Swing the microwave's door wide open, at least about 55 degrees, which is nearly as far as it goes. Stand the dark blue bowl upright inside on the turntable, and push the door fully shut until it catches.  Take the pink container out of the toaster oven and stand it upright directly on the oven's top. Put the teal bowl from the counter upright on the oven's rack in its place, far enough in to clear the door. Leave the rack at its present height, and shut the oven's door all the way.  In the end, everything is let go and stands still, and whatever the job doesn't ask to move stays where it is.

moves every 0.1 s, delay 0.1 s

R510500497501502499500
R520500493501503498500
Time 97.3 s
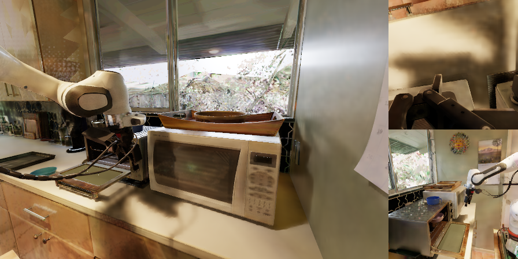C511 R440567389505599515418495557089e360474292

R541501486503507496500
R558502480503510494500
R573503474503512492500
R581503472503512492500
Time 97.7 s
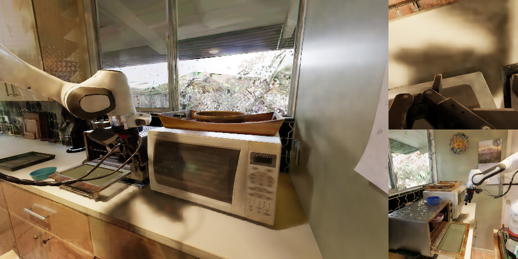C511 R453567385511598519424496565089e361473294

R586502472503512491500
R589501473503513491500
R591501474503513491500
R592501475503513491500
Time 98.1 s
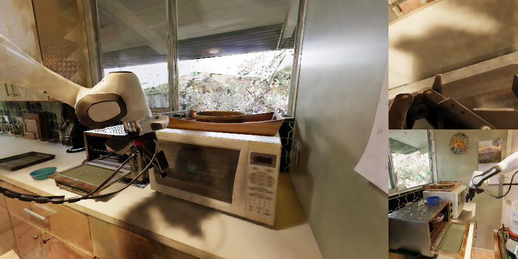C511 R477567376523595522434498575089e367472299

R593501475503513492500
R593501476503513492500
R593501476503513492500
R594502476503513492500
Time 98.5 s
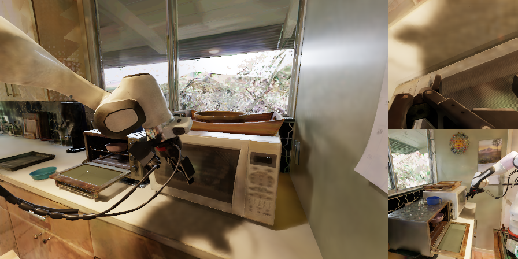C511 R502567367534591523446499584089e377471308

R589502478503512492500
R584502480503511492500
R568502486501509494500
R554501490500506495500
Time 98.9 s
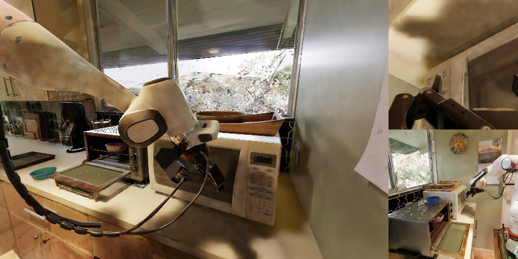C511 R524568360544587522457498590089e388473317

R536500496500503497500
R523498499
R515497500
R511496500
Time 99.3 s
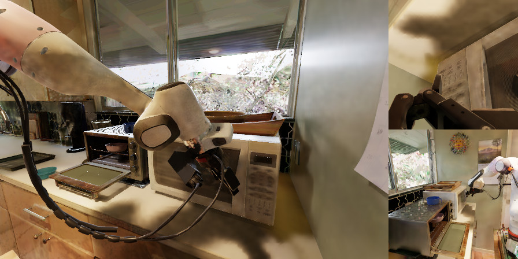C511 R530569359546586521460499592089e393474322

R509496499
R508497499
R507498499
R505500500
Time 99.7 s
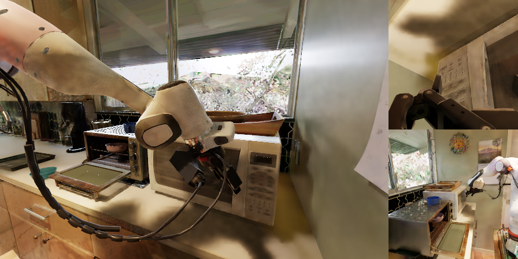C511 R532568359547586521460499592089e394475323

R503501500
hold
hold
hold
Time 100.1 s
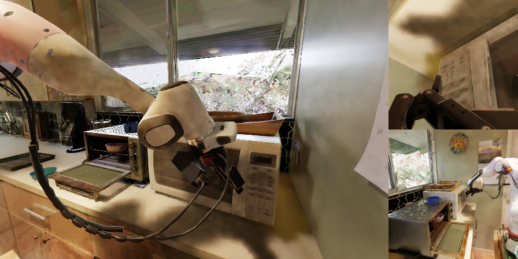C511 R533568359547586521460500592089e395475323

R498499500
R498499500
R498499500
R498499500
R498499500
R498499500
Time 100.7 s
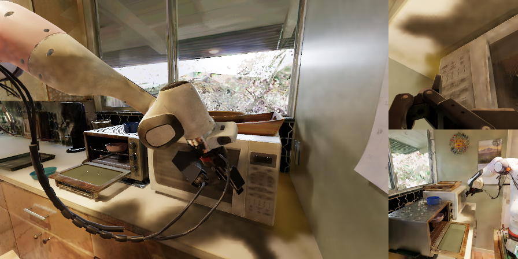C511 R533568359547586521460499592089e395475323

R498499500
R498499500
R498499500
R498499500
R498499500
R498499500
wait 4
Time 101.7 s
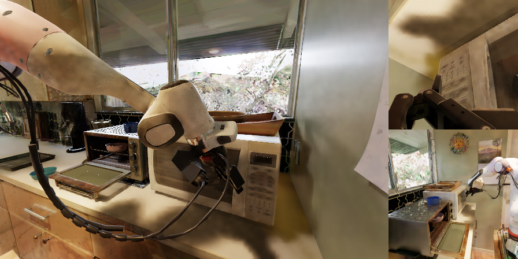C511 R533568359547586521460499591089e395475323

hold
R506500502
R514498504
R523497506
R533496506499501500500
R537499503
R537503500
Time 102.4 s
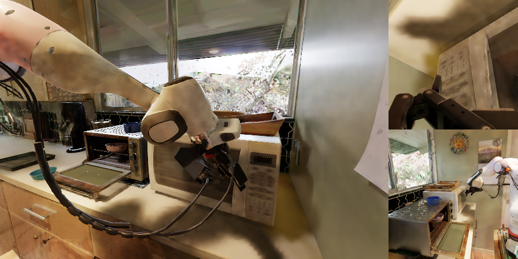C511 R537565360546586522460498592089e397476325

R534505498
R531506497
R525505499
R519504501
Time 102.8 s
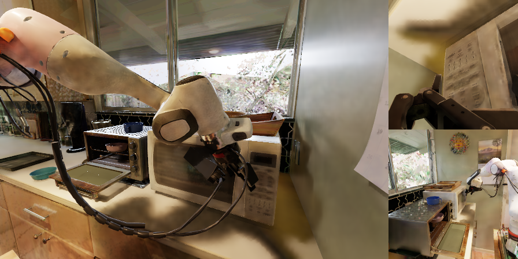C511 R543566358546586521460499592089e401478327

R511503496499502500500
R505503488499505500500
R499502476499508500500
R492501465499511501500
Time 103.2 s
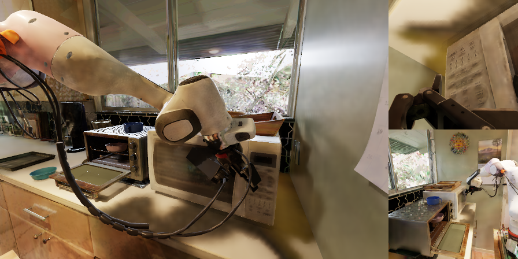C511 R543566358546586521461498592089e401478327

R483500452498515501500
R476499441497517501500
R468498434497519501500
R465497434498519501500
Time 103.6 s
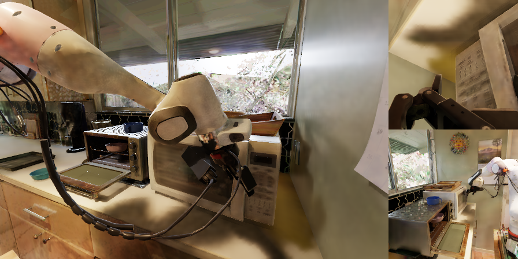C511 R537566348544589514473499596089e396476323

R463497440499520499500
R463496444500520498500
R461496447500521497500
R458495448501521496500
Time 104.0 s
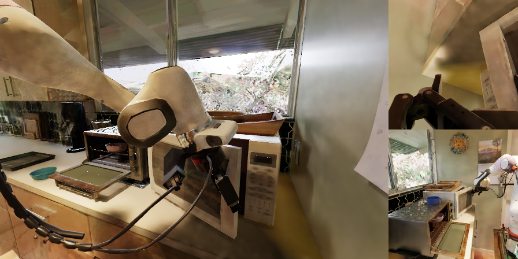C511 R524566334543590504490500599089e385472311

R453495448501522496500
R449495448501522496500
R443495449500523496500
R439495450500524497500
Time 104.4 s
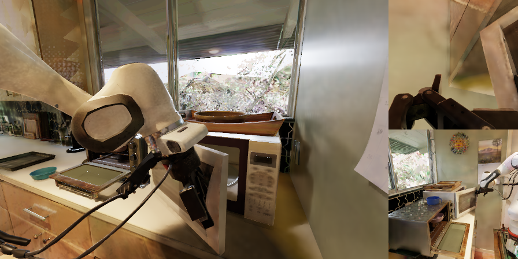C511 R509565323544590496509500600089e370472302

R434495453500525497500
R432495456500525497500
R430495460499524497500
R428495464499524497500
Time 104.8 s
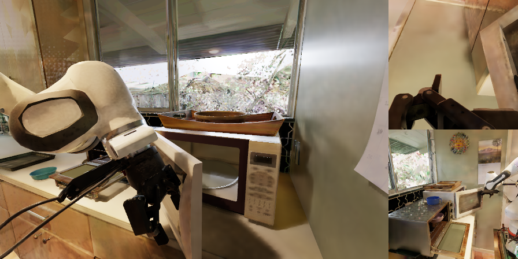C511 R489565314542590487530500595089e350475297

R430495469499523497500
R431495473499523497500
R436495478499521497500
R440495483499520497500
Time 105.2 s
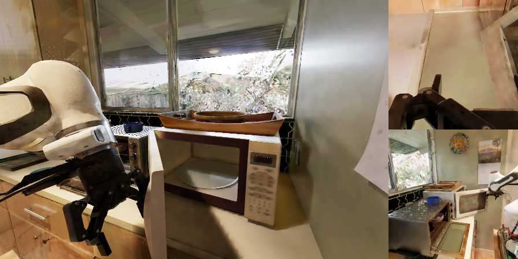C511 R469565308539590478549501587089e330484296

R446496487499518497500
R450496491499517497500
R459496493500515497500e459541494
R466496494500513497500e468536493
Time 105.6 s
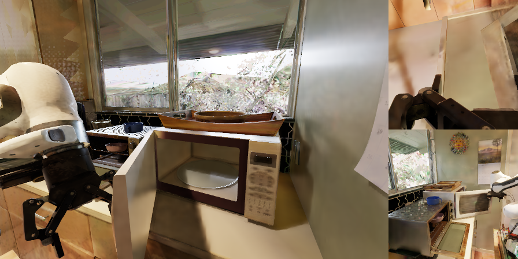C511 R454565307535589472561501579089e315495295

R479496494500509498500
R488496494500506498500
R495496494500505498500
R498496495500504499500
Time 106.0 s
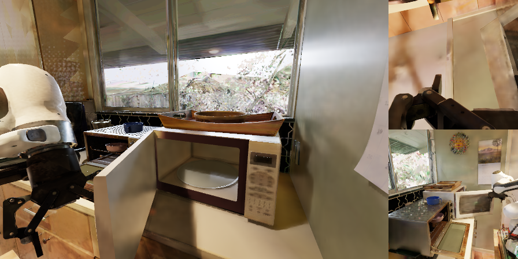C511 R449565307535589471564500576089e309501293

R500496495499504499500
R500496495499504499500
R500496495499504499500
R500496494499504499500
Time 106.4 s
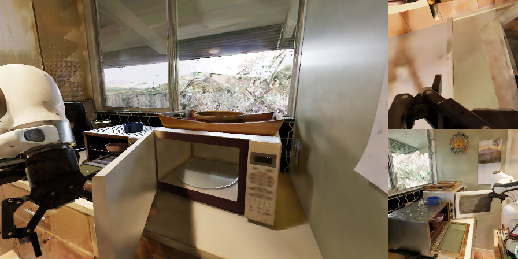C511 R448565307535589470565499576089e309502293

R500496494499503499500
R499495504499503500500
R497494514499503500500
R491490529496500501500
R486487544493495503500
R478481559487486507500
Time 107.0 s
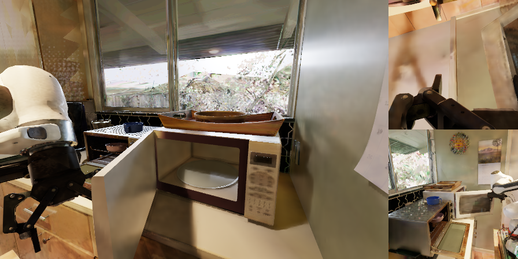C511 R446564311534587466565504576089e310502291

R471477568481479511500
R466474573477474514500
R465473576474471516500
R466474579473469518500
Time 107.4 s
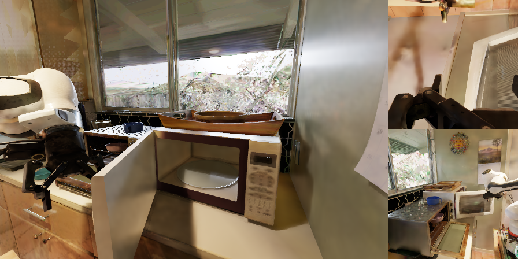C511 R435556327536581454547527584089e315498286

R467475582473468520500
R472477587476467522500
R476478592479467524500
R483481596485467526460
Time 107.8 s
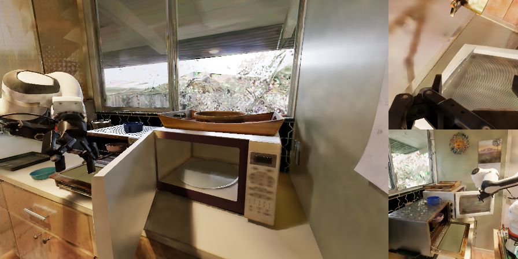C511 R424548348541574447513554584089e326488288

R489483599489467528460
R497485601496468530460
R502487602500469531460
R509489602506470532467
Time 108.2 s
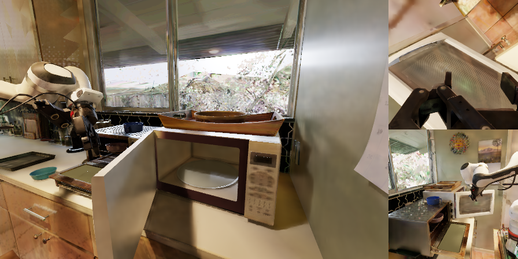C511 R421542373540579454472558576056e340478298

R515490603511471533476
R521492604515472533486
R523492604516472533500
R523492605519472531500
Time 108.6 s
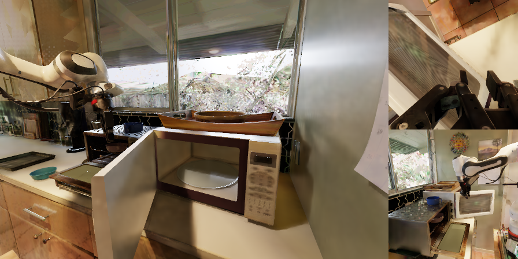C511 R425538398523594474436535568032e355472309

R523491606521471529500
R520488604525471524500
R518485601529472520500
R513482592533474512500
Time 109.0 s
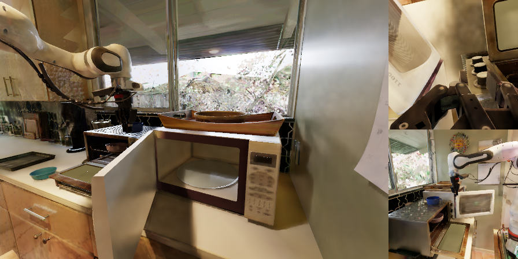C511 R430535424500600500414500550032e369471319

R510480584537476506500
R505478570539480499500
R500478557540484494500
R496481542541489490500
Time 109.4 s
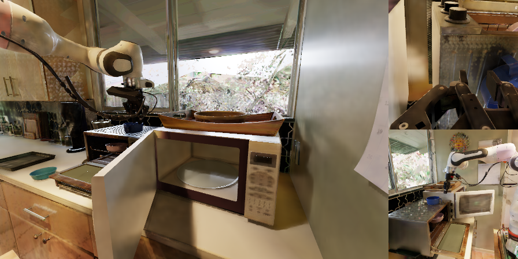C511 R432527447491592537405481525032e372471320

R492483528541493487500
R491485516538496486500
R492488508534498486500
R495492502526500489500
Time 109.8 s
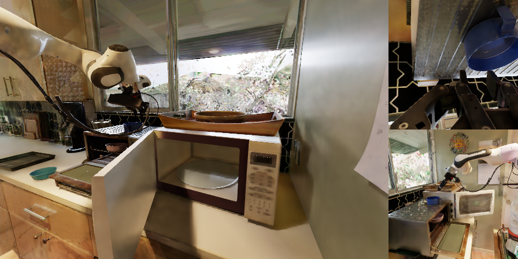C511 R428520458496570571402484509032e367471313

R498497499519501491500
R502501498511501494500
R504503498506502496500
R506504498503502498500
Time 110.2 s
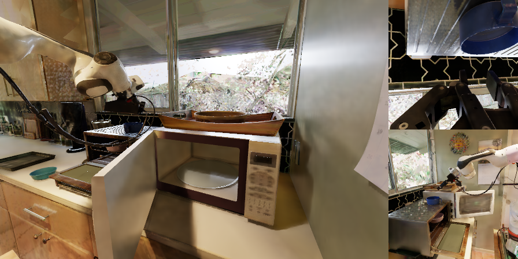C511 R426518458499559581401489506032e365471308

R506504499502502498500
R506504499502502499500
R506504499502502499500
R504504499
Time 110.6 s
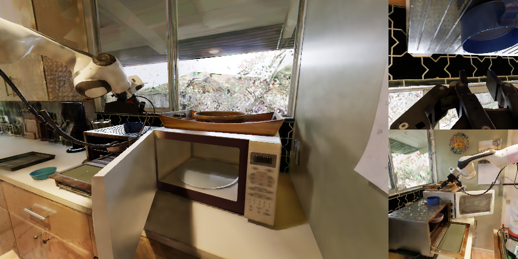C511 R427518458500558582401490507032e365471307

R503503500
hold
hold
hold
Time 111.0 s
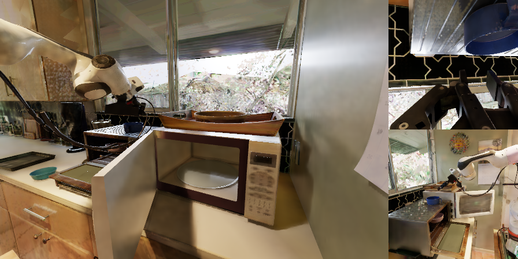C511 R428519458501557582401490508032e366471307

hold
R501509507500502500500
R501518513
R502530520499504500500
R503539527499504500500
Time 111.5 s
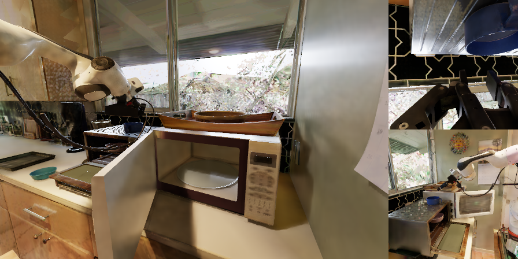C511 R428522459502556583401490510032e367471309

R503538528499504500500
R503533527
R504524524
R505516523
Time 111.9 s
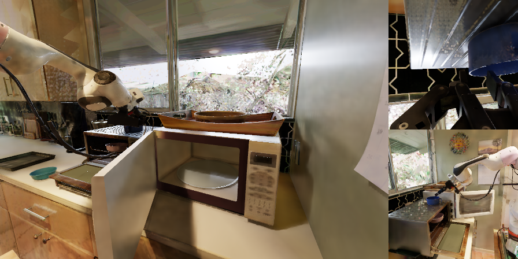C511 R428534464505558581401490513032e370471315

R505507520
R505501517
R504498514
R503496512
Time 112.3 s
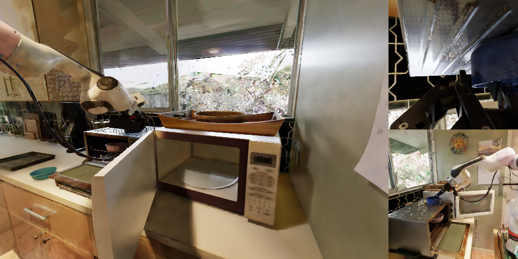C511 R428536467505558581401490513032e371471319

R503496511
R503497510
R502498509500500500469
R502500507500500500469
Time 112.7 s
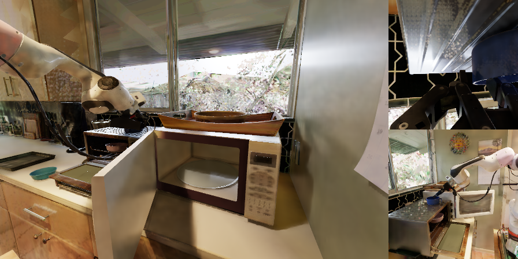C511 R428535468505557582401490513028e372471320

R502501504500500500473
R502500501500500500482
R501493497500500500492
R499486495500500500494
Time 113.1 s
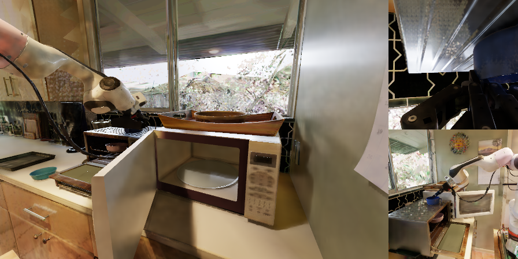C511 R429535470505557582401490513006e372471321

R497475492500500500494
R495465490500500500494
R492463488
R490466487
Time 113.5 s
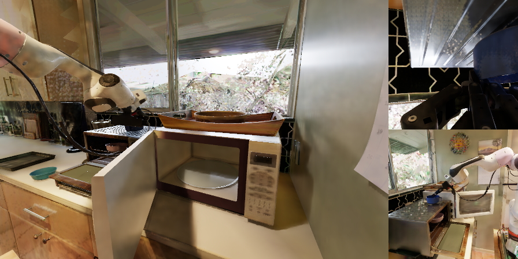C511 R430530470507557582401493514006e372471320

R491476488
R492485489
R494492490
R494495491498500503494
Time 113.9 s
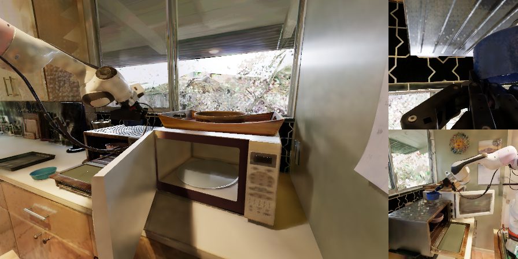C511 R429525469507556582401493513006e370471317

R494495491
R494495491
R494495492
R496496493
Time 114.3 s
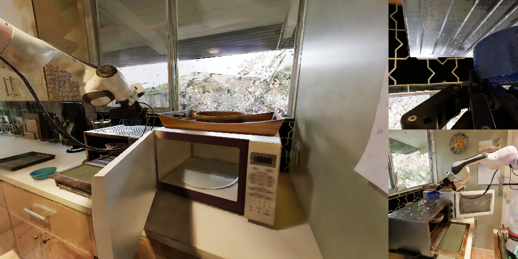C511 R428524468506557582401491514006e370471317

R497499494
R498502495
R499503497
R500503499
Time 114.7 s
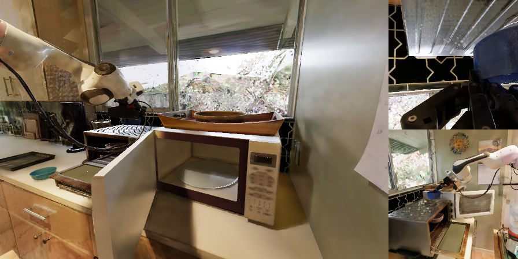C511 R427524466505558581401490514006e369471315

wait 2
R501499502
R501499502
R501499502
R501499502
R501499502
R501499502
R501499502
R501499502
R501499502
R501499502
R501499502
R505496493501499499494
R509493484501498499494
R516487466501496499494
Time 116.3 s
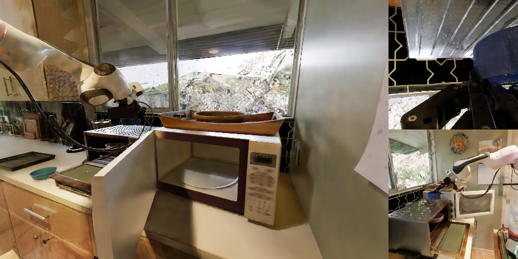C511 R428524466506558581401491514006e368471313

R521482449500494500494
R524477431500492501494
R525476420500491500494
R523476415500491500494
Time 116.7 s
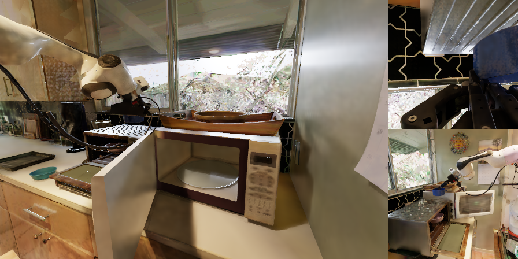C511 R438517452502558582401491509006e366471306

R521479415500491500494
R523483418500492500494
R526487422500493501494
R532493427501496501494
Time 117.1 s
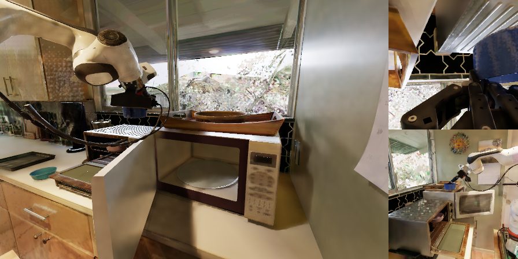C511 R449509427498558581400491504006e363473295

R537497431
R543501437501500500494
R548504441500502500494
R553508447500505500494
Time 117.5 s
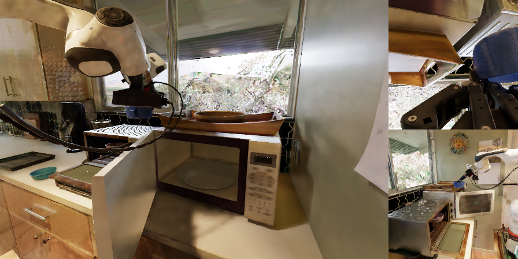C511 R464509405500558582401491507006e362474291

R557511452500507501494
R561519457500508501494
R564526460500508501494
R563538465500507501494
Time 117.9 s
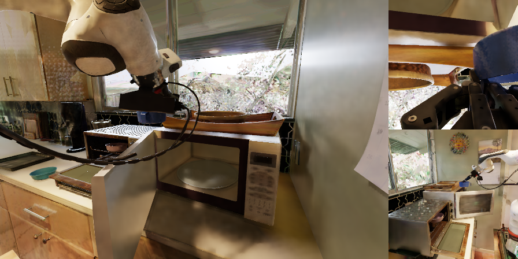C511 R482513389509558581402491518006e365473292

R562546470500506501494
R556557480501504500494
R551565487
R543573496
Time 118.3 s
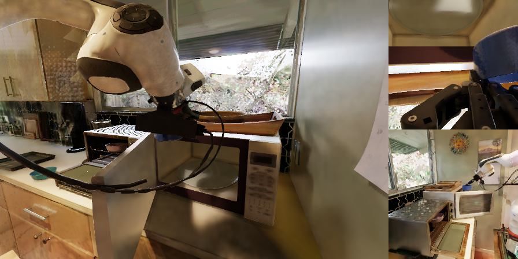C511 R498528378514558580404490524006e374472298

R538578502500498499494
R536579512500499499494
R536578519500501499494
R538568531500505499494
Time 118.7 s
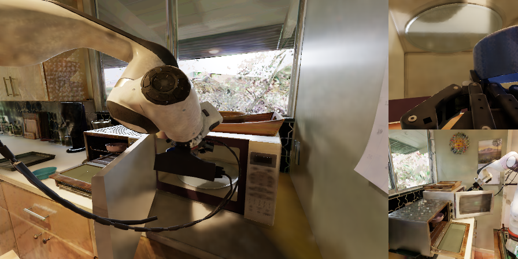C511 R507551378515558580404489526006e386472311

R540560540500509499494
R542547549500515498494
R542539556500518498494
R540532559499520498494
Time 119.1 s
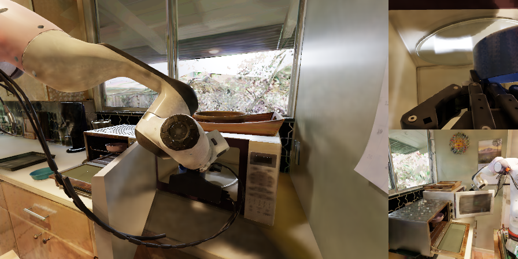C511 R517568390525558578408489538006e396476327

R539528558499521498494
R534526548499519499494
R530525537500516500494
R524524522500511500494
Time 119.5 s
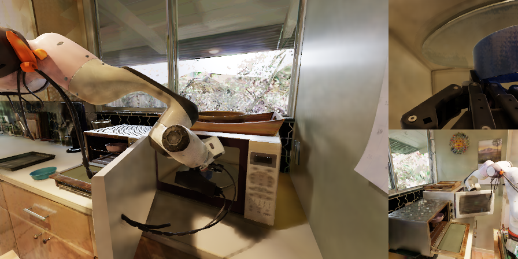C511 R525576407539558572416490553006e401481339

R519521510500508500494
R515514502500506499494
R511506499501504499494
R508501498501503499494
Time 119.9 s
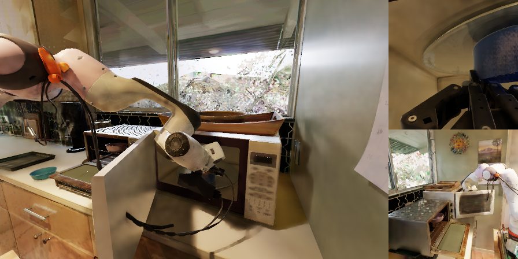C511 R528581410541559570419489557006e403485345

R506499498
R506500498
R505500498
R505501498
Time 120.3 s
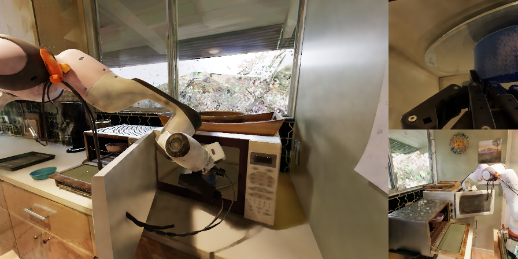C511 R529581410542558570419489558006e404485345

R503501499
R502501500
hold
hold
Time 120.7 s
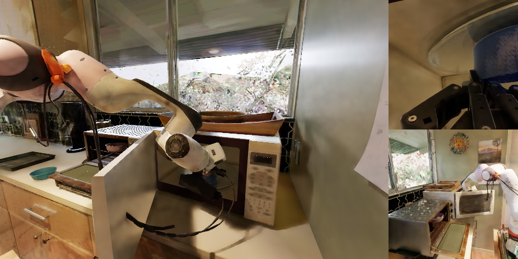C511 R530581410543558569420490559006e404486346

hold
hold
hold
R499500500500500500524
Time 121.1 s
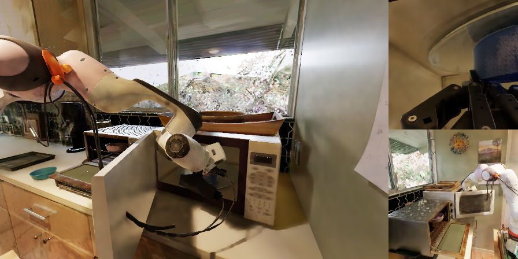C511 R530581410543558569420490559006e404486346

R499500500500500500524
R499500500500500500523
R498502499499500500513
R495494495
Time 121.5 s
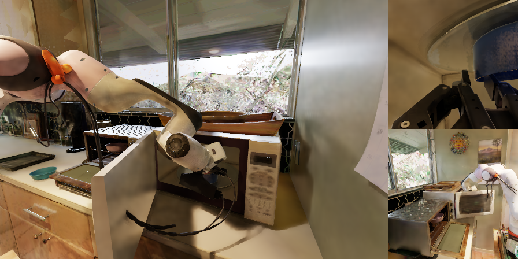C511 R530580410544557569420490559031e404486346

R493485491
R484472479501496505500
R475461468502493509500
R462452452504491516500
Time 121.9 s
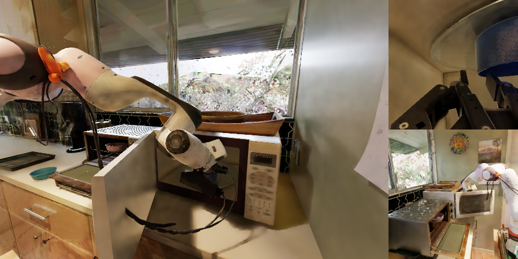C511 R530576407542559569419491558031e402483341

R451448442506489520500
R439447440504490521470
R431447444501491521470
R422448455496494518473
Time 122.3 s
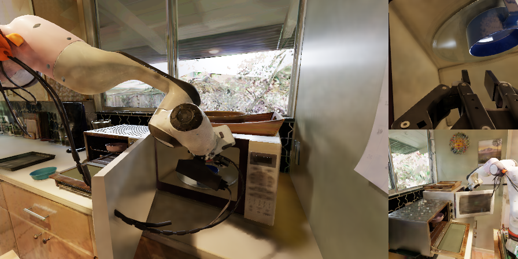C511 R522559390527564572417478551017e395476326

R416449465492497516483
R413451471489499514493
R411452473487500512500
R411454471486501511500
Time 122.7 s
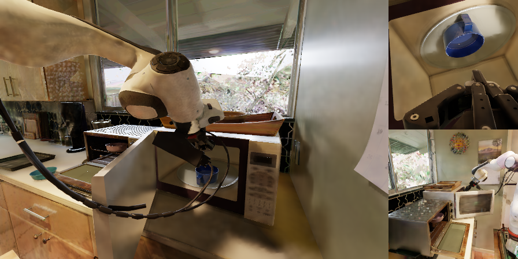C511 R504542380519574564419475552000e379472307

R413456468485502510500
R412464466483502509500
R412471464482503508500
R409485464481502505500
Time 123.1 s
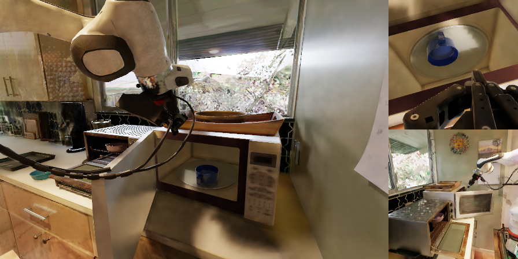C511 R482525373515584552420479556000e361474294

R408495464481502503500
R406511465481501500500
R405521466481501498500
R409531467482501496500
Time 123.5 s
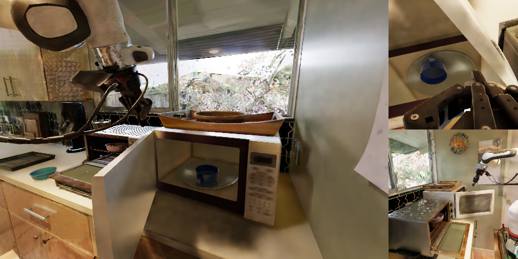C511 R458520367516591537419490558000e343480286

R414535467483502495500
R432538467485506498500
R449540467486510501500
R477541469487517507500
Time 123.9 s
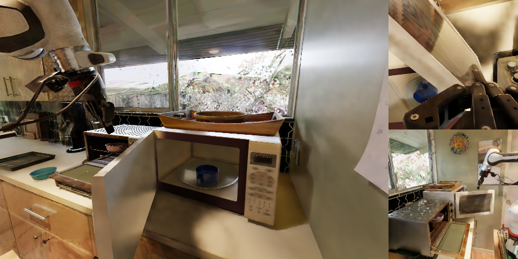C511 R437527362521595524420502560000e328490281

R499542471487523513500
R516541475487527517500
R526539478487529519500
R533532480488524517500
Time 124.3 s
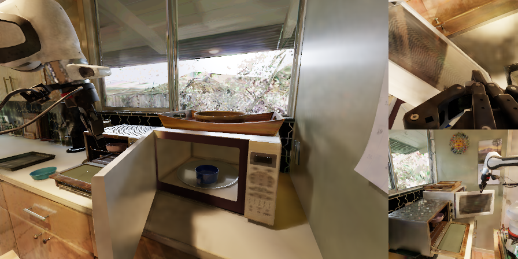C511 R438536356515598513435500576000e327489285

R538522481490519515500
R547511482492511510500
R556503481495506506500
R566500482496501503500
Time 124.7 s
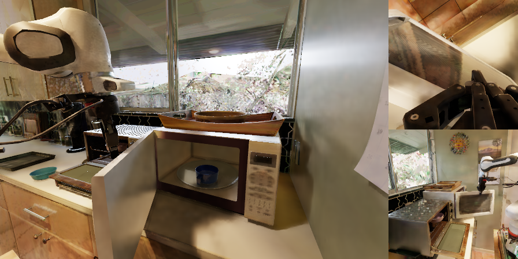C511 R450541353508599507445499584000e337480295

R572499482497497502500
R579501484498495501500
R581502487498494501500
R582504494497493501500
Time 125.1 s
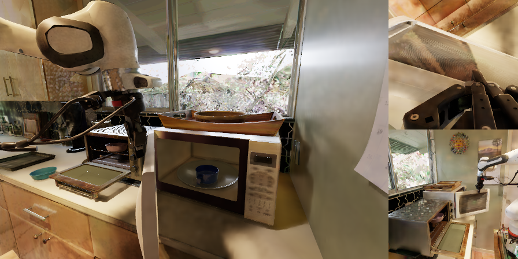C511 R471540350510599509442498581000e352474301

R581505500497493501500
R580506510498493501500
R578506517499493501500
R575505526500493502500
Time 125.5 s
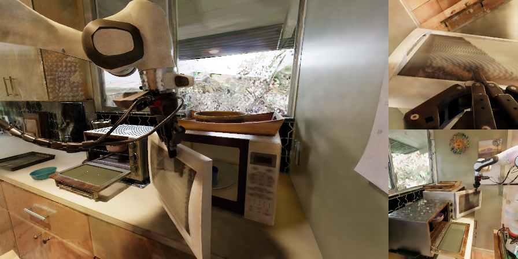C511 R494540352513599510436500577000e371471309

R573505532500493502500
R564504535500494501500
R555504535499494501500
R544504533499495502500
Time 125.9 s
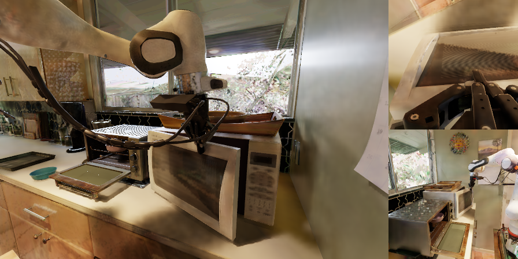C511 R513540363513598513431500572000e388473318

R535502531499496502500
R528502529499497502500
R523502528498497502500
R520500527
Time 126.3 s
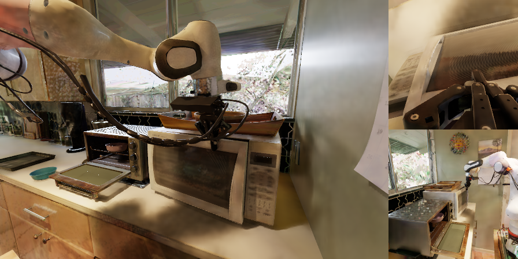C511 R521541371513598513428500570000e398476324

R518500527
R512501517
R507502507499501503500
R506501507
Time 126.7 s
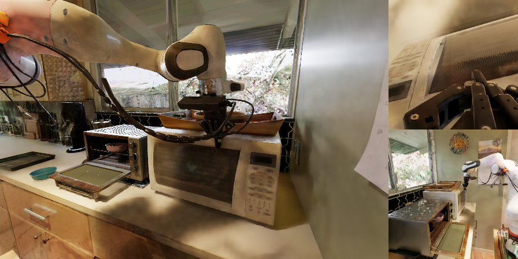C511 R524541376513598513427500568000e402478327

R506501508
R506501508
R506501508
R506501508
R506501508
R499499501
R492496494
R477493487499502500522
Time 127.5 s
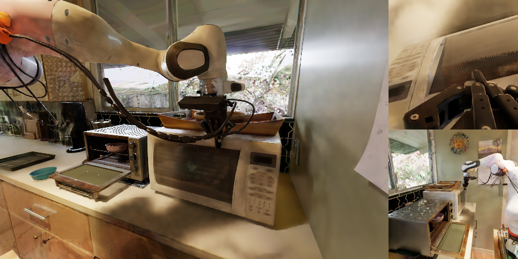C511 R524541376513598513427500568000e401478327

R463490480497503500522
R444489485491507497518
R429492492485511495509
R415495505480514493500
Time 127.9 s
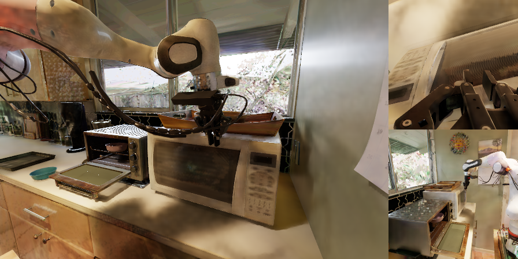C511 R516536373516598507430506571022e394475324

R407498513477516491500
R405500513475518490500
R406500508474519489500
R410501505476519488500
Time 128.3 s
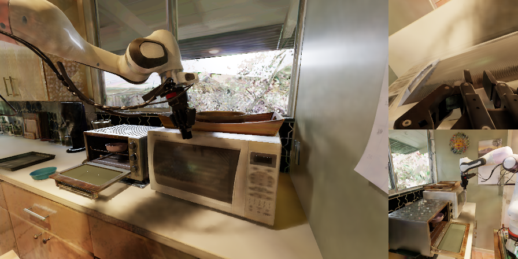C511 R490534384525595483442529576022e380472320

R416501504478518486500
R420503506483515483500
R424504509487512480500
R427506512492509477500
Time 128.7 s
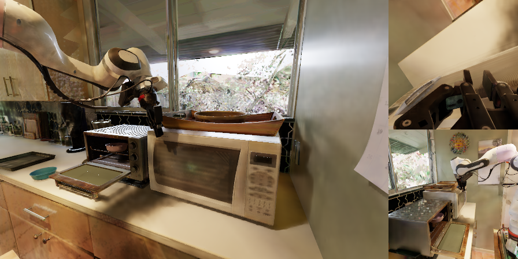C511 R465534393535587465457548576022e371471319

R429508514496506474500
R432511516502501471500
R435513519506497468500
R440516523512492466500
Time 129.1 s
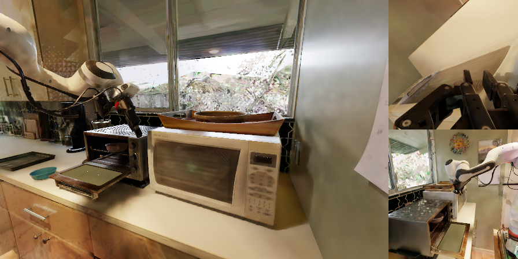C511 R442537406556576467470556577022e363471316

R443518525516489465500
R445520526520487467500
R446520526521485470500
R447518527523483476500e479506475
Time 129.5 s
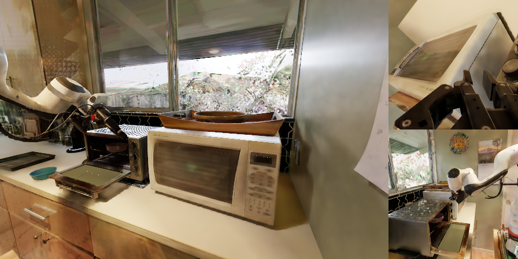C511 R421544420580559491474548583022e354472311

R447516529524481480500e483505478
R446514531524479487500
R445513532525477492500
R449511528523478497500
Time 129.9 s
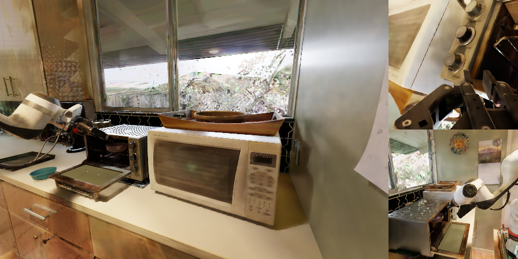C511 R401550434585547525458531585022e350473307

R455509524521479500500
R468506514516484501500
R479504508512488501500
R493501500507494500500
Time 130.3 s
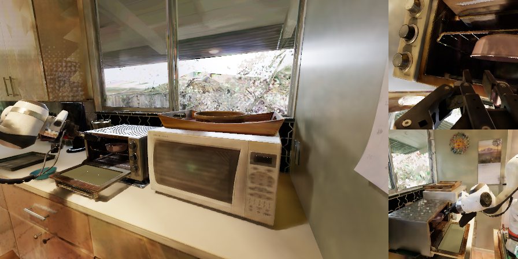C511 R386553444575543550440514579022e348474304

R501500495505497499500
R506499492503500498500
R508498491502501497500
R509498491502501497500
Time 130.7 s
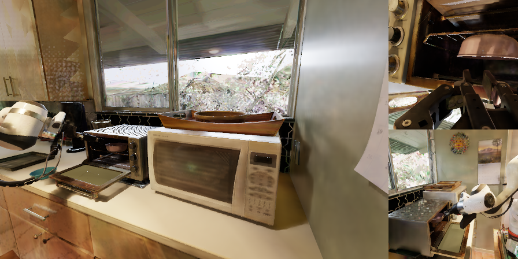C511 R384553445573543553437511577022e348474303

R509499491502501497500
R509499491501501497500
R507499493
R503498496
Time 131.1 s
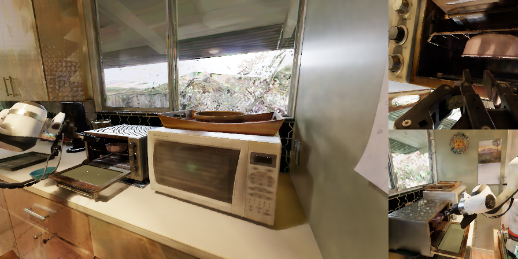C511 R386553443574541553438512578022e347474302

R500498499
hold
hold
hold
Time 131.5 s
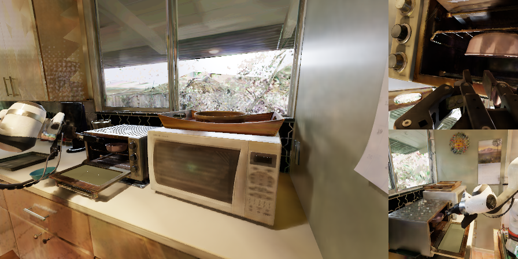C511 R386552442574540554438511578022e347475301

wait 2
R508503506502502497500
R515505511504504494500
R522511518504504494500
R527517524502503496500
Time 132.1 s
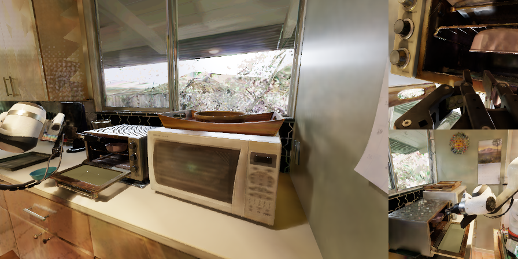C511 R390552442578533553441512580022e348474304

R526519527500502500500
R525520528498501504500
R520519526498500506500
R517518524497500506500
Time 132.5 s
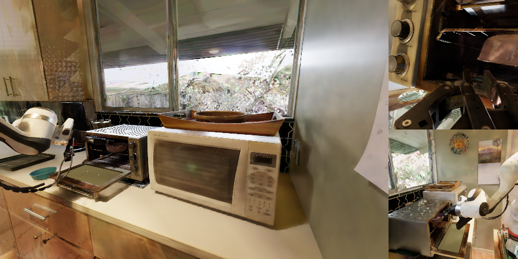C511 R398557447579532551442513581022e351473312

R512516521497499506500
R510515519497499506500
R506511516498499506500
R502508513499499505500
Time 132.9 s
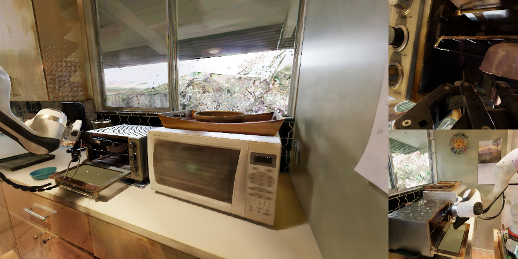C511 R402560450579536550443513581022e355472318

R500505511499498504500
R499504510499498503500
R499504509499498503500
R499504509499498503500
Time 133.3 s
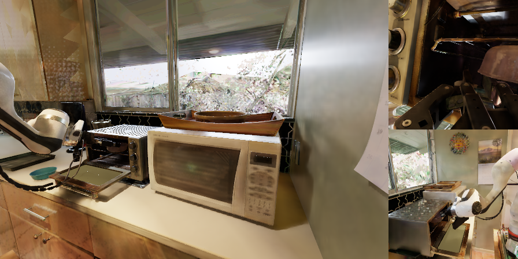C511 R402561451578537550442512581022e356472319

R500503508499499502478
R501503506499499501478
R500502504499499500482
R499501502499500500492
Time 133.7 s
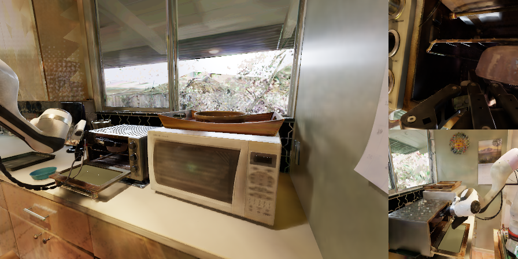C511 R403562453577539551441511580004e357472320

R497497499501500497500
R496493496503500495500
R496489493504500492500
R497486489506501491496
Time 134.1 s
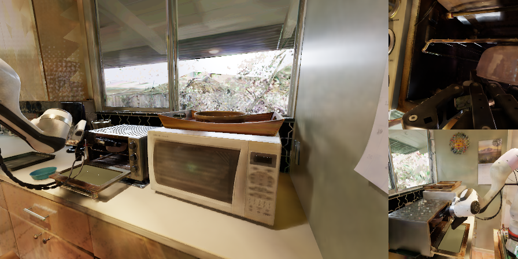C511 R401561454577537552440513579004e357472321

R493486477506502492496
R489486466505502494496
R485483453504502496496
R481479443503503499496
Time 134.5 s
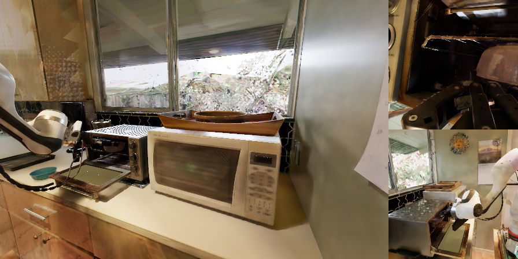C511 R398560451578533553440514579004e354473316

R479474437502503501496
R480469435501502501496
R486470443501502500496
R491475451501502500496
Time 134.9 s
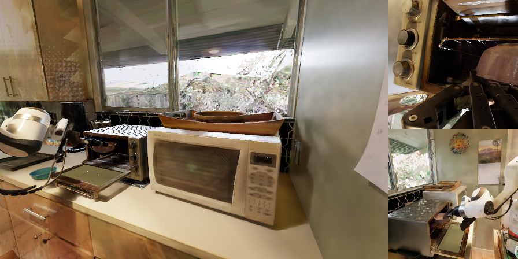C511 R390555438577536552440513579004e347475301

R498484464
R503492475
R506497482
R506499486
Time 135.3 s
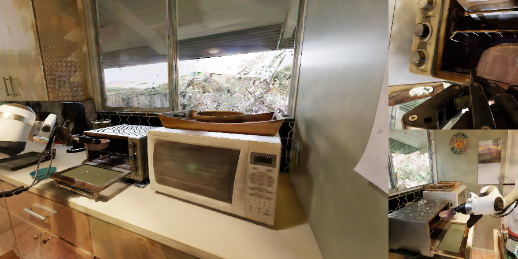C511 R388551432578535552441514579004e344478291

R505500488
R504499488
R503498490
R501497492
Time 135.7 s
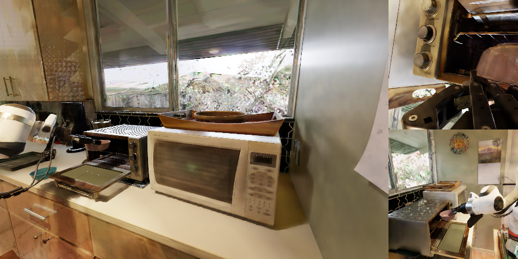C511 R390552430578536551442513580004e344478289

R500498495
R500499498
hold
hold
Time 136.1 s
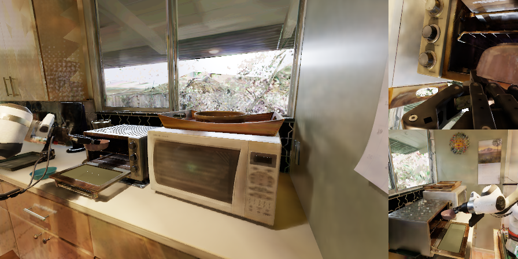C511 R390551429578535551442512580004e343479287

R500501502
R500501502
R500501502
R500501502
R500501502
R500501502
R500501502
R500501502
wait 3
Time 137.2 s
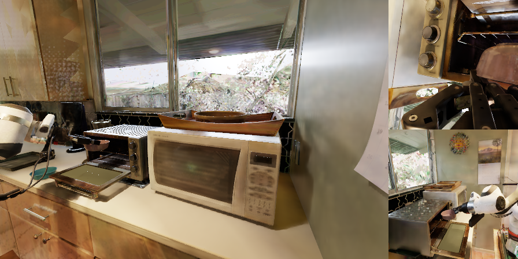C511 R390551429578535551442513580004e343479287

R500499502
R500498502
R500498501
hold
hold
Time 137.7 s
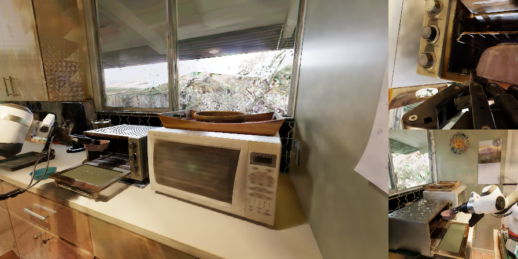C511 R389551429578536551442512580004e344479287

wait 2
R497497492
R493493484
R484486468502500500496
R478478453503500499496
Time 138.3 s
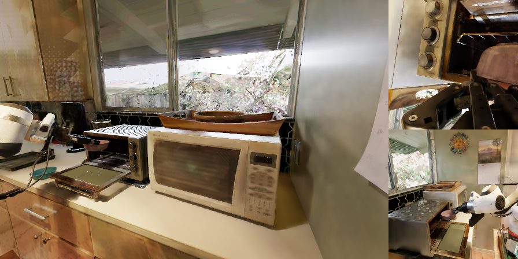C511 R388551428578538551442512580004e345480283

R473470436504501498496
R471466426505501497496
R475464429506501497496
R480465436506501497496
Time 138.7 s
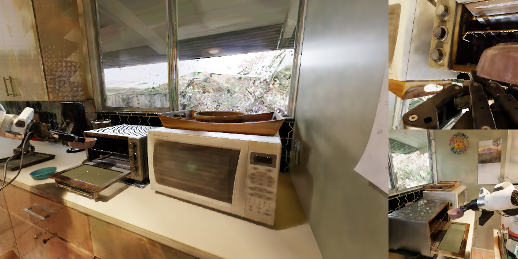C511 R377542413578537551442511581004e350487267

R490469457505502498496
R497474475504503498496
R506481502503504498496
R512485522502504499496
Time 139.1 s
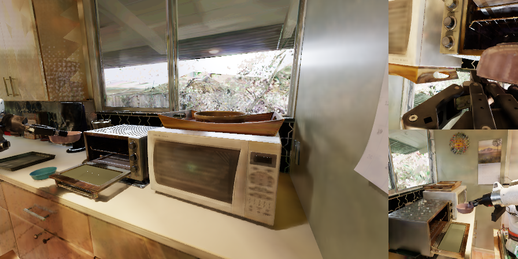C511 R373534404578534552442508581004e354494257

R516488543501505499496
R519490559501504499496
R520495569500503499496
R519499574501503500496
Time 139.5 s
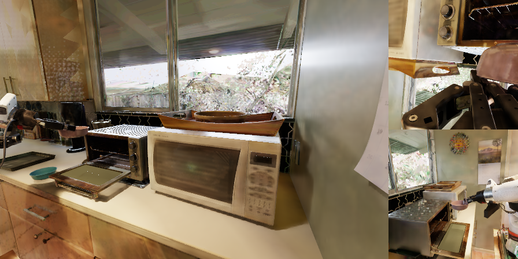C511 R378529416580532550445509583004e347489266

R517502575
R515502575
R514502575502502501496
R513501575
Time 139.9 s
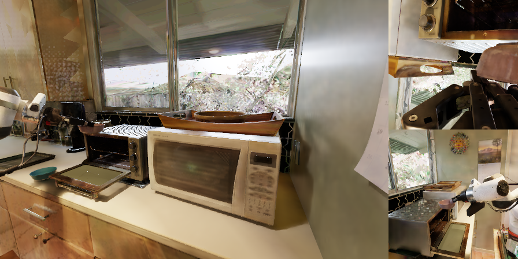C511 R385529436582532548447510584004e344479288

R511501571
R510501567
R506506552
R501511540
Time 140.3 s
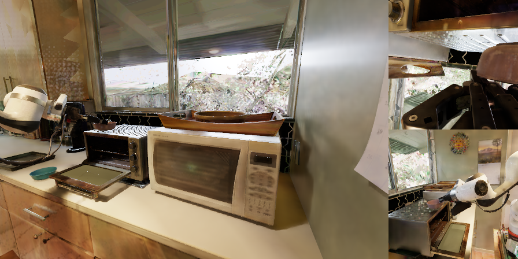C511 R391530454581533547447510584004e348474307

R496514526
R493513516503501499496
R492507509503501499496
R492503505
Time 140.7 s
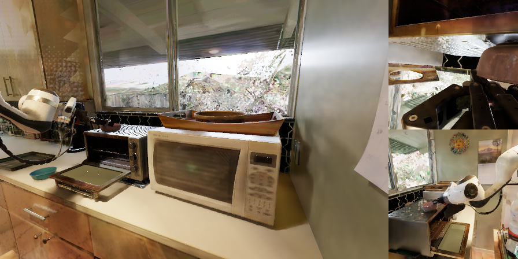C511 R392534460582534547448509585004e353472317

R492503502
R493503501
R493502501
R494502501
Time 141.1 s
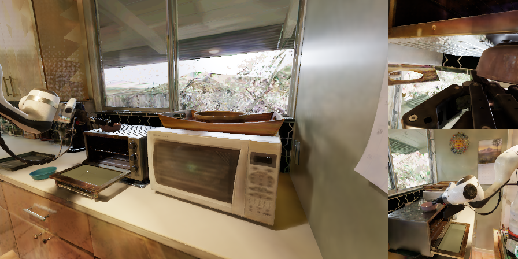C511 R391534461582533547448508585004e354472318

R496502500
R498502500
hold
hold
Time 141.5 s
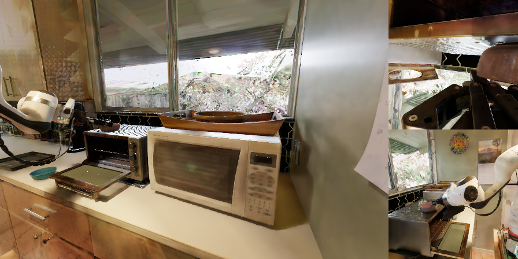C511 R390534461582532547448508585004e354472318

hold
R500501500500500500524
R500501499500500500524
R500501499500500500521
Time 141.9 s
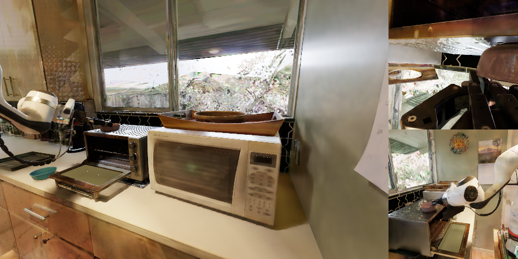C511 R389535461582533547448508585016e354472318

R501498499500500500512
R495489496
R489481492
R474475487501501500500
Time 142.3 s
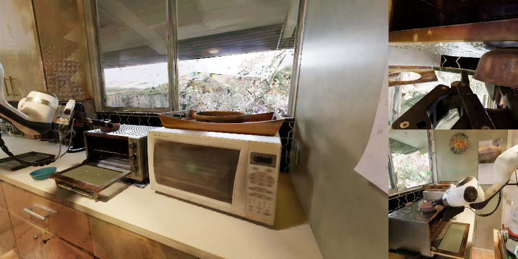C511 R389535461582533547448508585028e354472318

R461472481500502501500
R444479477500504504500
R432488476500506506500
R424499476500507507500
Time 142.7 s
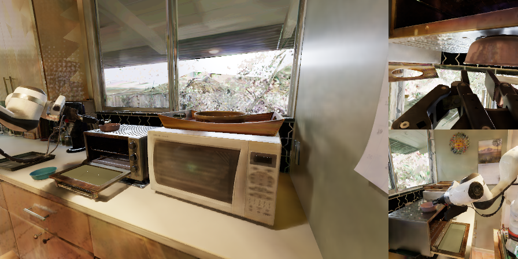C511 R375531456582535545450504587028e352473316

R422507478500507508500
R423519481500506509500
R425529485499506510500
R429541488498504509500
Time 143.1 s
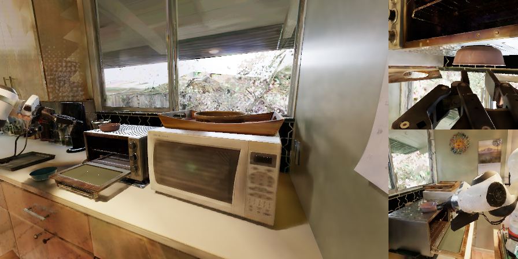C511 R351533448583536542455501589028e353474321

R432549493498503508500
R434559498497501508500
R434570499495501508500
R433574497495500506500
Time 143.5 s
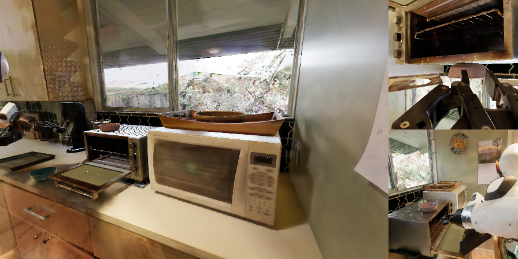C511 R331544444582539542455497589028e360478343

R432572494495500504500
R431566492496500502500
R430560491
R431557491
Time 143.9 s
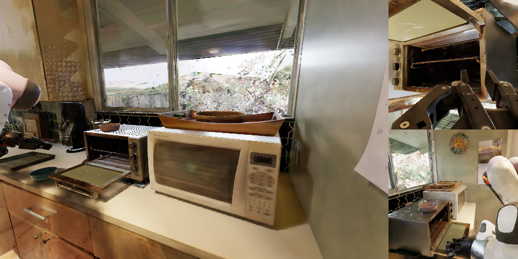C511 R312565441580542543453498588028e355491363

R431556491498501500500
R436552492
R441548492
R455535494
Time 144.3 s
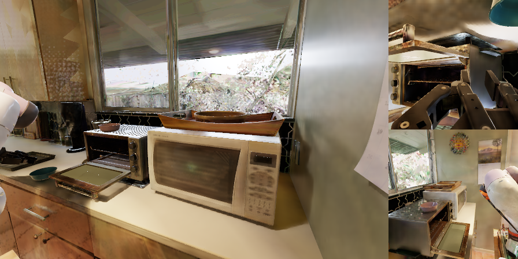C511 R294581437579543544451499587028e342504371

R465525496
R479511499
R487502502
R492496502
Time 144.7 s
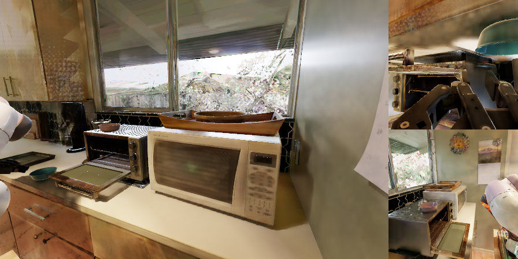C511 R286589436579543543453500588028e334512373

R494494502e490499493
R494494500
R494495499
R494495497
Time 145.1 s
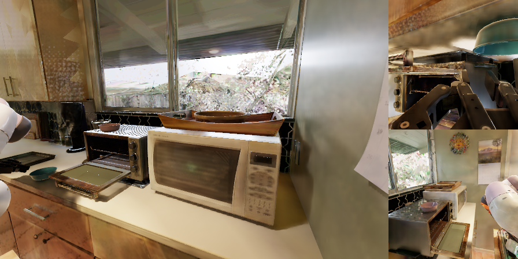C511 R286589437580543542454499589028e333513373

R496496497
R500496499
R503496500
R504497501
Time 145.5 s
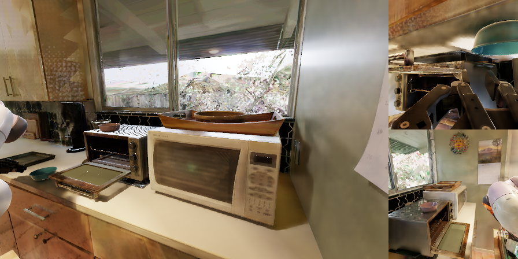C511 R284588436580543542454500589028e331513372

R503498501
hold
hold
R500502500
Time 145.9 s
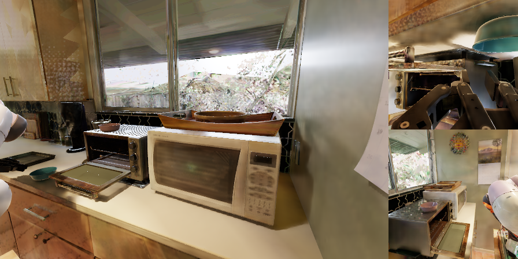C511 R285587436580543541454500589028e331513372

R500503500
R500503500
R500503500
R501502500
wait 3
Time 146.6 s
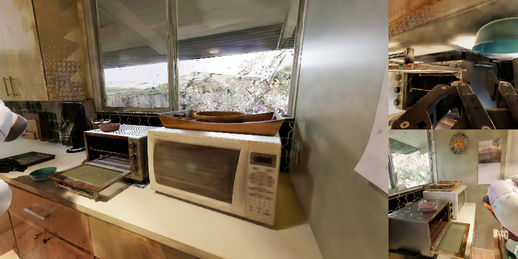C511 R285588436580543542454500589028e332513372

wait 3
R505506504
R510514509
R518523515
R523529519
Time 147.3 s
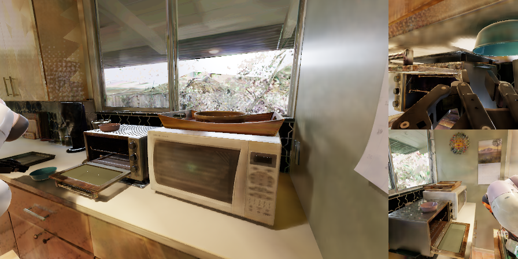C511 R287590438580544541454501589028e333513373

R522528519
R519526516
R513522511
R509519508
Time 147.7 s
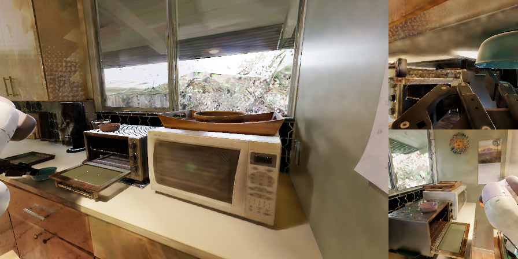C511 R295597443580544541454501589028e337513375

R503514505
R500510504
R497508503
R497507503
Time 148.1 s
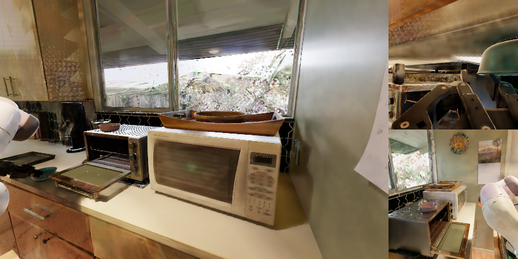C511 R296599443580544541454501589028e338513376

R497506503
R497506503
R497506502502500499472
R498505501501500500472
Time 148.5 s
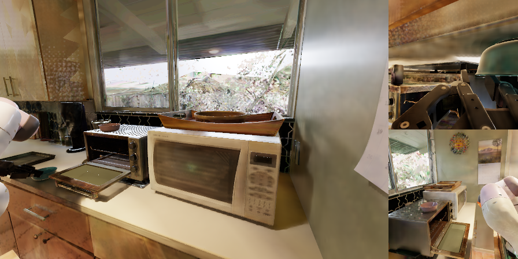C511 R296600444580543542453500588024e338514376

R498503500501500500476
R498500500500500500486
R497488500500500500493
R496478499500501500494
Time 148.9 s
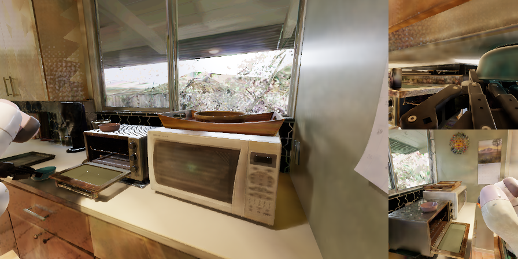C511 R296601444580543543453499588007e337514376

R495462498500501499494e498481487
R495447498e498474482
R496445497
R499448496
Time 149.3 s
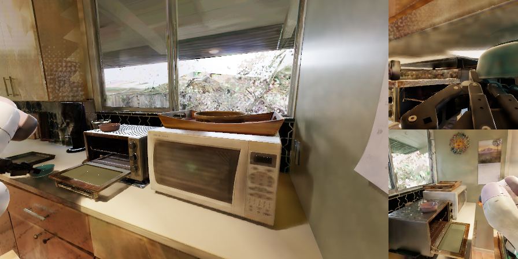C511 R293592445579543544453497588006e337512375

R502464495497501498495
R505478495497501498495
R506488495497501498495
R506492496497501498495
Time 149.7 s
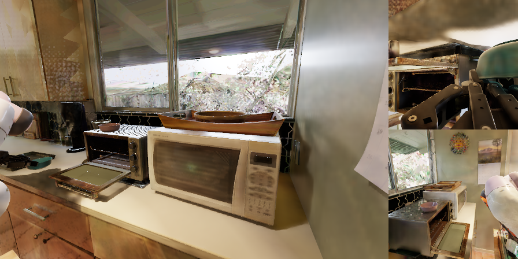C511 R292585445579543544453497588006e337508372

R506493495497501498495
R506493495497501498495
R505492497
R504493499
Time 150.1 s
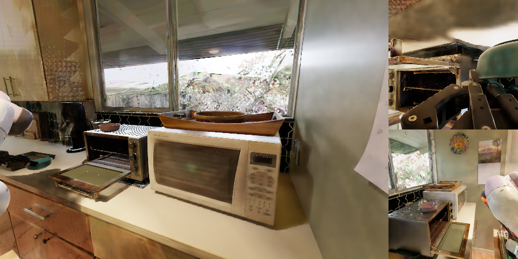C511 R293584444580543543453499588006e337508372

R503494500
R501497500
hold
hold
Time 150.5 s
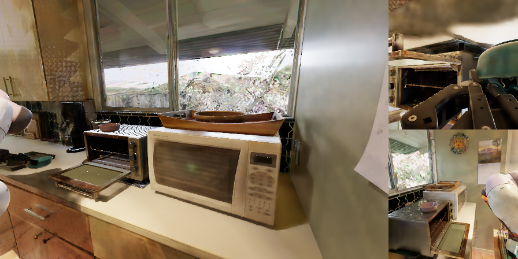C511 R293582444580542542454500589006e337507371

R500502499
R500502499
R499502499
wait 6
R509497501501499501495
R517494500501498501495
R535487500502496501495
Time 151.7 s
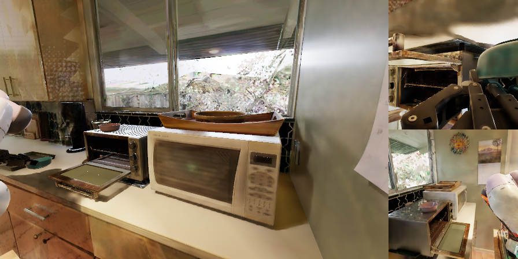C511 R295583443581542542453501588006e339505370

R550480500503494501495
R565474497504492501495
R575470494505490501495
R582471488506490500495e547428423
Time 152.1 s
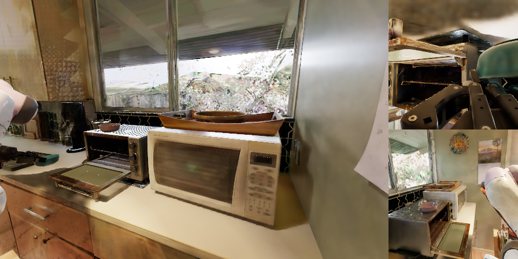C511 R309578445578542547449498586006e349494364

R585472483506490498495e533431404
R586476476506490496495
R586478471506491494495
R586482466506492492495
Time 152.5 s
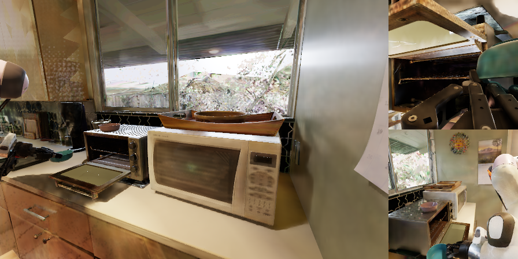C511 R333573444574541554443493582006e358479344

R585485463505493491495
R584487465505494490495
R583487467505494491495
R577483479505494491495
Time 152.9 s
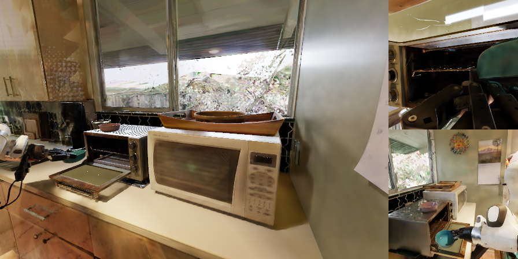C511 R357571435574533559440494579006e356472318

R571480489504494492495
R562477501504495494495
R555475510503495495495
R549476518502495496495
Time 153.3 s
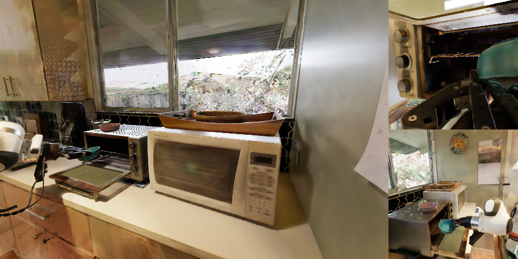C511 R379563434574526562437495577006e354473303

R546479522501496497495
R538488526500496497495
R530494531500496498495
R523501536500497499495
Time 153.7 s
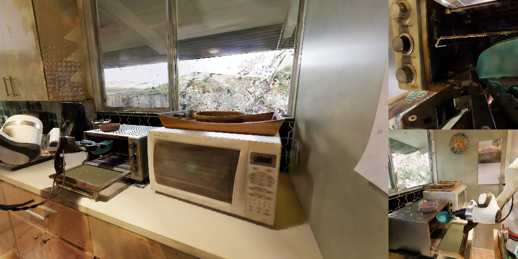C511 R393556439574522564436495576006e354473303

R519507541499497501495
R517513543498497502495
R517516543498497502495
R515519540498497502495
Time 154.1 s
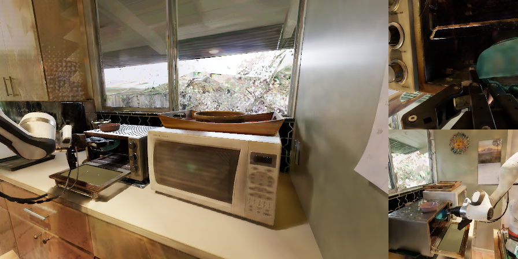C511 R399555447574521564435495576005e357472310

R513520537498498502495
R510519532
R508517528
R504514522
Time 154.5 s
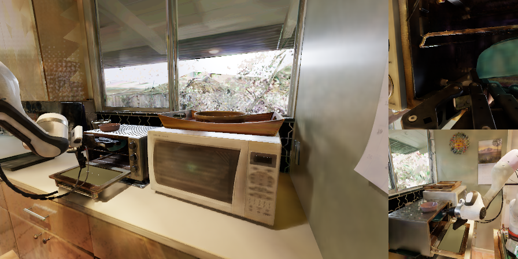C511 R403559454573523564435496576005e361471318

R501511517
R499508513
R498506511
R498505510
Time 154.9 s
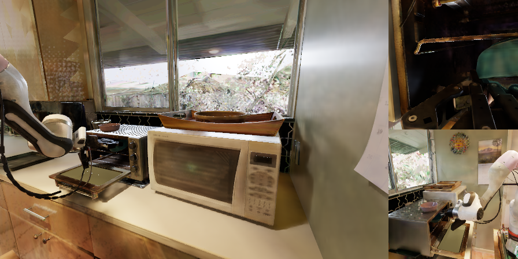C511 R404560456573523564435495576005e363471322

R498505509
R498504507500499500525
R498503504500499500525
R498502501500499500523
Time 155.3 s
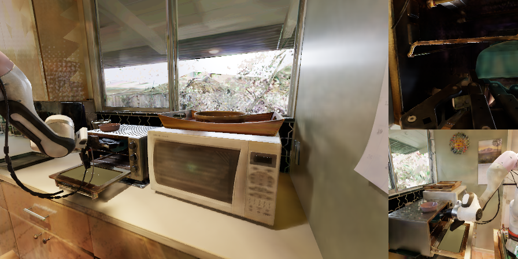C511 R404561458572523565434495575017e364472324

R499500499500500500513
R496496496502500498500
R493493493503500496500
R486491487503500496500
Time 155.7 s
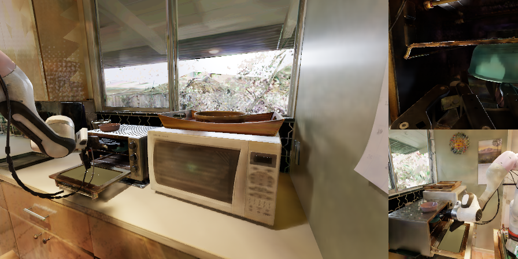C511 R403561459572521566434495575030e364472324

R480491480502500497500
R473490473
R469486466499501500500
R466484461498501502500
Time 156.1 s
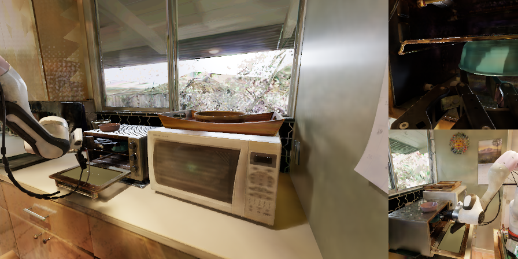C511 R396560457572520567433494574030e362472321

R466483458496501503500
R472485462495500502500
R478488466495500502500
R489492474496500501500
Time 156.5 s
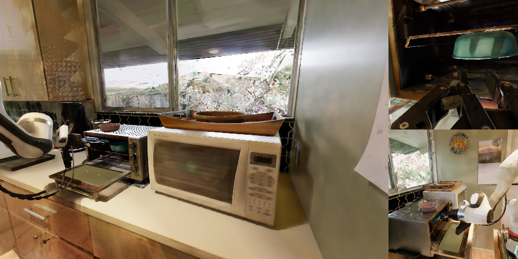C511 R386556450571524566433494574030e357472312

R496496480
R500499485
R501501487
R501501488
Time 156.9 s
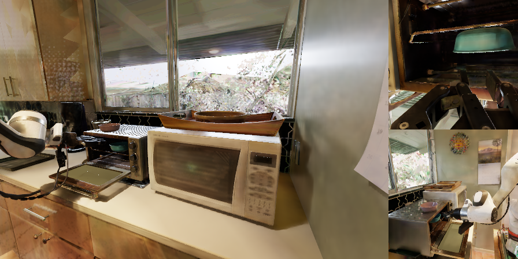C511 R384555447571525565434495575030e355472307

R501499490
R501498492
R500498495
R500499498
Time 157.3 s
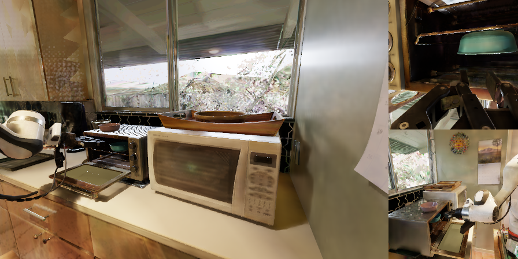C511 R385555444571526565434496575030e354472305

hold
R500501502
R500502502
R500502502
R500502502
R500502502
R500502502
R500502502
R500502502
R500501502
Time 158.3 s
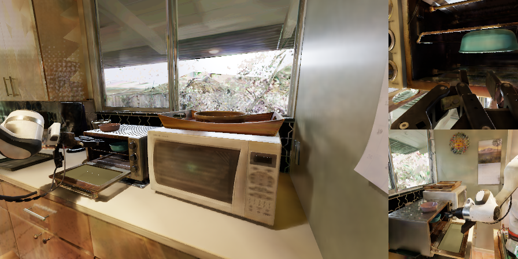C511 R385555444571526565434496575030e354473304

R500500502
R500500502
R499499502
R499499502
R499498502
R499498502
R500499502
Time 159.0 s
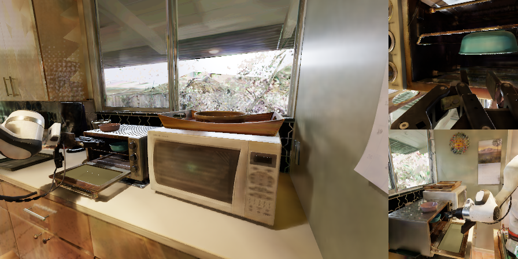C511 R385555444571527565434496575030e354472304

hold
hold
hold
hold
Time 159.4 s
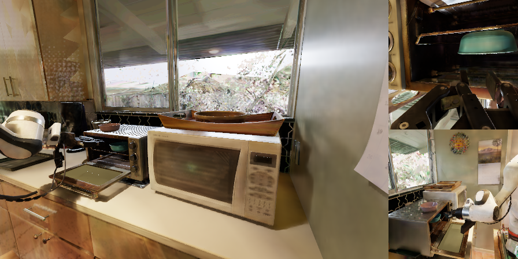C511 R384556445571527565434496575030e354472305

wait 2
R491502500500503502470
R481504500499506504470
R460510500497512508474
R441515500496517511484
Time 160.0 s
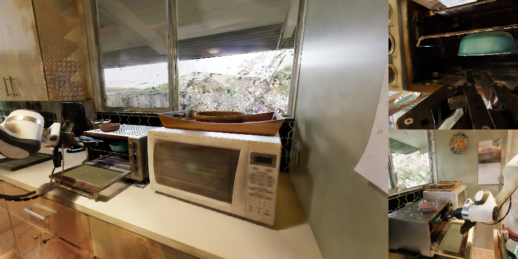C511 R381556444574530561438493578007e355472308

R425520501494521515493
R417525503493523518500
R415529505491524520500
R415533507490526521500
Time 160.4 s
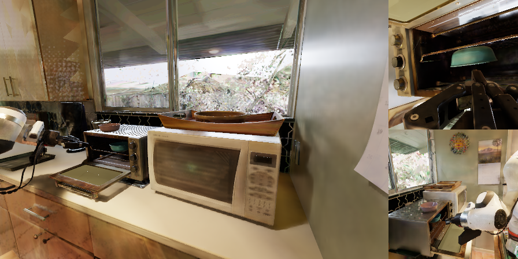C511 R358559442579542544456489589000e357473323

R415535507491528523500
R413537506491529523500
R416539504491528521500
R418539501491527519500
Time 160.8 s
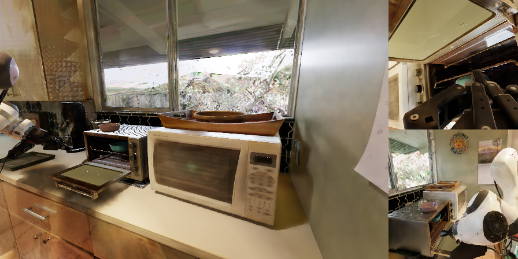C511 R335567444576561522481488598000e360481349

R434546496491523511500
R449550492492519504500
R471560487493514494500e461551542
R486566482494510487500e458549532
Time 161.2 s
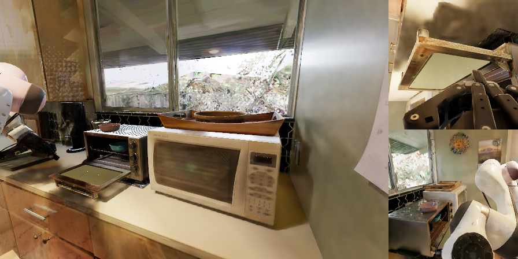C511 R320582443574567503499496600000e354495368

R503557480496506485500
R513546480498504486500
R524526485500502491500
R533511488502501495500
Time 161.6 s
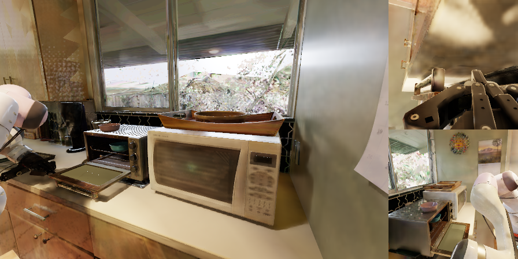C511 R324603437582556496504502600000e348505375

R530491489503500497500e509474482
R523478490504499499500e507466475
R514459492504496500500
R506444491504493501500
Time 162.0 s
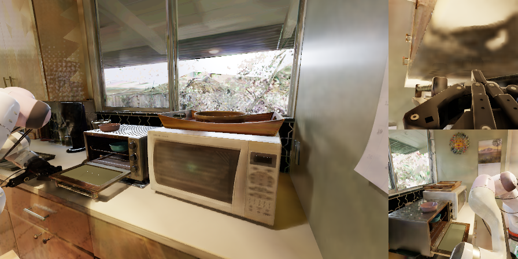C511 R332603436584554495505502600000e350503374

R503435496503488501500
R504430499502485501500
R509430506502481500500
R513432512502479499500
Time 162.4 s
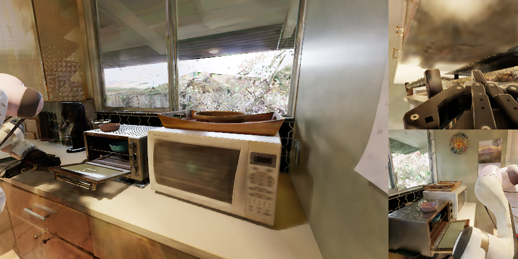C511 R331588438583556504494502600000e352493365

R518436520502476498500
R521439525503474498500e514458440
R523446531503474498500e513464444
R523451534503475498500
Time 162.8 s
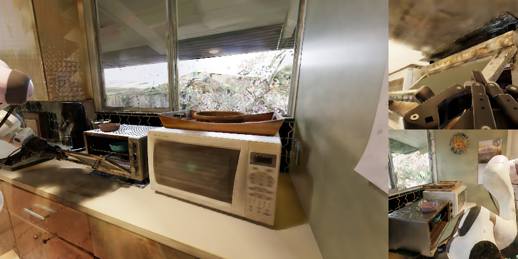C511 R334574448579557523471501596000e356484355

R521460529503480497500
R518469522502485497500
R506476504501489498500
R495479489501492498500
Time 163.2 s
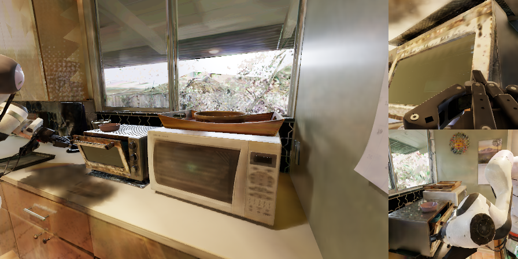C511 R340565458575556535457500590000e358479347

R483477474501493499540
R475474464501494500540
R473479464500496502540
R477483467500498503540
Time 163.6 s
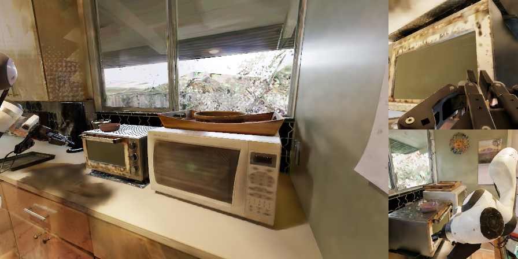C511 R334561453572557539453500588022e358477343

R487488475500499502540
R496492482500500501540
R501495487500500500540
R502496489500500500539
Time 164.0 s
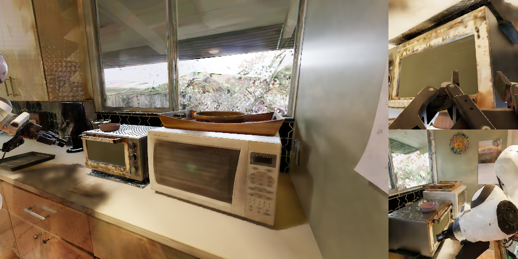C511 R330559449571559539452499588059e358476339

R501495489500500500530
R501495489500500500521
R501494491500499500512
R501495493
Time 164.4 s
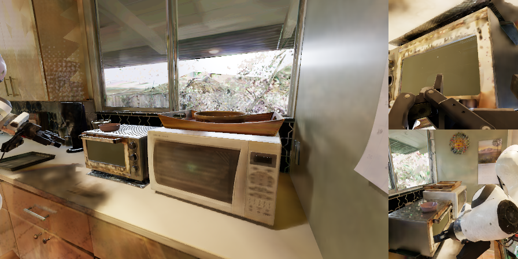C511 R331559448571559539453499588089e358476338

R500497496
R499499498
hold
R499502502
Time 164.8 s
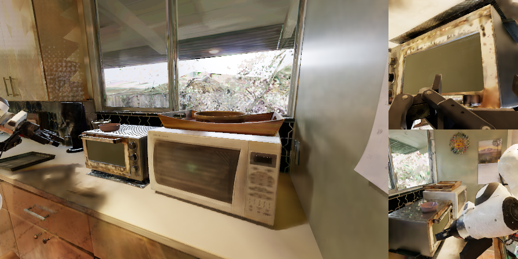C511 R331557446571558540452499588089e358475335

R499502502
R499502502
R499502502
R499502502
R499502502
R499502502
R499502502
R499501502
R499501502
R499500502
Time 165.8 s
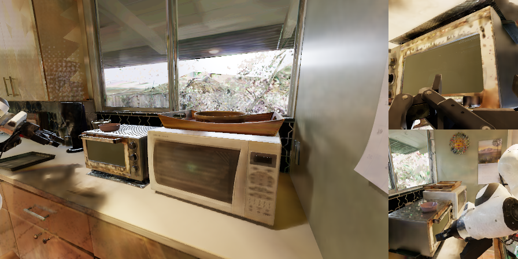C511 R331558446571559540451499587089e358475335

R499499502
R499499502
R499499502
R499499502
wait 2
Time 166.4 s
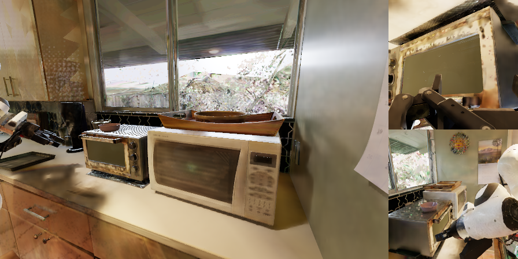C511 R331558446570559540451499587089e358475335

hold
hold
hold
hold
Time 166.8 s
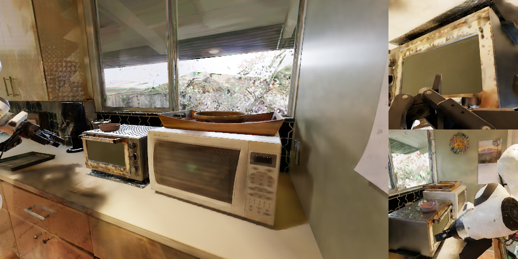C511 R330558447570559540452499587089e358475336

hold
hold
hold
hold
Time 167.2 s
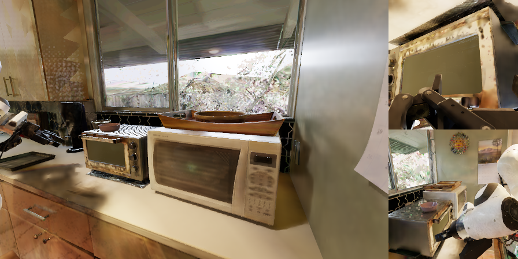C511 R330558447570559540451499587089e358475336

done
